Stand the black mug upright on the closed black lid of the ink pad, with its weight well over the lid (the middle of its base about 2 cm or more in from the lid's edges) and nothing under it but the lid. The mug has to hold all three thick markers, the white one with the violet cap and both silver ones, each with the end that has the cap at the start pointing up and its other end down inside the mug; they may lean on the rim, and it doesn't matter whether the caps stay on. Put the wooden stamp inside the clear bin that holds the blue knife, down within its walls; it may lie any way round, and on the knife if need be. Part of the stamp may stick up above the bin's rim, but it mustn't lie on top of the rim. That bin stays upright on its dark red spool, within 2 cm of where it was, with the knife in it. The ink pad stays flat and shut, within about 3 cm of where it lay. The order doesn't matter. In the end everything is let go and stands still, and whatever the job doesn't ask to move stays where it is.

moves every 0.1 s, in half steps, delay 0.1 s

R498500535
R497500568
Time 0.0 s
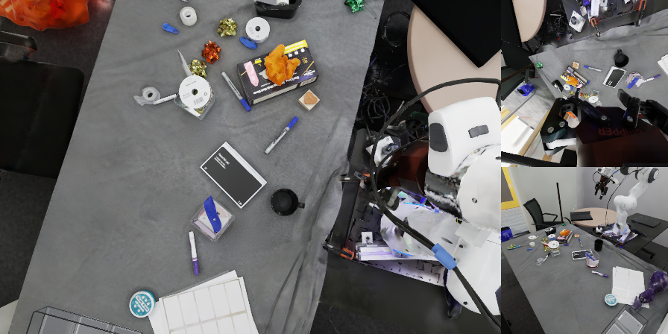C584 R556627270485594530449518416089e672584201

R494506616497504498491
R494512653493506496491
R493532669490508493494
R489550674487510491500
R488580661488510489500
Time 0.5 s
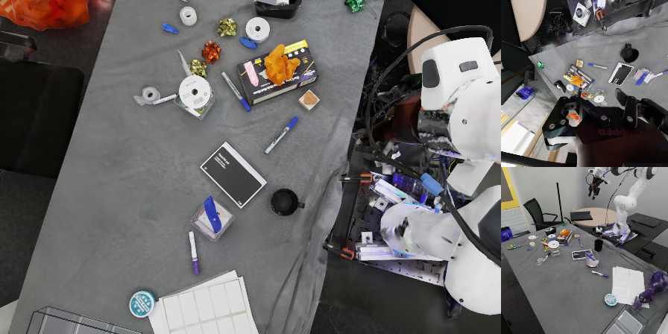C584 R556632291485596525445513418080e664577207

R488602646488510489500
R491626621491510489500
R494640602491510489500
R497650583490508491500
R499656569490508491500
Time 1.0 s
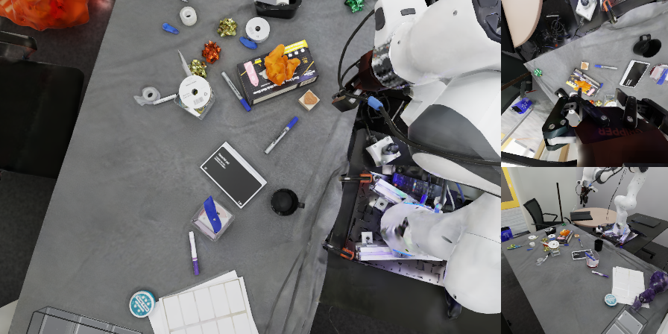C584 R554655312491598517439508421080e645566220

R500662558488508492500
R497664551487510494500
R495666547486510495500
R492668548485510497500
R491668549485508497500
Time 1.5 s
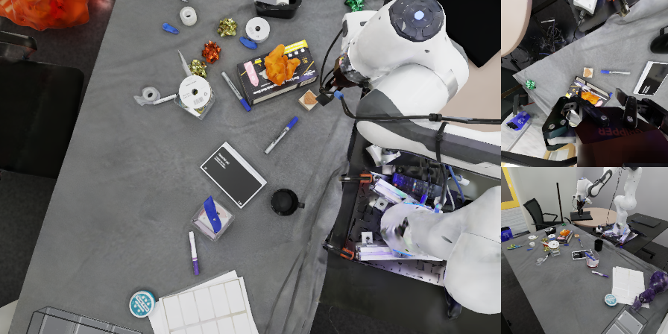C584 R555686320496600509434504425080e622564235

R490668554486508495500
R488666557490508493500
R486668560492508494500
R486660556494506494500
R488652550
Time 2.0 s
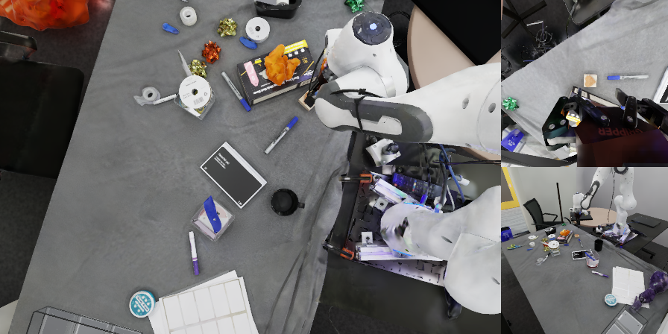C584 R555714326499600501429500429080e599570249

R489624541
R489598531
R489556524
R488524518
R487502515
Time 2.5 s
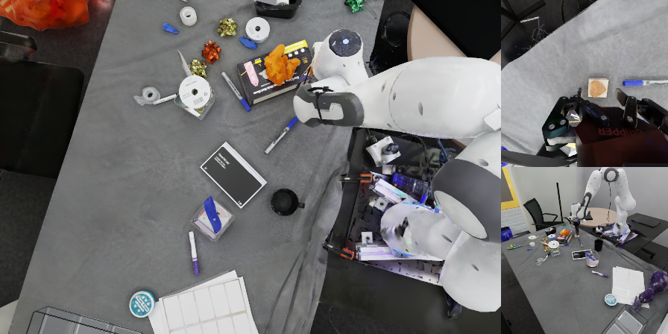C584 R555735330503600500429502430080e583582261

R488492511500500507500
R493492507
R499496502
R501496498
R499496494
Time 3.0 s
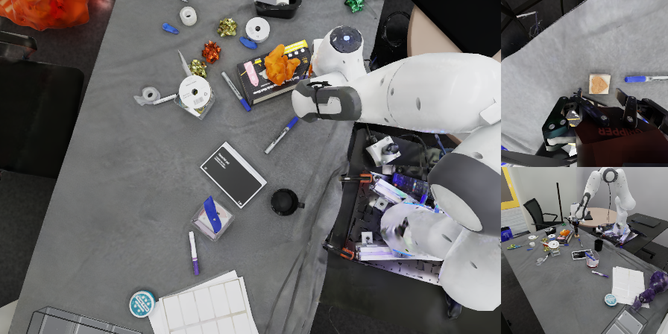C584 R554735332500600500429500430080e582583262

R499496494
R499496494
R501496496
R502496497
R502496497
R502498497
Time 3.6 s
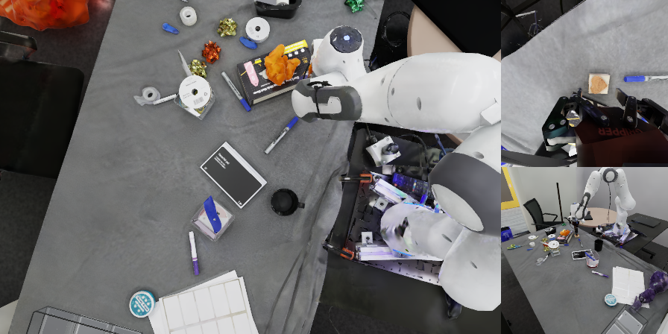C584 R553735332499600500429500430080e583583262

R503500495
R503500495
R503500495
hold
hold
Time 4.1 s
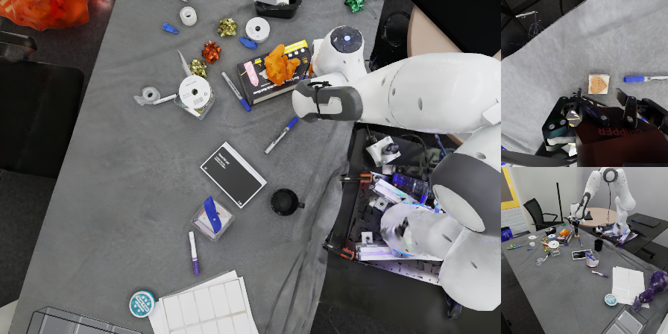C584 R554735331499600500429499430080e583582262

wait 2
R503520495
R505540489501498498500
R505552489
R504562493
R505552503
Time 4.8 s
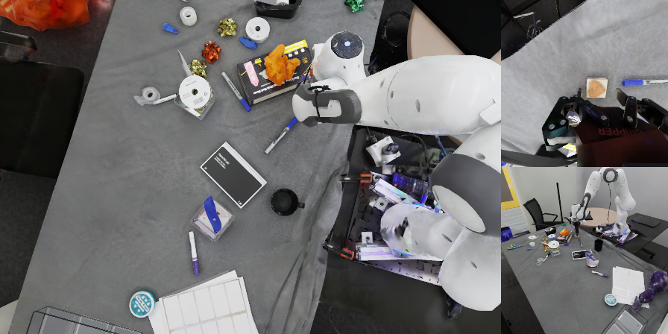C584 R554738328499600500429499430080e582583262

R503540509
R501528513
R498520513
R495516514
R497516512
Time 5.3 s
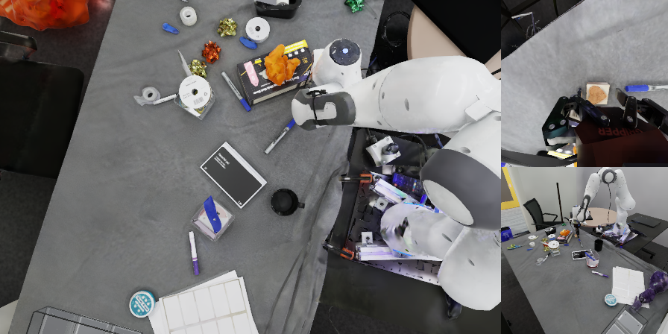C584 R555741328500600500429500430080e581585264

R495514511500500500460
R497510508500500500460
R497506505500500500460
R499500502500500500460
R500498500500500500460
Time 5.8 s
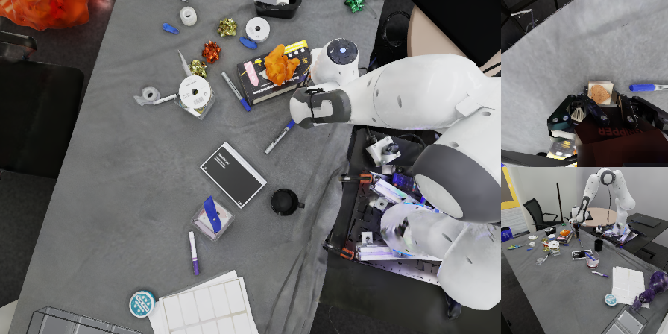C584 R555743330500600500429500429051e580587266

R501496498500500500460
R502496497500500500460
R502498497500500500460
R502496497
R502496497
R502496497
R502498497
R501472496
R499448494
R491406484500498500490
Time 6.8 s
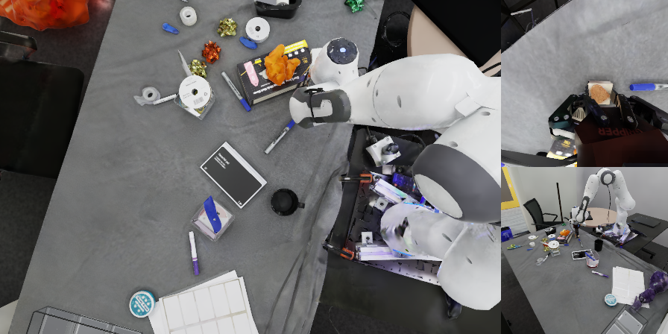C584 R554742330499600501429500429051e581585264

R487372469
R474346442499490497490
R464334421501484498490
R447356389504480498490
R437380368504480498490
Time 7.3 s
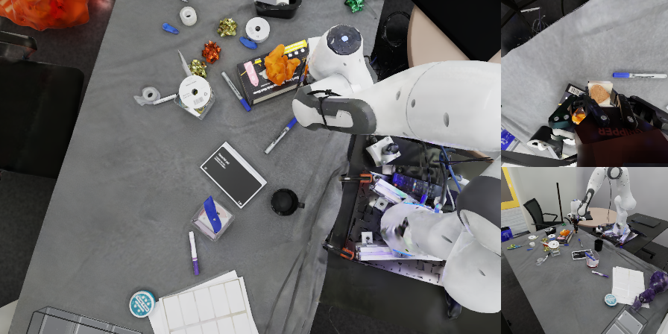C584 R546719326499600504435502424051e589575253

R428418353505478496490
R424444348505478496490
R422468351506478494490
R419480356506478494490
R415488361508478496490
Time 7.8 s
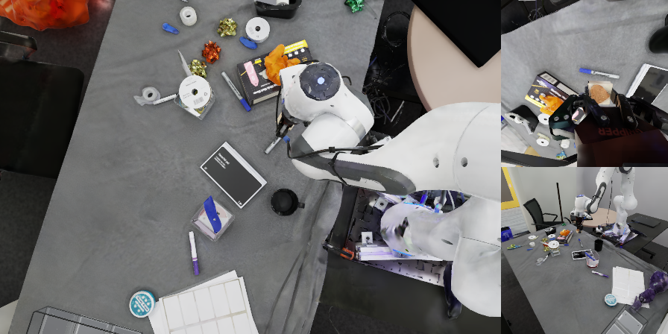C584 R528709299498600507449505414051e597568240

R413490364511478495490
R412492369511478495490
R407492373512478496490
R404492378512478496490
R401494382512478496490
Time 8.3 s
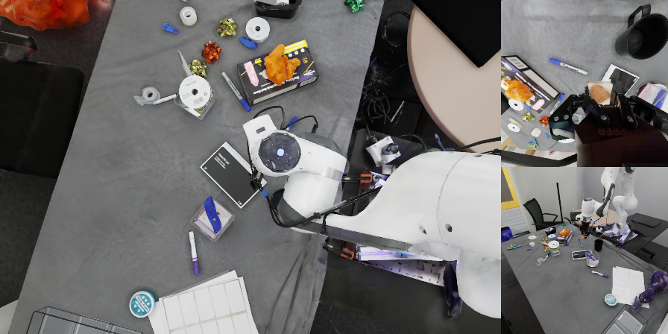C584 R509708272496599511464509407051e594568234

R397500385513478495490
R396504386514478493490
R393508387514478493490
R390512387514480493490
R396516396514484493490
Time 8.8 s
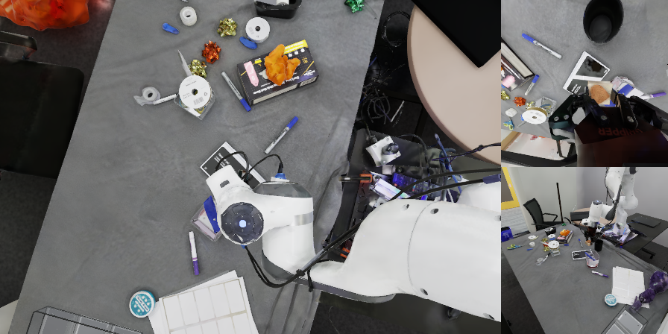C584 R491707246493599515480513403051e586570228

R401520407514490493490
R422528433512496493490
R438534456511500495490
R461530483511502495490
R477520502509502494490
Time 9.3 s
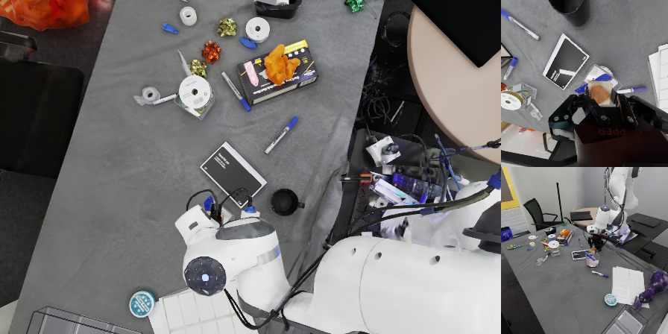C584 R477710230493598516486515402051e577575224

R489510509508502496490
R493502510508502496490
R498500511508502496490
R498500511508502496490
R497502508507504497490
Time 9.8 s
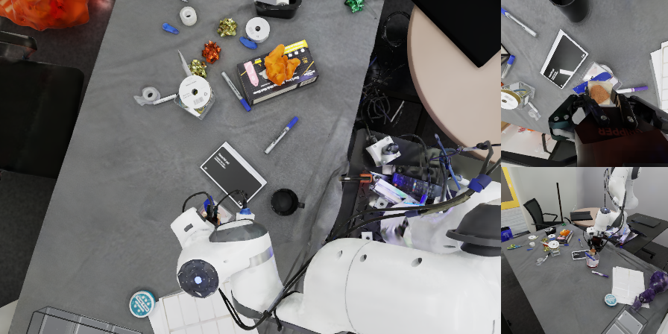C584 R476711231494598518486517402051e574577223

R497504505506502499490
R499504502
hold
hold
hold
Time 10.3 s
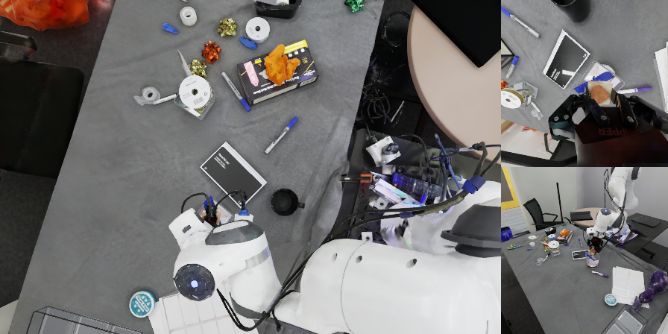C584 R476712231495598520485519403051e574578223

hold
hold
hold
hold
hold
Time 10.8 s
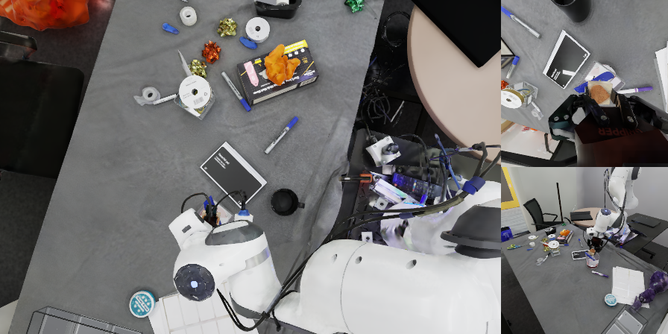C584 R476712232495598520485519403051e573578223

hold
R503514499
R504528501500502500490
R506542502
R507550500
R501540498
R498528496
R495514497
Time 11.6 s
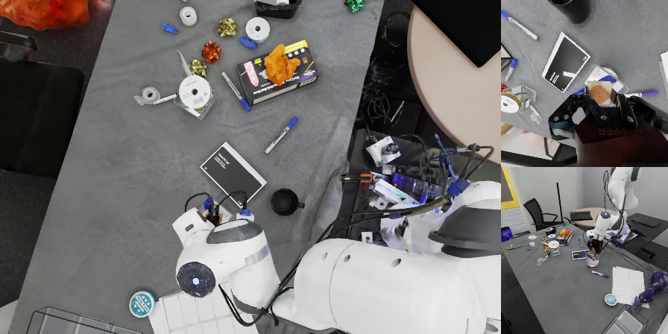C584 R478718232497598521485521403052e571580222

R494506498
R494504498497500505514
R494504498498500503508
R497506498498500503508
R501506498
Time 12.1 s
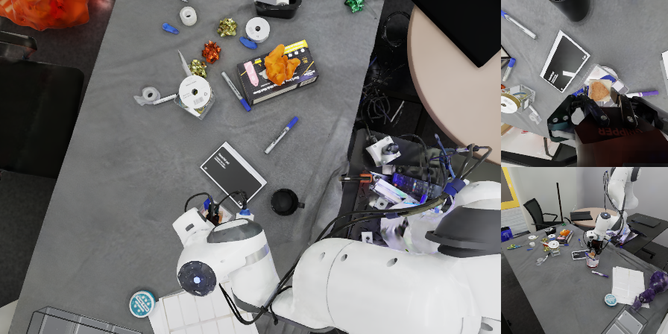C584 R477718232496598521484520403059e570580222

R503506499
R504504501
R504502501
hold
hold
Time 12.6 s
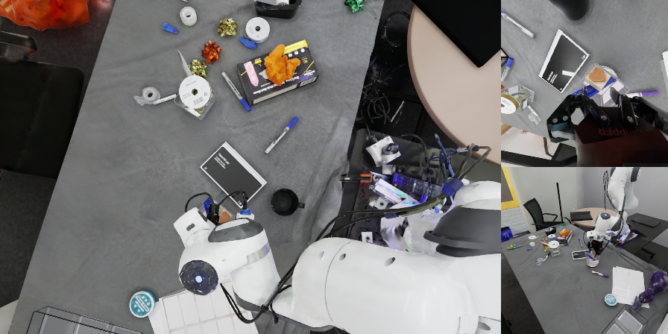C584 R477719232495598520484519403059e571580222

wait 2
R501476498
R501452496
R514416493497502501500
R530386491495504497500
R585400495489506495485
R636424498481508492485
R676456503477508492488
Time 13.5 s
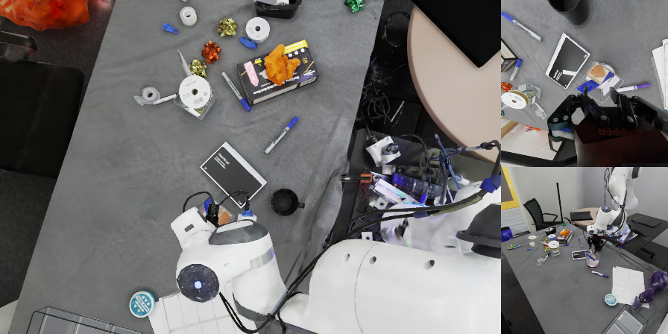C584 R481706232494598518480516403046e581574224

R696474506475508490500
R697486505475508495500
R689492502475508498500
R669508500478506500500
R650520500484502502500
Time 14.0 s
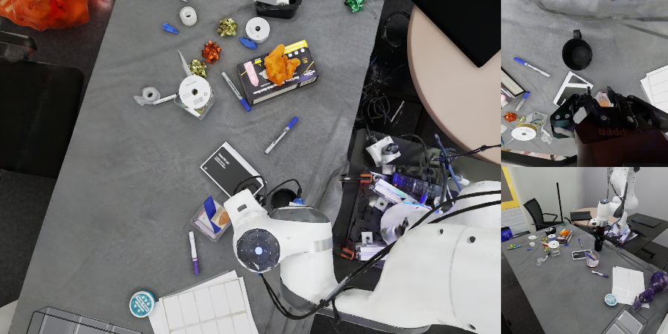C584 R513707235501600505473505404044e599565227

R603532497489500502500
R565538496493498503500
R529524496495498504500
R508510498
hold
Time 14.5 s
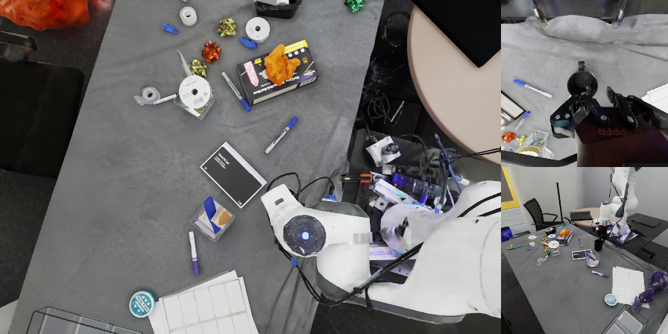C584 R528713235500600502473502404044e606564227

R494498501
R494498501
R496498502
R496498502
hold
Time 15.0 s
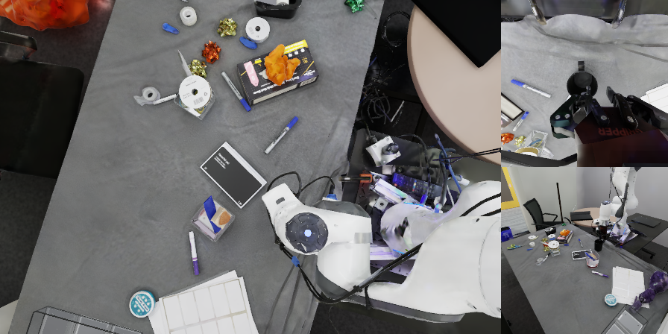C584 R527713235500600500473500404044e606564228

hold
hold
hold
hold
hold
hold
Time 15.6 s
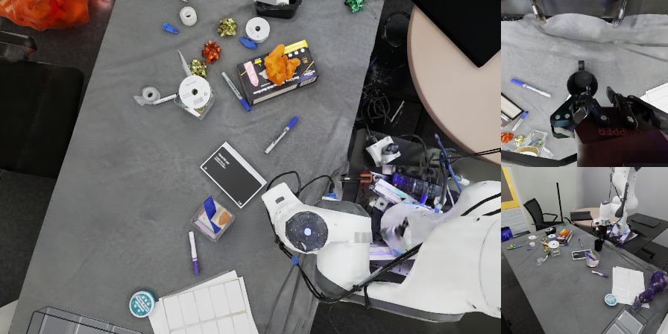C584 R527713235499600500473500404044e605564228

hold
R503518499
R503534499
R503554499
R503568499
R504568498
R504562498
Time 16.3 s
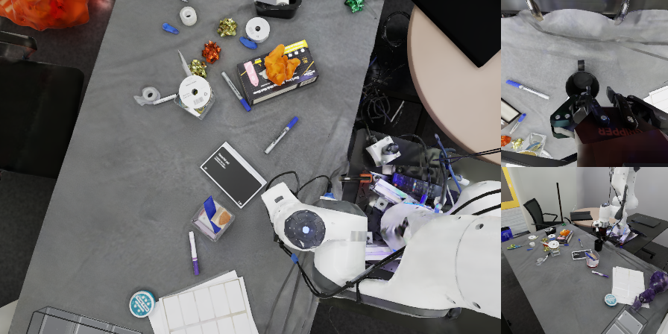C584 R527720235499600500473500404044e600565228

R502542497
R498526496
R496512495
R494506494
R496504495
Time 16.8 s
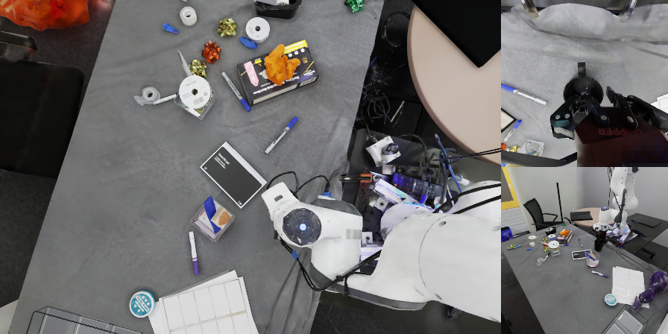C584 R528724236500600500473500404044e594567228

R497504493
R499504494500500500460
R499504494500500500460
R499502497500500500460
R499502497500500500470
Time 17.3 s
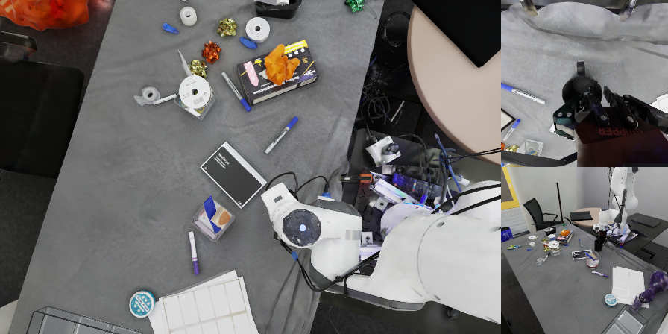C584 R527725235500600500474500404021e593567228

R498500499500500500479
R500500500500500500489
R502500501500500500494
R503500499498500499495
R503500499498500499495
hold
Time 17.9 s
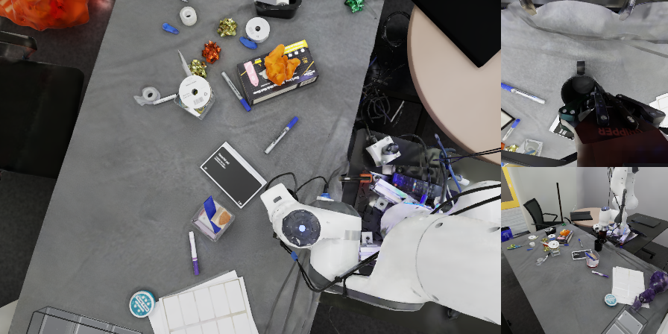C584 R527725235499600500473500404006e593567228

hold
R504500501
R504500501
R503476499
R503450499
R483414510501500498495
R467382521
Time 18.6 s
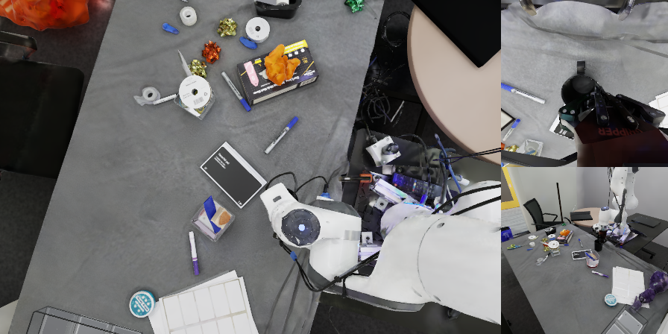C584 R526723235500600499473499404005e594567228

R423388547504500501495
R389408572507498500495
R366440591508498498495
R354470602511498495495
R355500600510496492495
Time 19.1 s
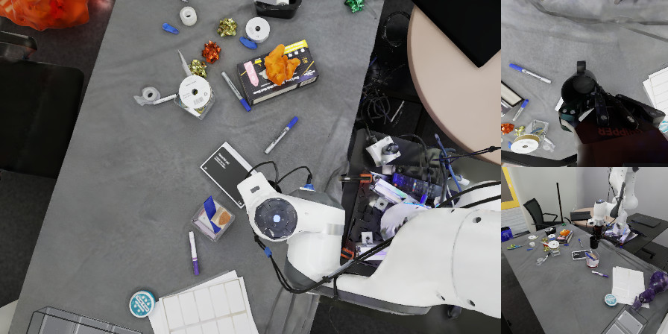C584 R507708243498600500472499404005e595567229

R360520596510496492495
R390538578509496494495
R418548561507496493495
R453542541506496494495
R474532528506496494495
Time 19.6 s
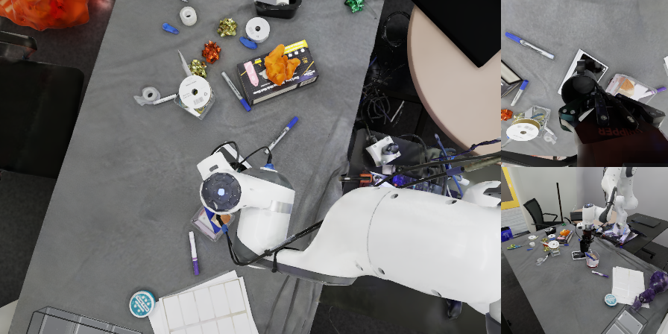C584 R489716254500600502472502404005e579575232

R485520522505498496495
R489512519
R492508519
R492506519
R493504517
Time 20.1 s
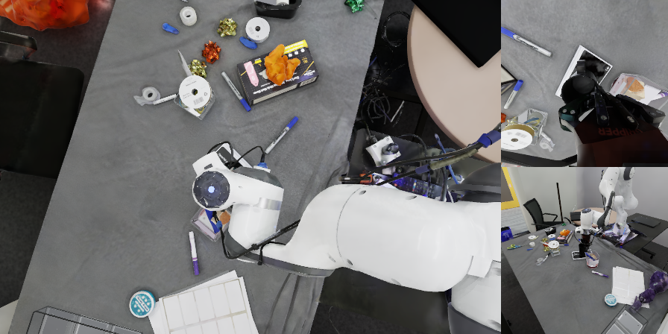C584 R488720255502600502473503404005e573579233

R493504517
R493504517
R493504517
R493504517
R493504517
R496504517
R497504515
R497504515
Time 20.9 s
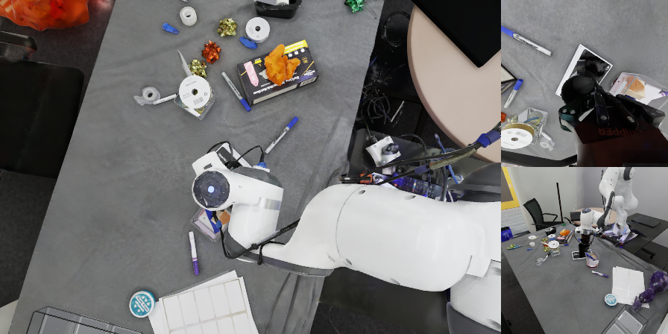C584 R487721255502600503473503404005e573579233

R497504515
R497504515504498501527
R497504515504498501527
R499504516504498501525
R502500511503498499516
R502496504501500498506
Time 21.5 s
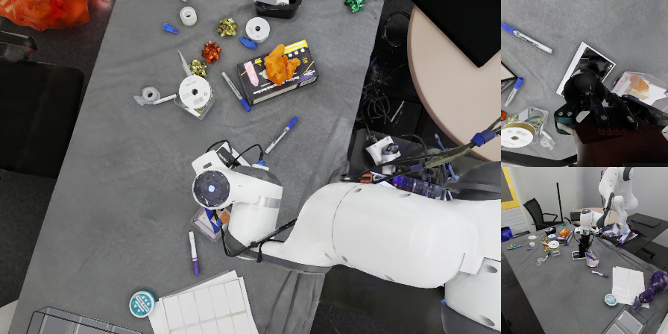C584 R487722257501600504474504404033e572580233

R501492498
R502492497
R505494496
R508494496
R508494496
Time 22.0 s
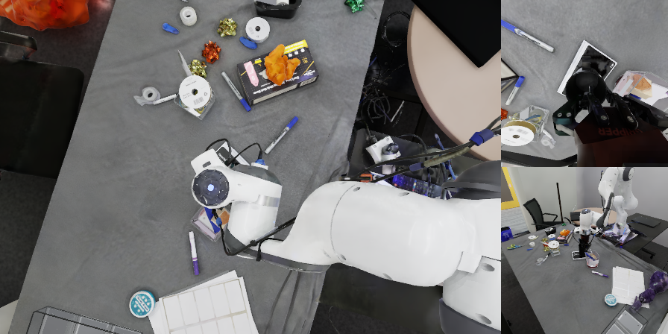C584 R486722257501600505474505404032e572580233

R508494496
R506494494
R504472493
R502448494
R491414477499504502500
R485390461499508502500
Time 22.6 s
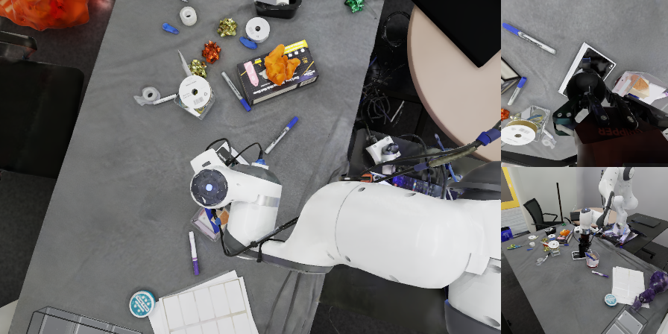C584 R486717257502600504473505404032e574578232

R469388424499528502516
R456398393499544502516
R444428368499558502513
R436458355498564503500
R430486354498566503500
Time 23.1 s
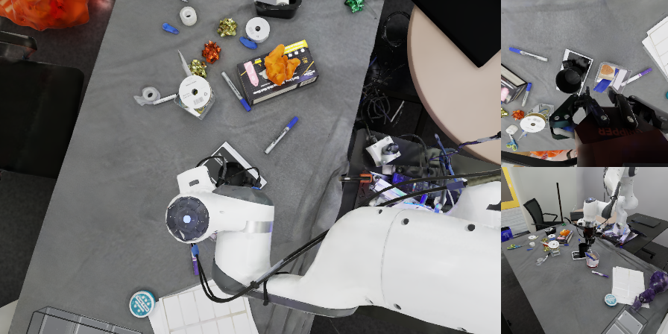C584 R479698239501600504448504415048e580574227

R425504353496568502500
R420530357497570501500
R416548356496572499500
R419582366493572500500
R423610374493572500500
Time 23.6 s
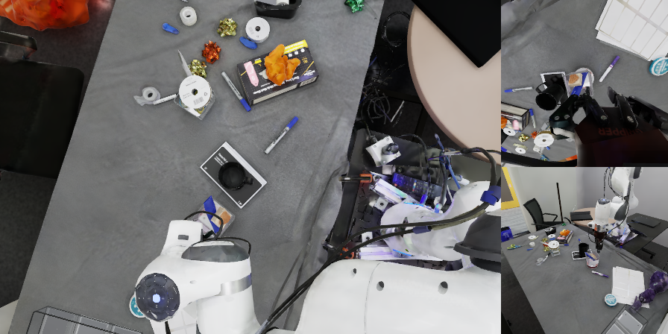C584 R468698212500600504417502445048e573579219

R434642400493570500500
R442662422493570503500
R451666450492552504500
R460660473495536504500
R468630486495522504500
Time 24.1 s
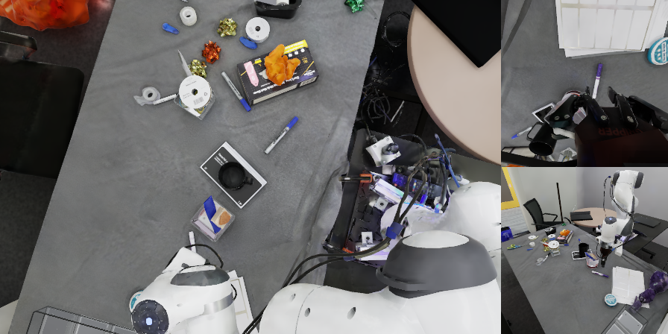C584 R462723199502600502402502478048e560592212

R474604492495512504500
R477566492495508504500
R480538491495506504500
R481522489494504506500
R483516489494504506500
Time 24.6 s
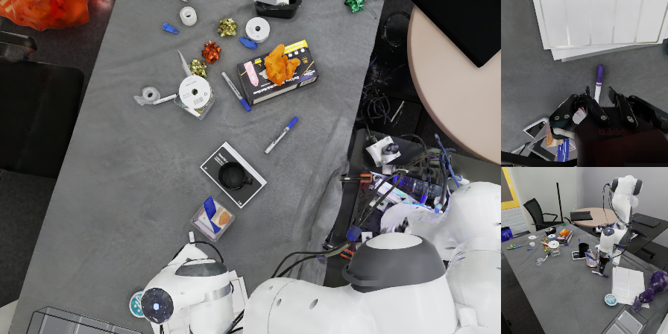C584 R460734199502600502402503482048e554600210

R487516491495504504500
R490518491495504504500
R493518493
R493514496
R497510498
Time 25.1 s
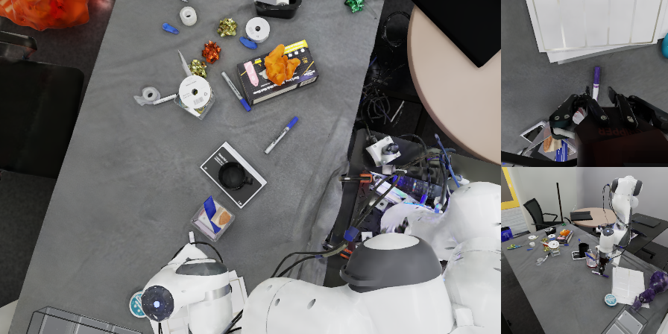C584 R459736198500600500401500485048e554601210

hold
hold
R500496500
R502496501
R502496501
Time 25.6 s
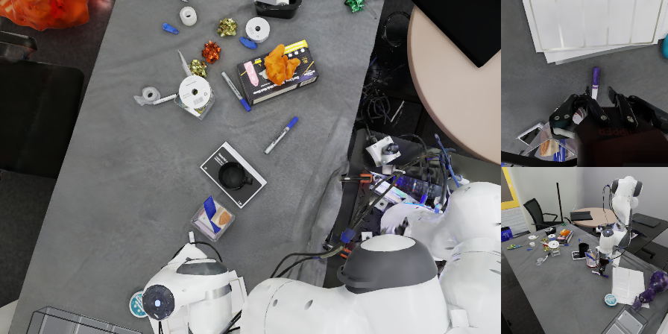C584 R458736197500600500401500484048e553602209

R504498501
R503498499
R503498499
R503498499
R503498499
R503498499
R503498499
R503498499
R503498499
R503498499
R504498501
R507514500
R510532499
R512544501
R510552499
R503542499
R498530499
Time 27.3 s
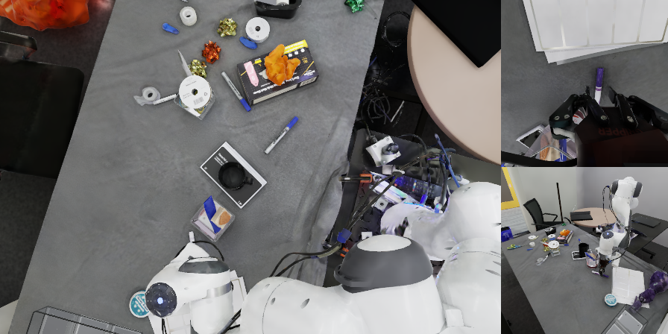C584 R460741198501600501401502484048e553603209

R495518497
R493510496
R493508496
R495508497
R498508496499500502460
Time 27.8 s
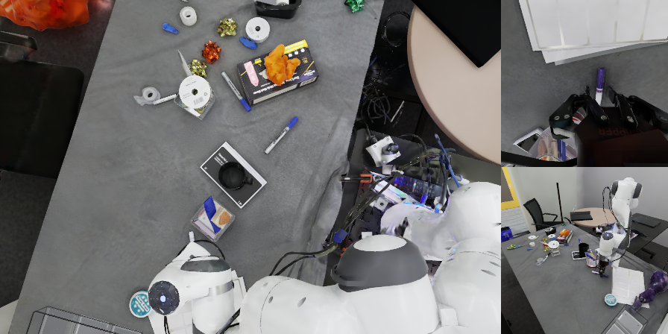C584 R460742198500600501401500484048e552605209

R498506499500500500460
R498504499500500500460
R497500501500500500465
R497498501500500500475
R497498501500500500485
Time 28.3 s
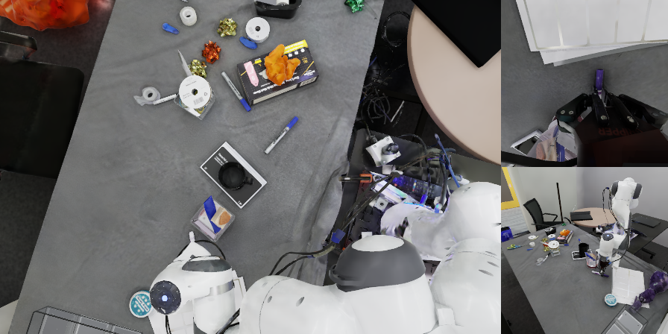C584 R460743198500600500401500484014e552605209

R497498501500500500486
R497498501500500500486
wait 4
R502476501
R502452501
R503408502
R508370503
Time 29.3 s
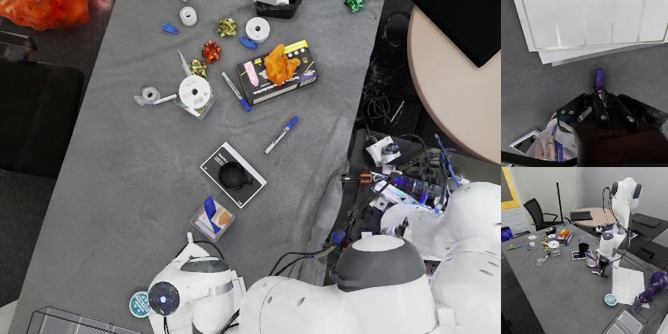C584 R458740197498600500401498484014e553603210

R516336506491508499490
R522320507482514502490
R534326518464528507490
R546340524449536511490
R559358542441542513490
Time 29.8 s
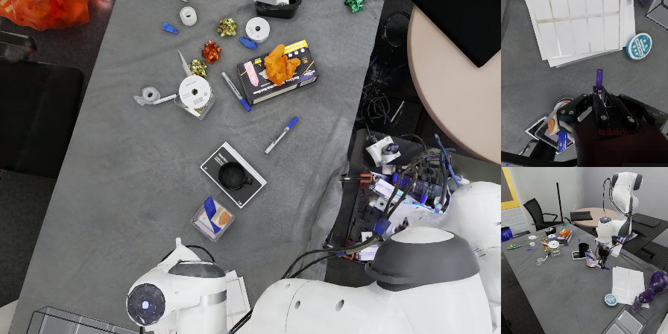C584 R454711197492599485400492497014e562590216

R562370559438544516490
R569390580439546519490
R574406594441548520490
R580432607441548520490
R583452614442548519490
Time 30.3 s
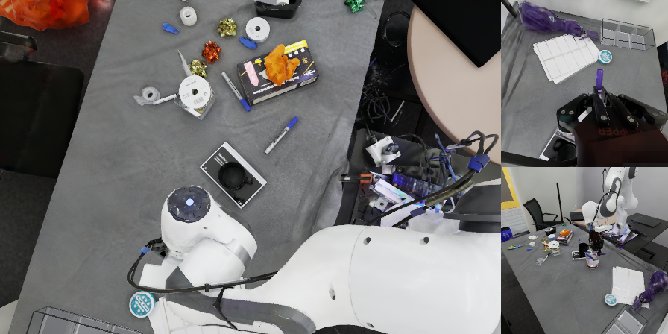C584 R459691212470581450406485532014e576577230

R584470612440546517490
R582478611440544517490
R577484612439544519490
R573486614437546518490
R571492613452534514490
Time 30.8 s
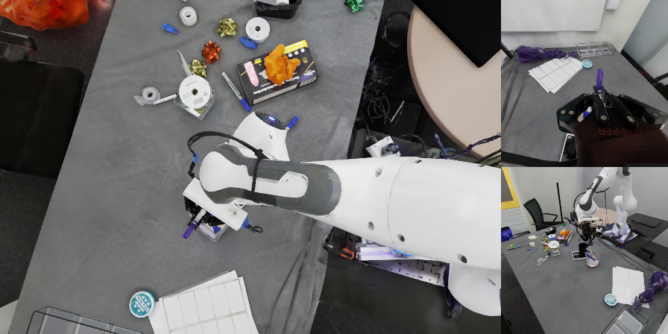C584 R470688235443553436423493563014e584573240

R568498613467524509490
R554508585482512505490
R542516560489506502490
R528516523493500500490
R519514503494498498490
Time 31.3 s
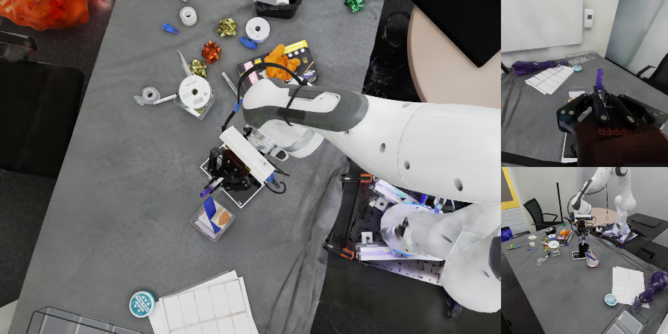C584 R478689254434541438431498572014e586574248

R514508493495498497490
R512504493
R511502495
R511502495
R511504495
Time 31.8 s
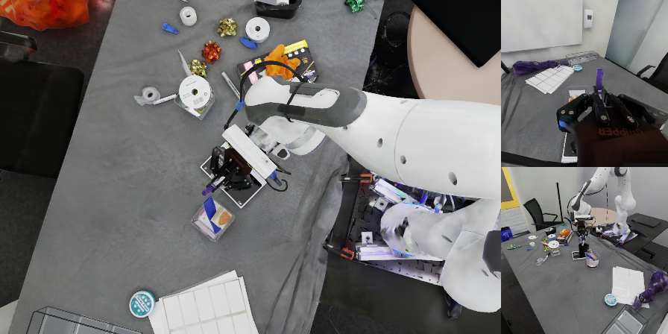C584 R478690254434540437431498572014e586574248

R511504495
R511504495
R508504496
R505502496
R502500497
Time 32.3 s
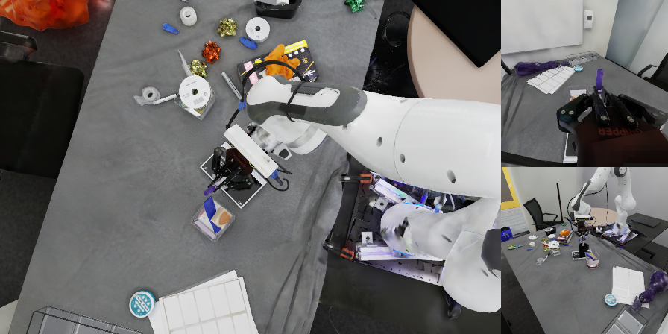C584 R479691253434540436430500572014e586574249

hold
hold
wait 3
R506514506
R509530511
R518552517
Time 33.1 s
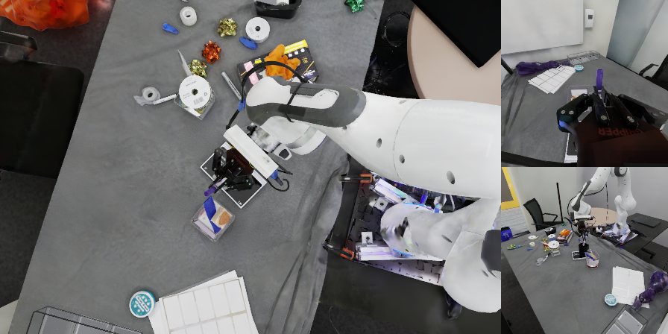C584 R480691254435541436430501572014e585575249

R520570521
R523582523
R522584525
R515572524501498506490
R506558523500498507490
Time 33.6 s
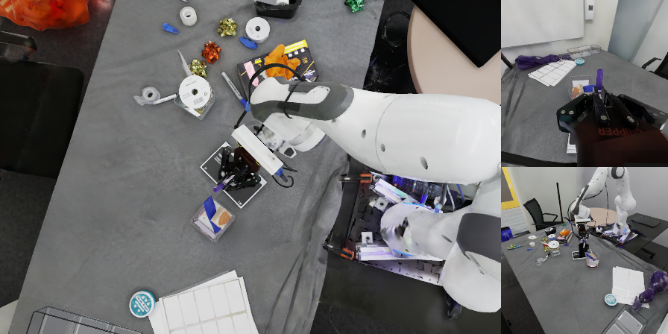C584 R486704256436543436430502572014e581578252

R497536519500498507490
R490520515500500507490
R488508511500500507520
R489504509501500506520
R490502508501500506520
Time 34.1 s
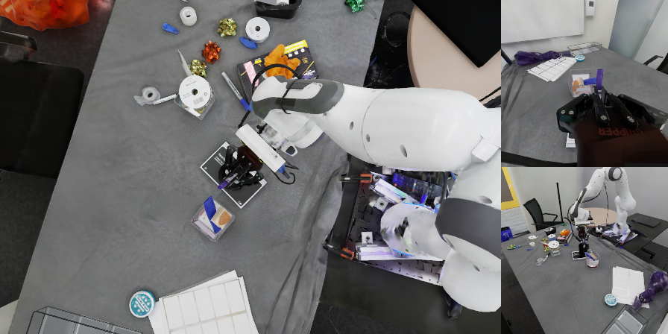C584 R486707258436542436430502571023e579581255

R490504508501500506511
R493506507
R494506506
R494506501
R496502499
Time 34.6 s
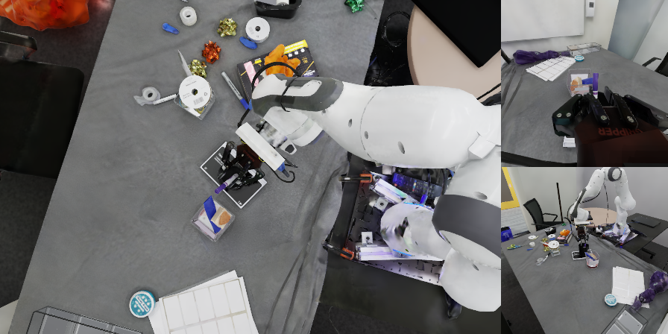C584 R486708259435541436430500571034e578582256

R497500498
R497496498
R498496499
hold
R511482512
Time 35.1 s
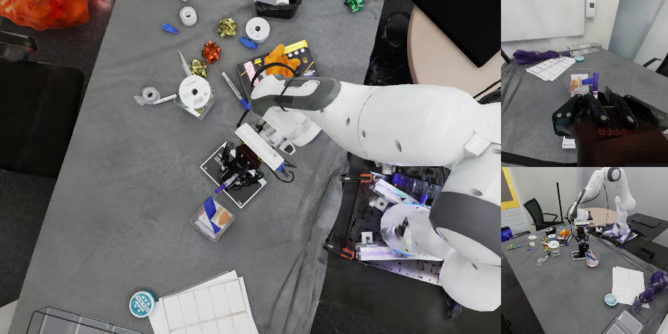C584 R485708259435541436430500571034e579582257

R523466523
R548452547501500498500
R575438565505498496500
R607442581512496486514
R627448588517496478514
R638462588521496473511
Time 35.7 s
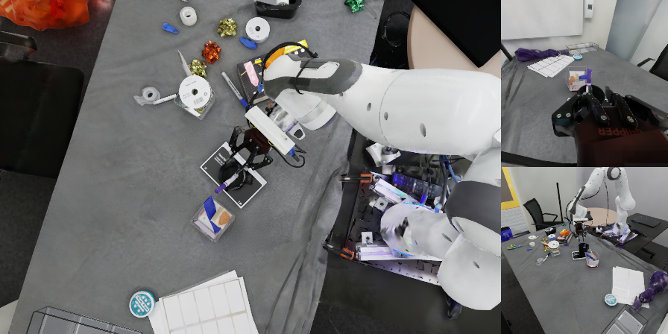C584 R495703273436545438430498571046e585579258

R639474587525494471500
R638498586526494469500
R635518586528496469500
R622552580530496467500
R612578573530496467500
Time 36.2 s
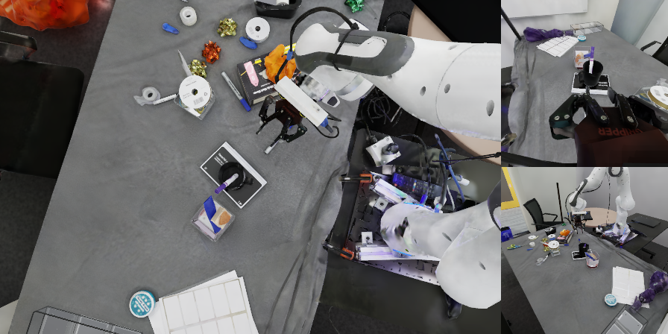C584 R518703292446563445427498568048e593575257

R592606557530496467500
R576630549530494467500
R559638535522494474500
R544638525516492480500
R528616516512492486500
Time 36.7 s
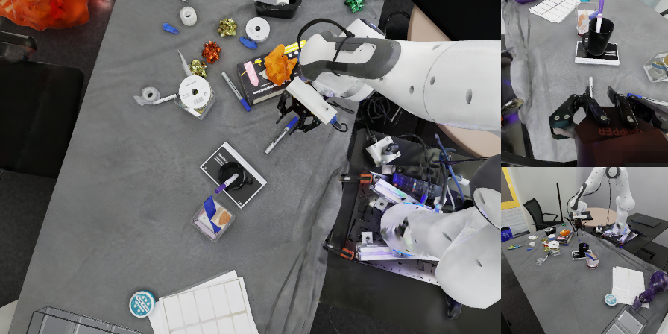C584 R532723300458578454426500568048e589578261

R510594517508494491500
R498558518507498497500
R493530517506500499500
R493512517507500500500
R493502517507500500500
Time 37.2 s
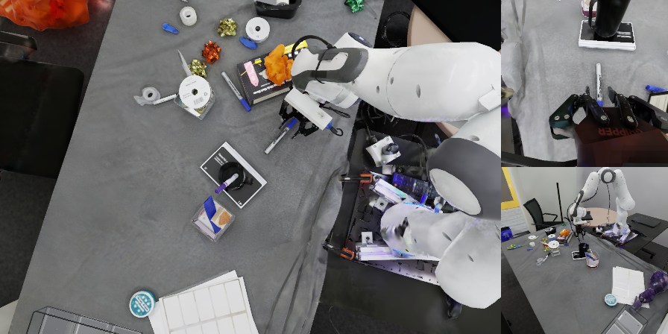C584 R534735300461580453425502566048e583585267

R495500514507500500500
R497500512
R497500508
R499500504
hold
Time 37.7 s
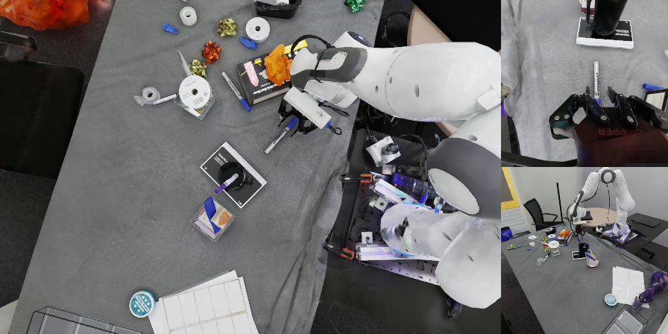C584 R533735302461581456425500566048e583585267

hold
hold
hold
R498514496
R497532498
R498542496
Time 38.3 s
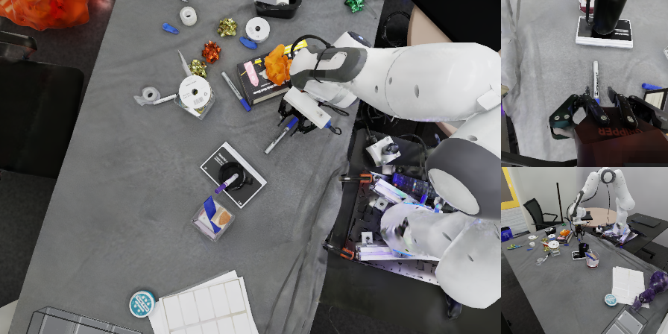C584 R533735302461581456425499566048e583586267

R498550496
R498540499
R498528503
R498518506
R498510506
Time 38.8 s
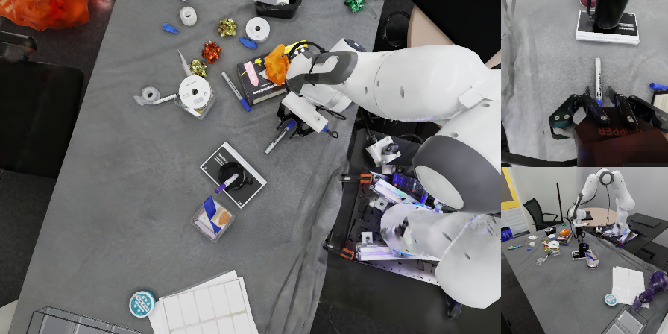C584 R533741301461581456425500566048e581588269

R498508506
R499508504
R501506503498500499460
R502504501498500499460
R502502501497500501460
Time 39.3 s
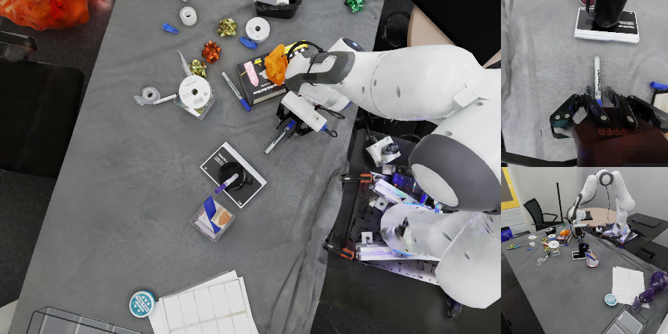C584 R533742302462581456425500566035e580589269

R502498501497500501465
R501496498499500502475
R501496498497500501485
R501496496497500501488
R501496496497498501488
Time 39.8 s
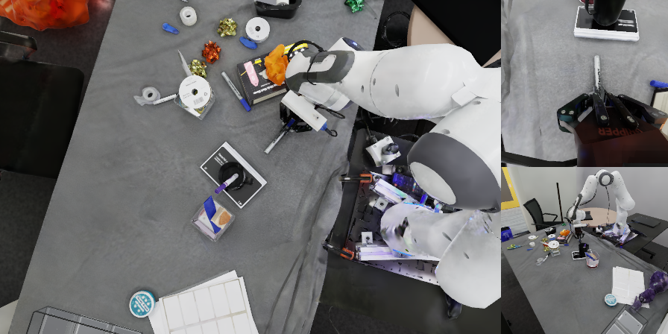C584 R533742303462581456425500566013e580590270

R499496494499498502488
R499498497
hold
hold
hold
R499474497
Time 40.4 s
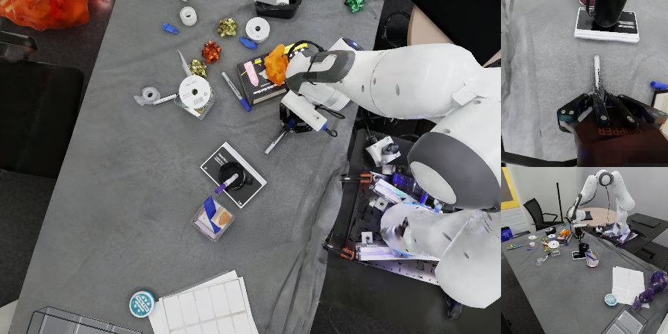C584 R533742302461581456425500566013e580589269

R498450496
R489414488507490504490
R483384482512482511490
R483376472523466520490
R485380461531454528490
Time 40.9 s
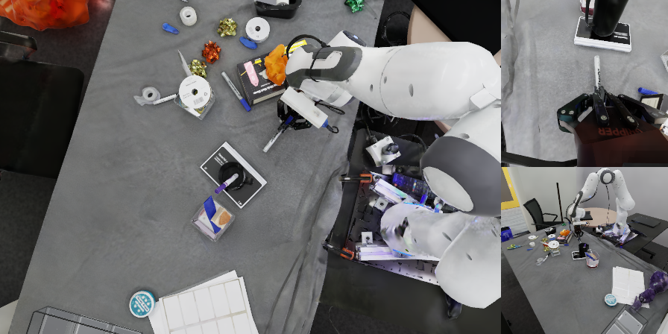C584 R529731303460580456420492559013e584584266

R490394454538444533490
R494406452541440535490
R496414456544440535490
R495418461547440534490
R492420461550440534490
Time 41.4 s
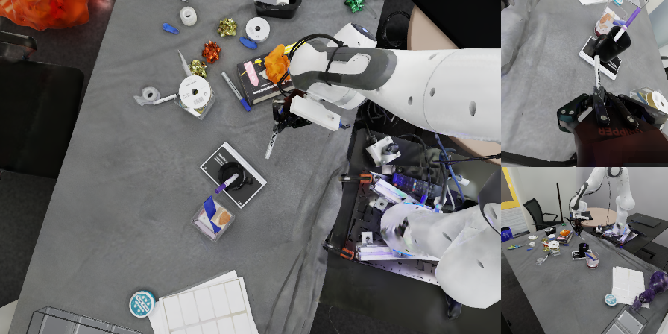C584 R523714298455579459411460522013e593574256

R491420463551440532490
R488422461552440530490
R486424459552440530490
R483428457554440531490
R481432456555440530490
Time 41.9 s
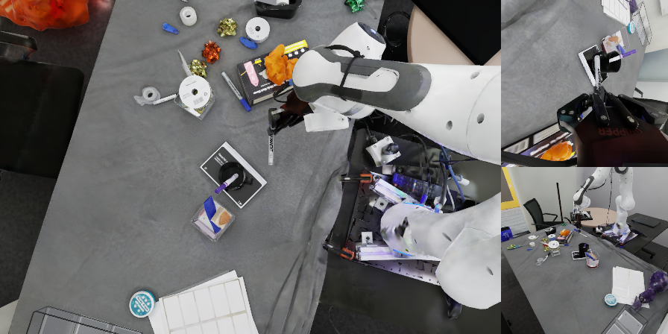C584 R517700293451579463424441474013e601568247

R478436454555440530490
R474438453555442530490
R469444450555442530490
R465450448555442530490
R459456446555442530490
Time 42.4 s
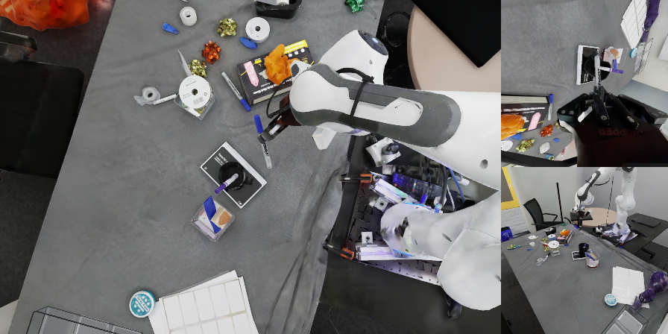C584 R510689285449580468455444431013e606565238

R455462445555444530490
R451470443555444530490
R451478443556444528490
R451486443556444528490
R450490445556446528490
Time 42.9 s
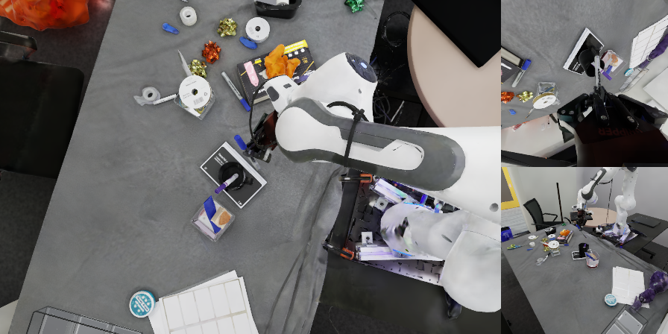C584 R499684275446580473497466406013e607564234

R449494447557446526490
R448498448558444525490
R441506444555448522490
R432512440551454520490
R437524450537470513490
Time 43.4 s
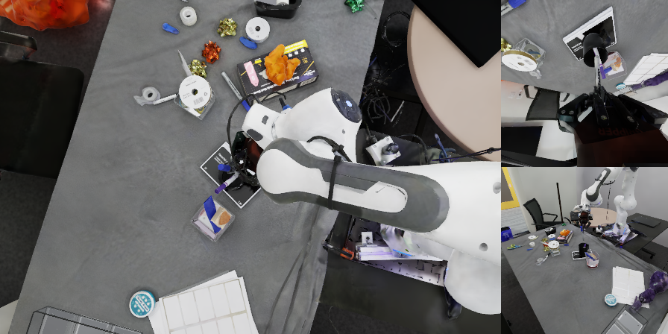C584 R488683264441578479535500406013e605564231

R444534462523484508490
R461530483514494505490
R476522500509500501490
R486512510507502500490
R491504510506504502490
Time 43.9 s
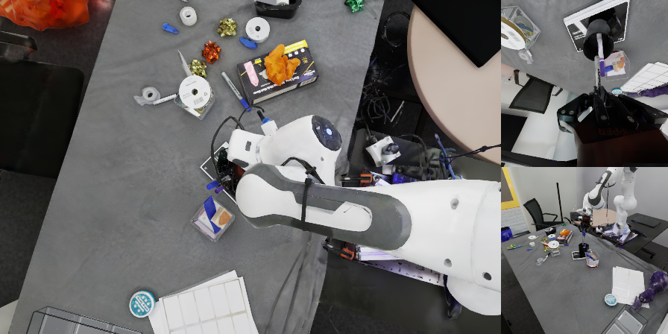C584 R482687258441578479543509410013e599566232

R492500509506504502490
R494500508506504502490
R495502504
hold
hold
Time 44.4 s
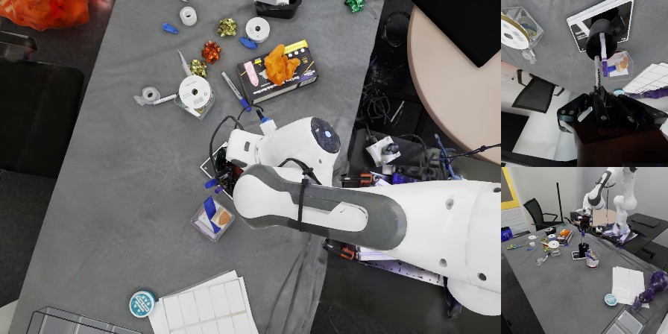C584 R481687259440578482541511410013e598566232

hold
hold
hold
hold
hold
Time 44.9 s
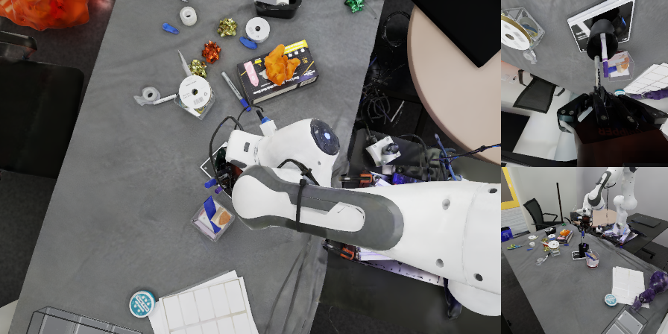C584 R481687259440578483541512410013e598566232

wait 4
R505518503
R509536508
R514560514
R517576518
R517582521
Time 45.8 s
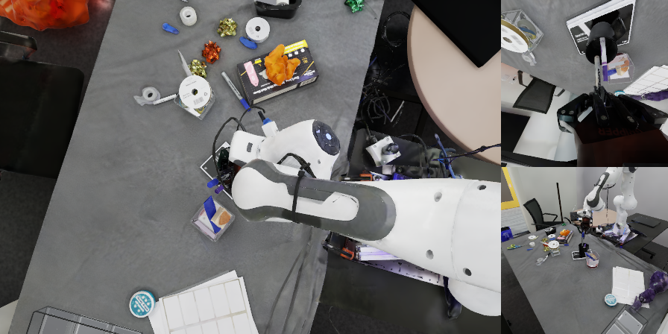C584 R483693260440578483541511409013e595567233

R513584523
R509570523
R504558522
R500534517
R497516512
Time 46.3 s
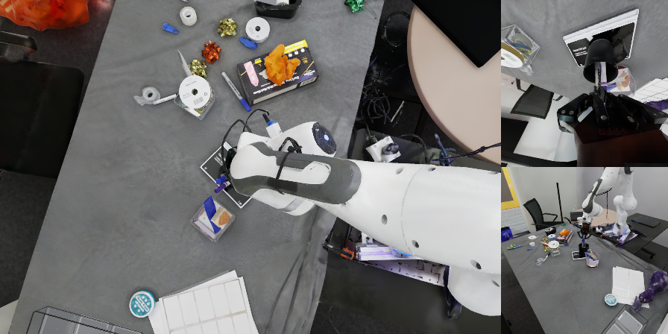C584 R486706262441579483541511410013e588571237

R494502508499500502522
R497496505499500502522
R499496504499500502521
R499496504499500502512
R501498503
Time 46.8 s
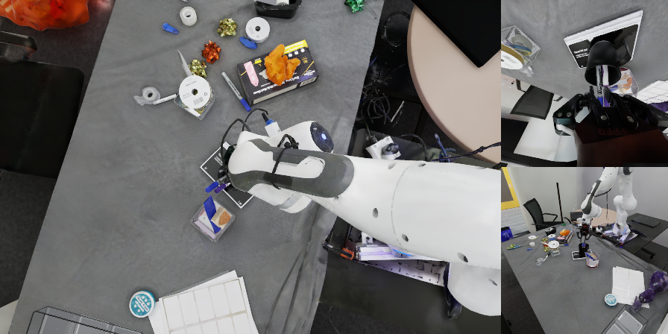C584 R485707263441579483541512410034e586572238

hold
hold
R499498494
R499498494
R501498496
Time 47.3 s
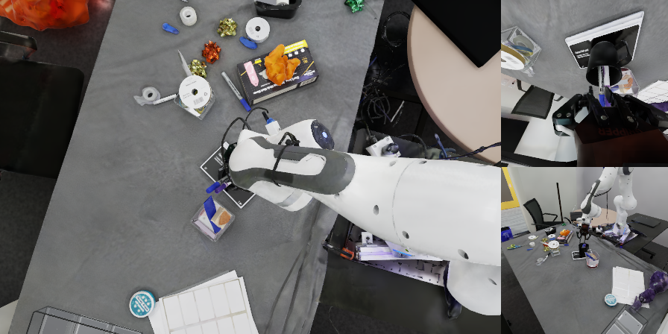C584 R485707264440578483541512410034e586571238

hold
hold
R509478508
R518458517
R519440554497504498500
R523428588496508495500
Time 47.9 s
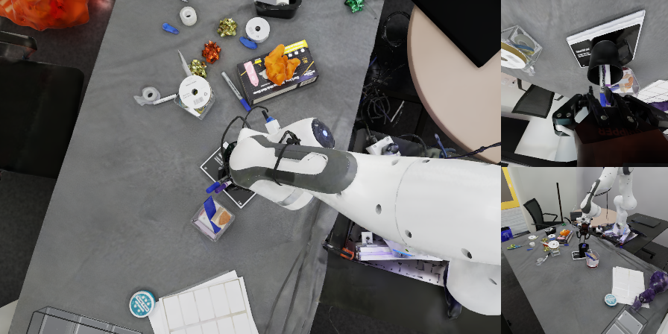C584 R485704266440578483541512409034e588571239

R519438622488528482514
R515452643482544473514
R500472650477556466511
R494486609482546473500
R483500614481550471500
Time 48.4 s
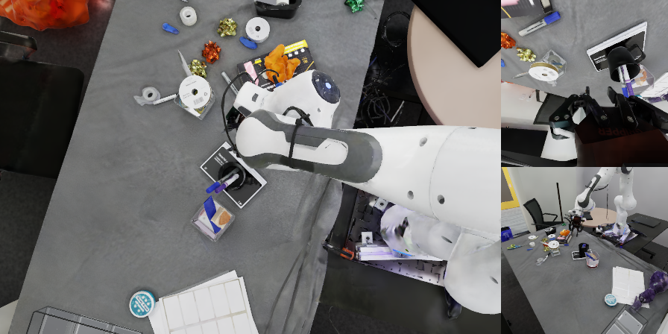C584 R487695289446583488523501403048e592570241

R477512627477556466500
R472518652476564460500
R466524668476568457500
R463530673477570456500
R459544672478572454500
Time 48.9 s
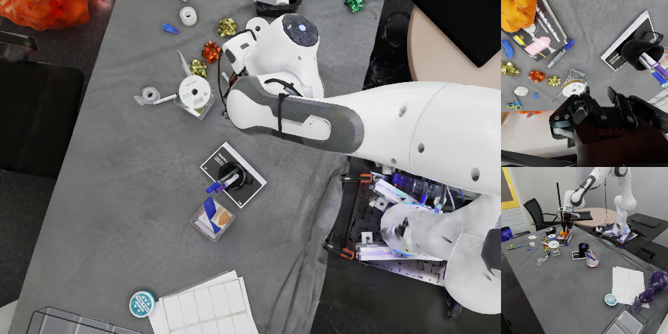C584 R486694316461592491481482403048e583577250

R457558671479572452500
R457588661481570453500
R458612652482570452500
R464644628482568452500
R471664611483566450500
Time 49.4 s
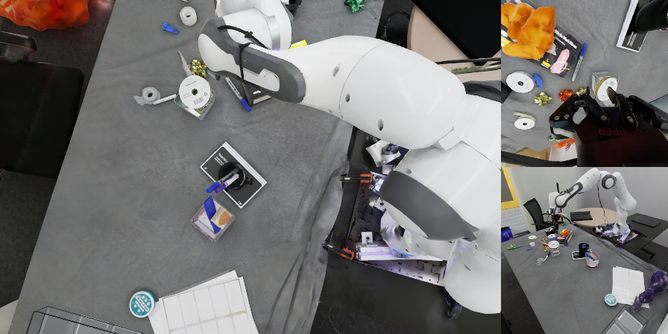C584 R483705341480597485437476426048e568599264

R478664589491548460500
R479652575500532471500
R476612556508516481500
R486586532509508487500
R490550515508504488500
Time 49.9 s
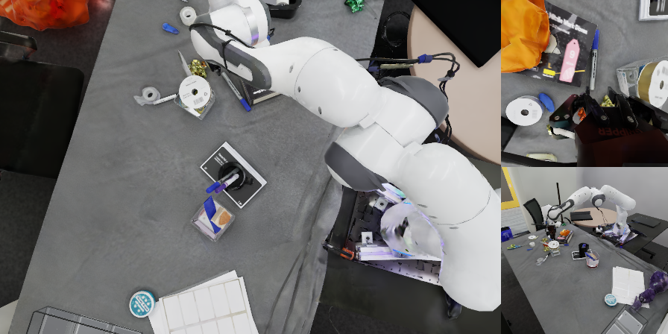C584 R483733352491598480420481443048e561627277

R492524509507504490500
R493506507507504493500
R494500506506502492500
R498502503506502492500
R499504502506502492500
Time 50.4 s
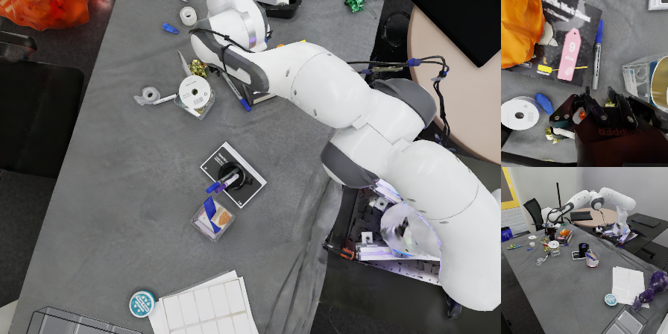C584 R482734353491598481420482443048e561633278

R498508499506502492500
R498508499503502495500
R499506497
hold
hold
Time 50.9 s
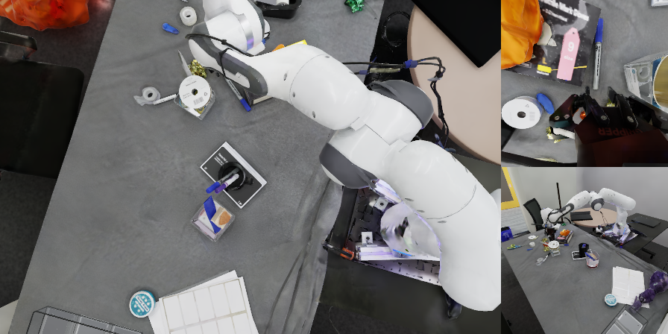C584 R482736353494598483418485444048e560634278

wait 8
R500514500
R500532500
R500544500
R497552501
R496542502
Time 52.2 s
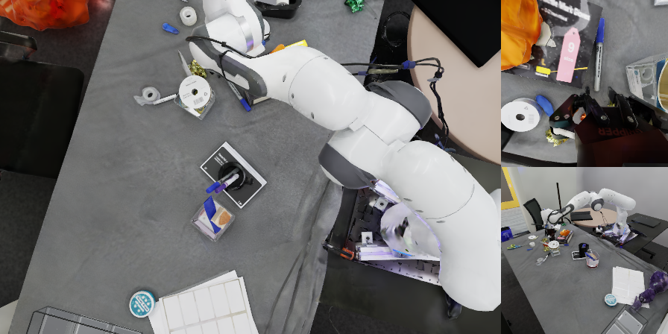C584 R482738353495598483418486444048e560635278

R491528503
R488516504
R487508505
R488506504
R489508505
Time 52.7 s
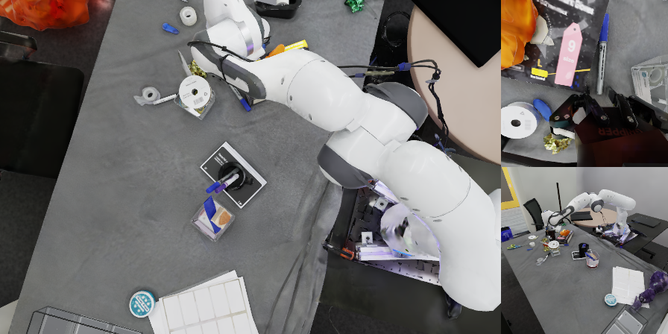C584 R483741353495598483418487444048e560638278

R491510503501500503460
R493508503499500502460
R496506502499500502460
R498502503499502502466
R502500501499502502475
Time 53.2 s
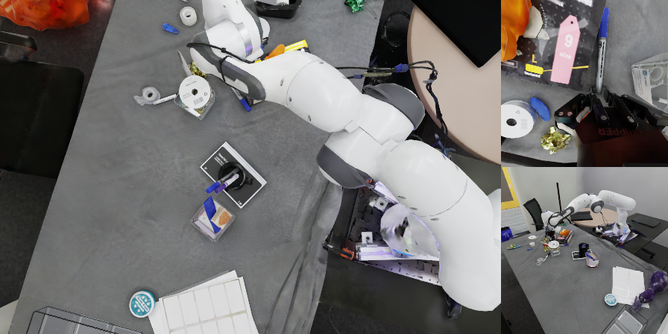C584 R481743353494599484419486444015e560639278

R503500499498500499485
R502500497498500499488
R502500497498500499488
R502500497499500497488
R502500497
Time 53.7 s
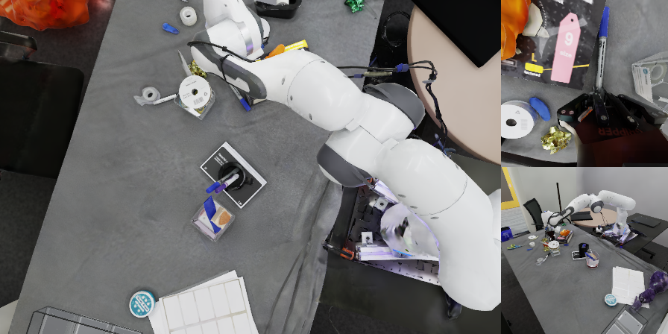C584 R481743354494598484418486444012e560640279

R502500497
R505500496
R504500498
R505478496
R505454496
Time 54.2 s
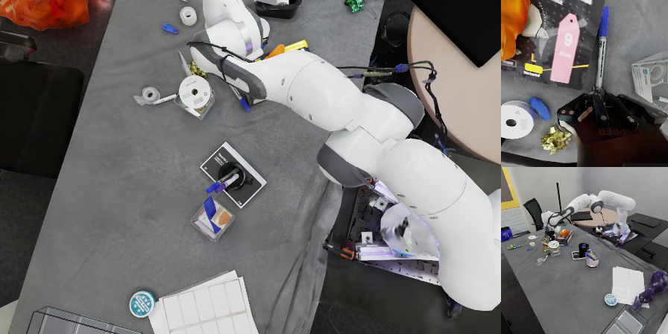C584 R481743353494598483418486444012e560639278

R515428474
R526404450
R550414404
R551434406
R577458371
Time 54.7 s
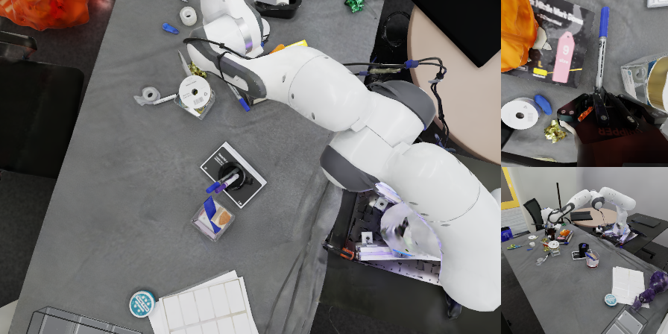C584 R480732348494599484418486444012e560626274

R604484346
R617490330
R630500310
R646514297
R642544321
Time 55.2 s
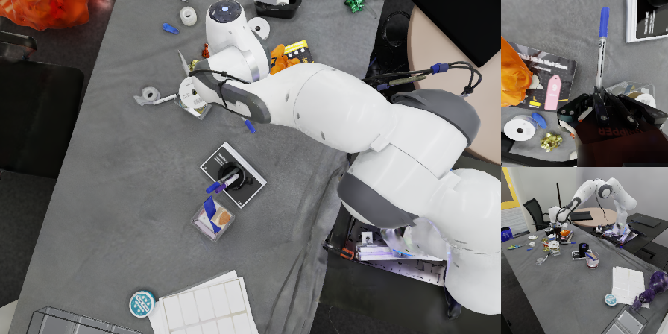C584 R488730325495599485419488443012e560606262

R623562354
R583552409
R552536451502502508490
R532510478502502508490
R518494491502502508490
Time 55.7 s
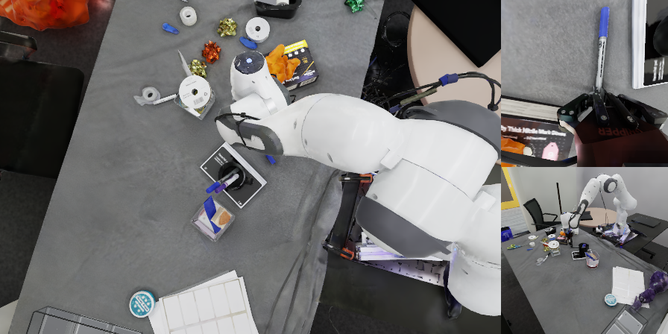C584 R502742308498599483418489444012e562598256

R517492492502500508490
R517492492502500508490
R517492492502502508526
R517492492500502507526
R518492491499502504526
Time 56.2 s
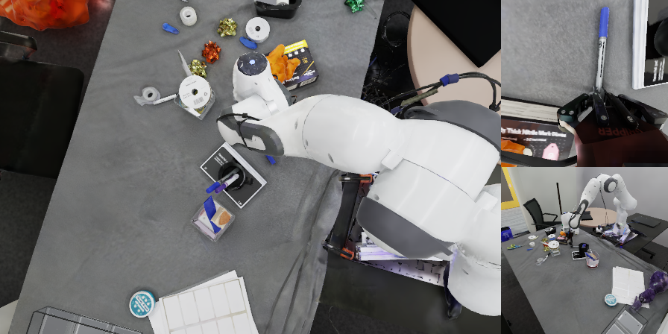C584 R502742308496599484419488443017e562597256

R517492492501500503516
R513494495499500502507
R505494496
R499494497
R497496501
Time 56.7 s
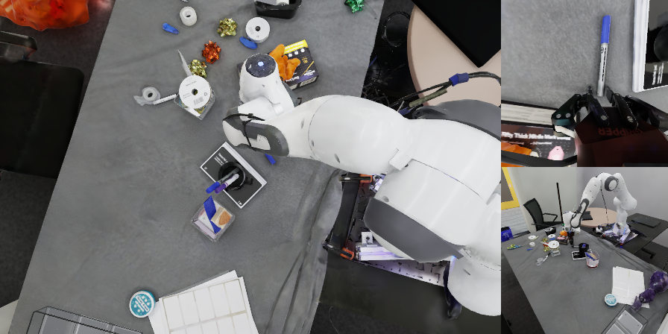C584 R504742307495598484419486444038e564595255

R497500501
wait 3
R500480500501500498500
R501456498503500499500
R522452467521502502510
R550454433537504506510
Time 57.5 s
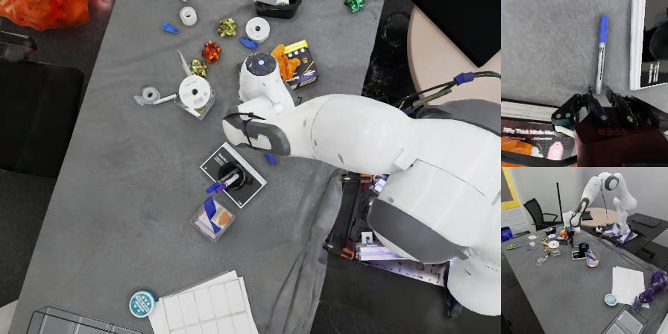C584 R503738307492599485419485444041e565592252

R573468402550504505507
R587478382554504505500
R580486395544504503500
R568492420531502504500
R544490460518502502500
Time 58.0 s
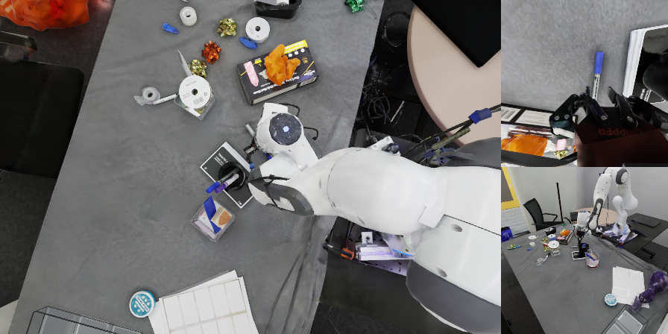C584 R515737288489598513418498442048e569583239

R523486491509502501500
R506484506
R495482511
R493486507
R492488504
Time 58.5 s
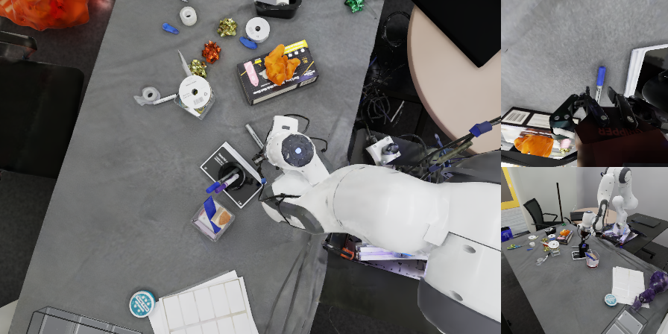C584 R518736287489598516418500443048e570582236

R494492501
R496494499
hold
hold
hold
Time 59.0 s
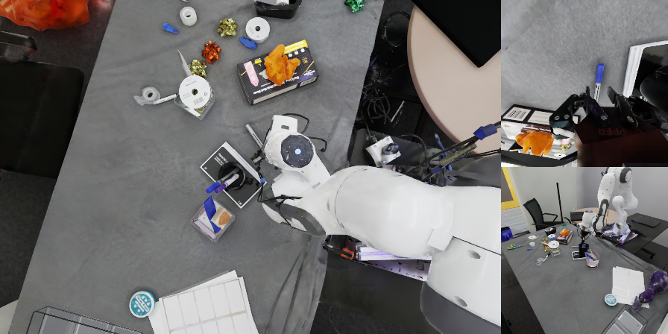C584 R517735287488598517418500443048e570581235

hold
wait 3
R494518501
R491534503
R489546505
R489556509
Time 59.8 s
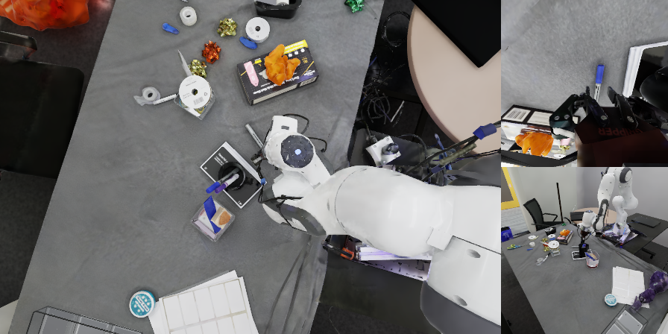C584 R518736286489598516418500443048e570582236

R486548514
R484538516
R484530516
R484522513
R484520513
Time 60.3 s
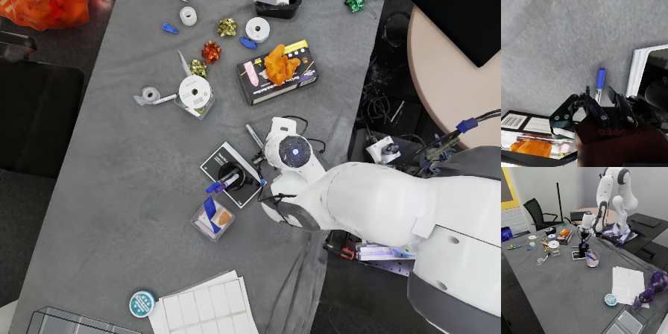C584 R518740287489598516418500443048e567584238

R487520513
R489518512503500502460
R493516510502500501460
R497510505502500501460
R499502502500500500465
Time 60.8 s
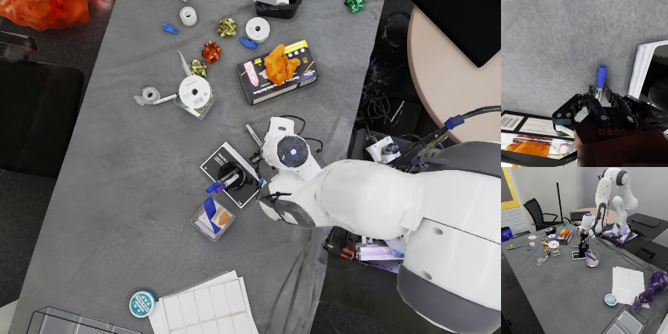C584 R516743288488598517418500443025e566586239

R498496499500500500475
R502498497498500499485
R503498495498500499488
R502498494498500499488
R502498494498500499488
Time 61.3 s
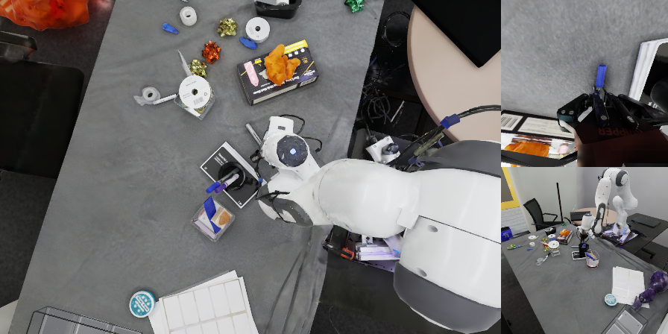C584 R516743289488598518418500443013e565586239

R502498494
R502498494
R502498494
R502498497
R501474496
R499450494
R492414487492510502490
R485382480483518503490
R480368472467534506490
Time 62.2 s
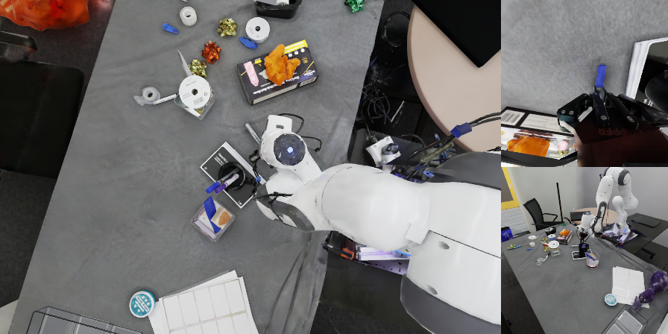C584 R514736288490598515417500445013e570582236

R481364468454546508490
R481366471448554509490
R481372478447560508490
R477378477445562506490
R474384478443562505490
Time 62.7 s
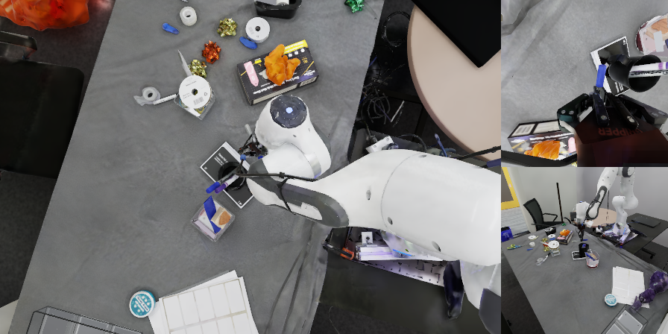C584 R509714280486598486405483476013e585572235

R471390478443562505490
R468394479445564504490
R464400475446564502490
R459406472446564502490
R451418465445564499490
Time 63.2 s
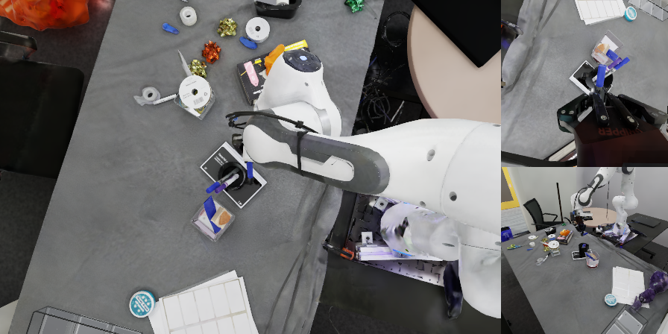C584 R501694272471586457404477519013e593568237

R446430459445564499490
R439452454443564498490
R435470449443564498490
R433492445448558494490
R435514442452552492490
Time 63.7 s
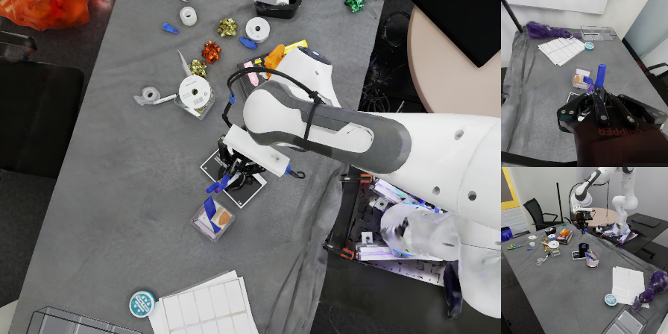C584 R486681259449564443420487558013e594568237

R453538456468536490490
R467554473482524488490
R486552495492514487490
R497540512498510489490
R500530522501510488490
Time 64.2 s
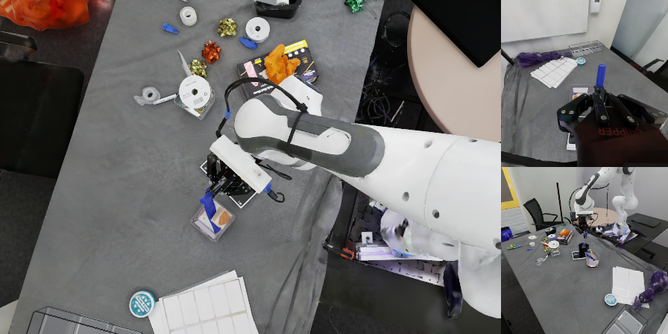C584 R479684250442556441427497569013e590569236

R502524523502508489490
R503522521502508489490
R504524522502508489490
R504522519501508491490
R503518517502504494490
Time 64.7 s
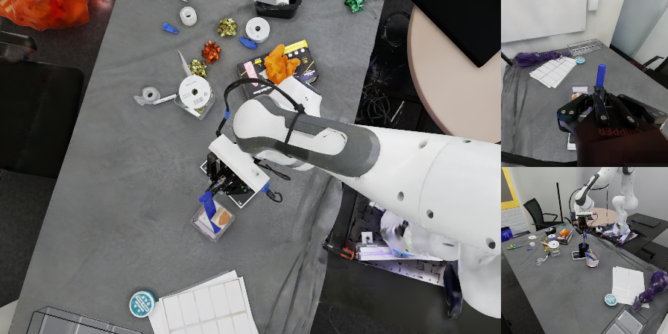C584 R479686251442557442429499571013e589570236

R502510511
R501504506
hold
hold
hold
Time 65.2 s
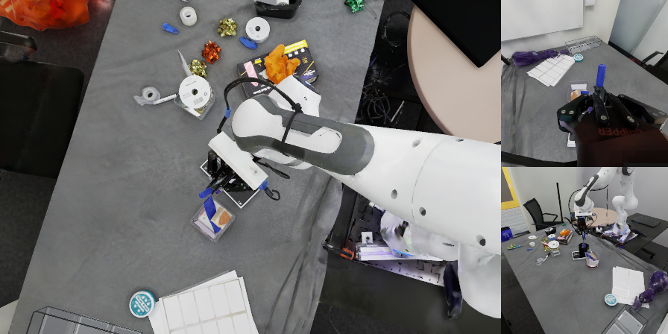C584 R479687253442558443430500572013e588570237

R504498498
R504498501
R504498501
hold
hold
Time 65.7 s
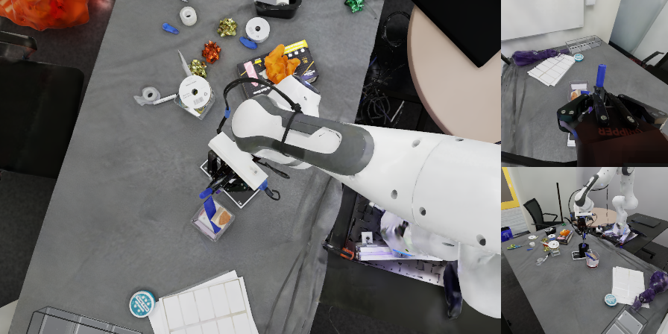C584 R479688253442559443430500571013e588570237

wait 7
R507516504
R513536509
R520560516
R525580520
R526592522
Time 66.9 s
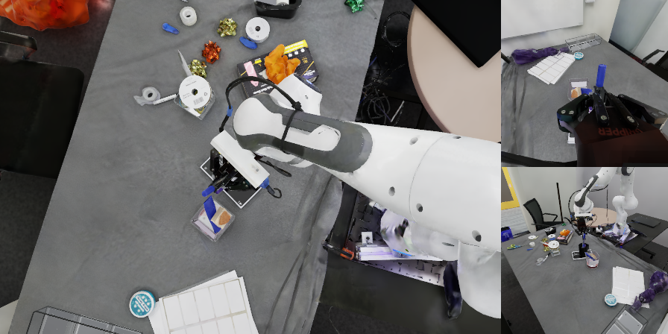C584 R481692255443560444430500571013e586572238

R522594522
R515582517
R509570516498502506490
R499546509498502506490
R491528503498500506490
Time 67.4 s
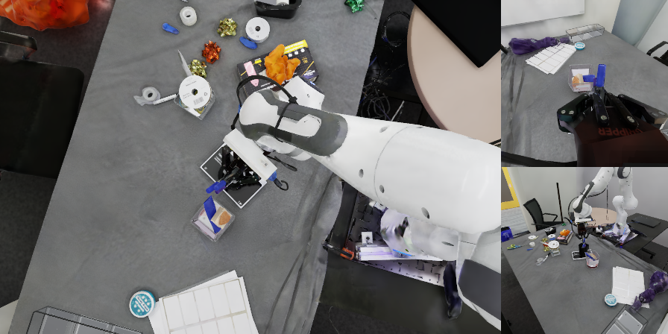C584 R487705259444561444430502571013e580575240

R487514501498500506522
R486510500497500508522
R487508501497500508521
R489510502498502506512
R491512503
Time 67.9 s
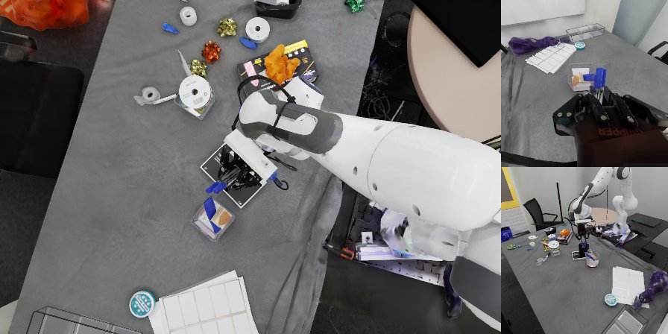C584 R486706258443560443430501571034e578576241

R493510503
R494506501
hold
hold
hold
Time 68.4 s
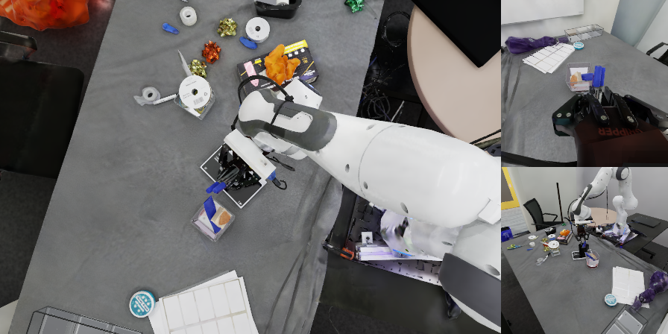C584 R485707259442559443430500571034e577578241

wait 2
R511480505
R518464512
R532432517500500500540
R547404520500498500540
R565380510498498499540
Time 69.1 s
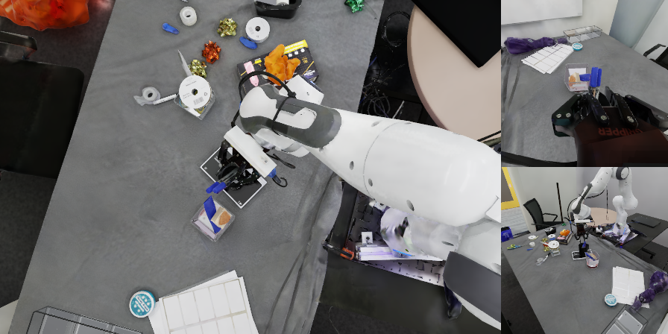C584 R485703262441559444430499572047e581575241

R576368498498500496540
R578376485498500496533
R574390475498500496523
R560428475498500496514
R547462481499500494505
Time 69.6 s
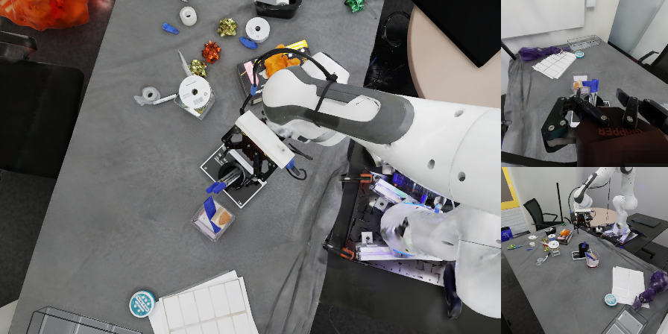C584 R493682263441557443430498571089e596568239

R536488486502500494500
R530502491503500492500
R525504495503500492500
R522504496503500492500
R518498498502502494500
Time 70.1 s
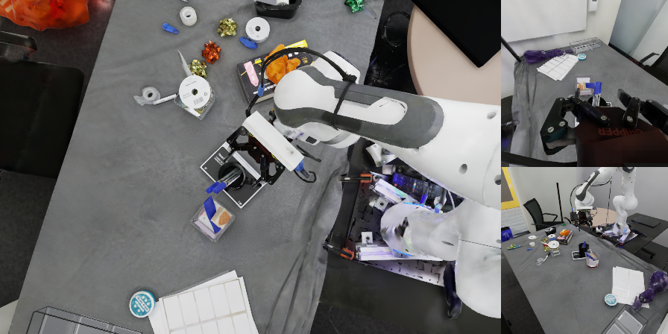C584 R496681261442558442429500571089e602566238

R511496498
R507494497
R502496497
hold
R498502499
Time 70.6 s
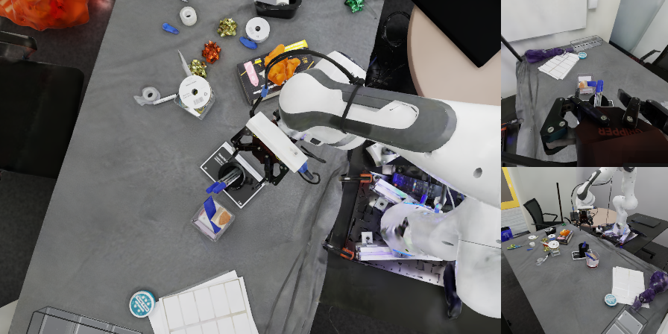C584 R498680261442559443430500572089e604565238

R497504501
R496504502
R496504502
R498504503
R498504503
R498504503
R496504502
R496504502
R496504502
R496504502
R496502502
R496500502
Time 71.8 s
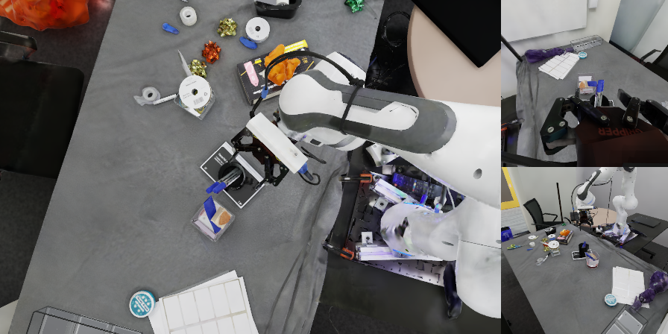C584 R498681261442559443430501572089e604565238

R496498502
R496498502
hold
hold
hold
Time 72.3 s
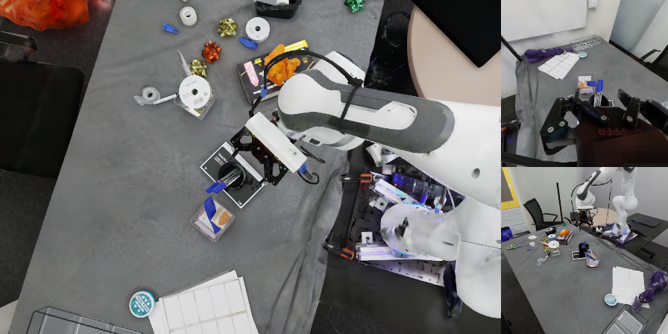C584 R497681261442559444430500572089e604565238

hold
hold
hold
hold
hold
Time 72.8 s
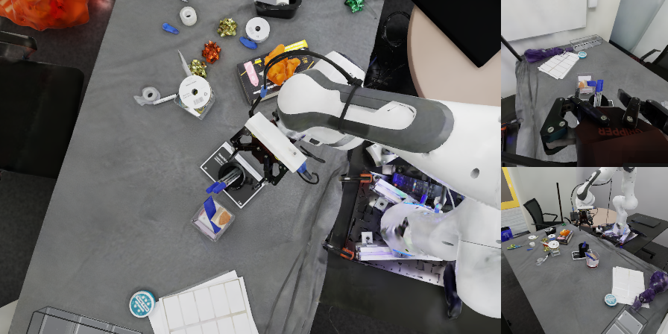C584 R497681261442559444430500572089e604565238

hold
hold
hold
hold
hold
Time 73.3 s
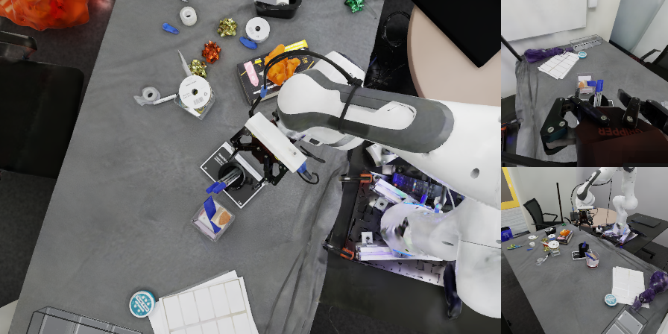C584 R497681261442559444430500572089e604565238

done
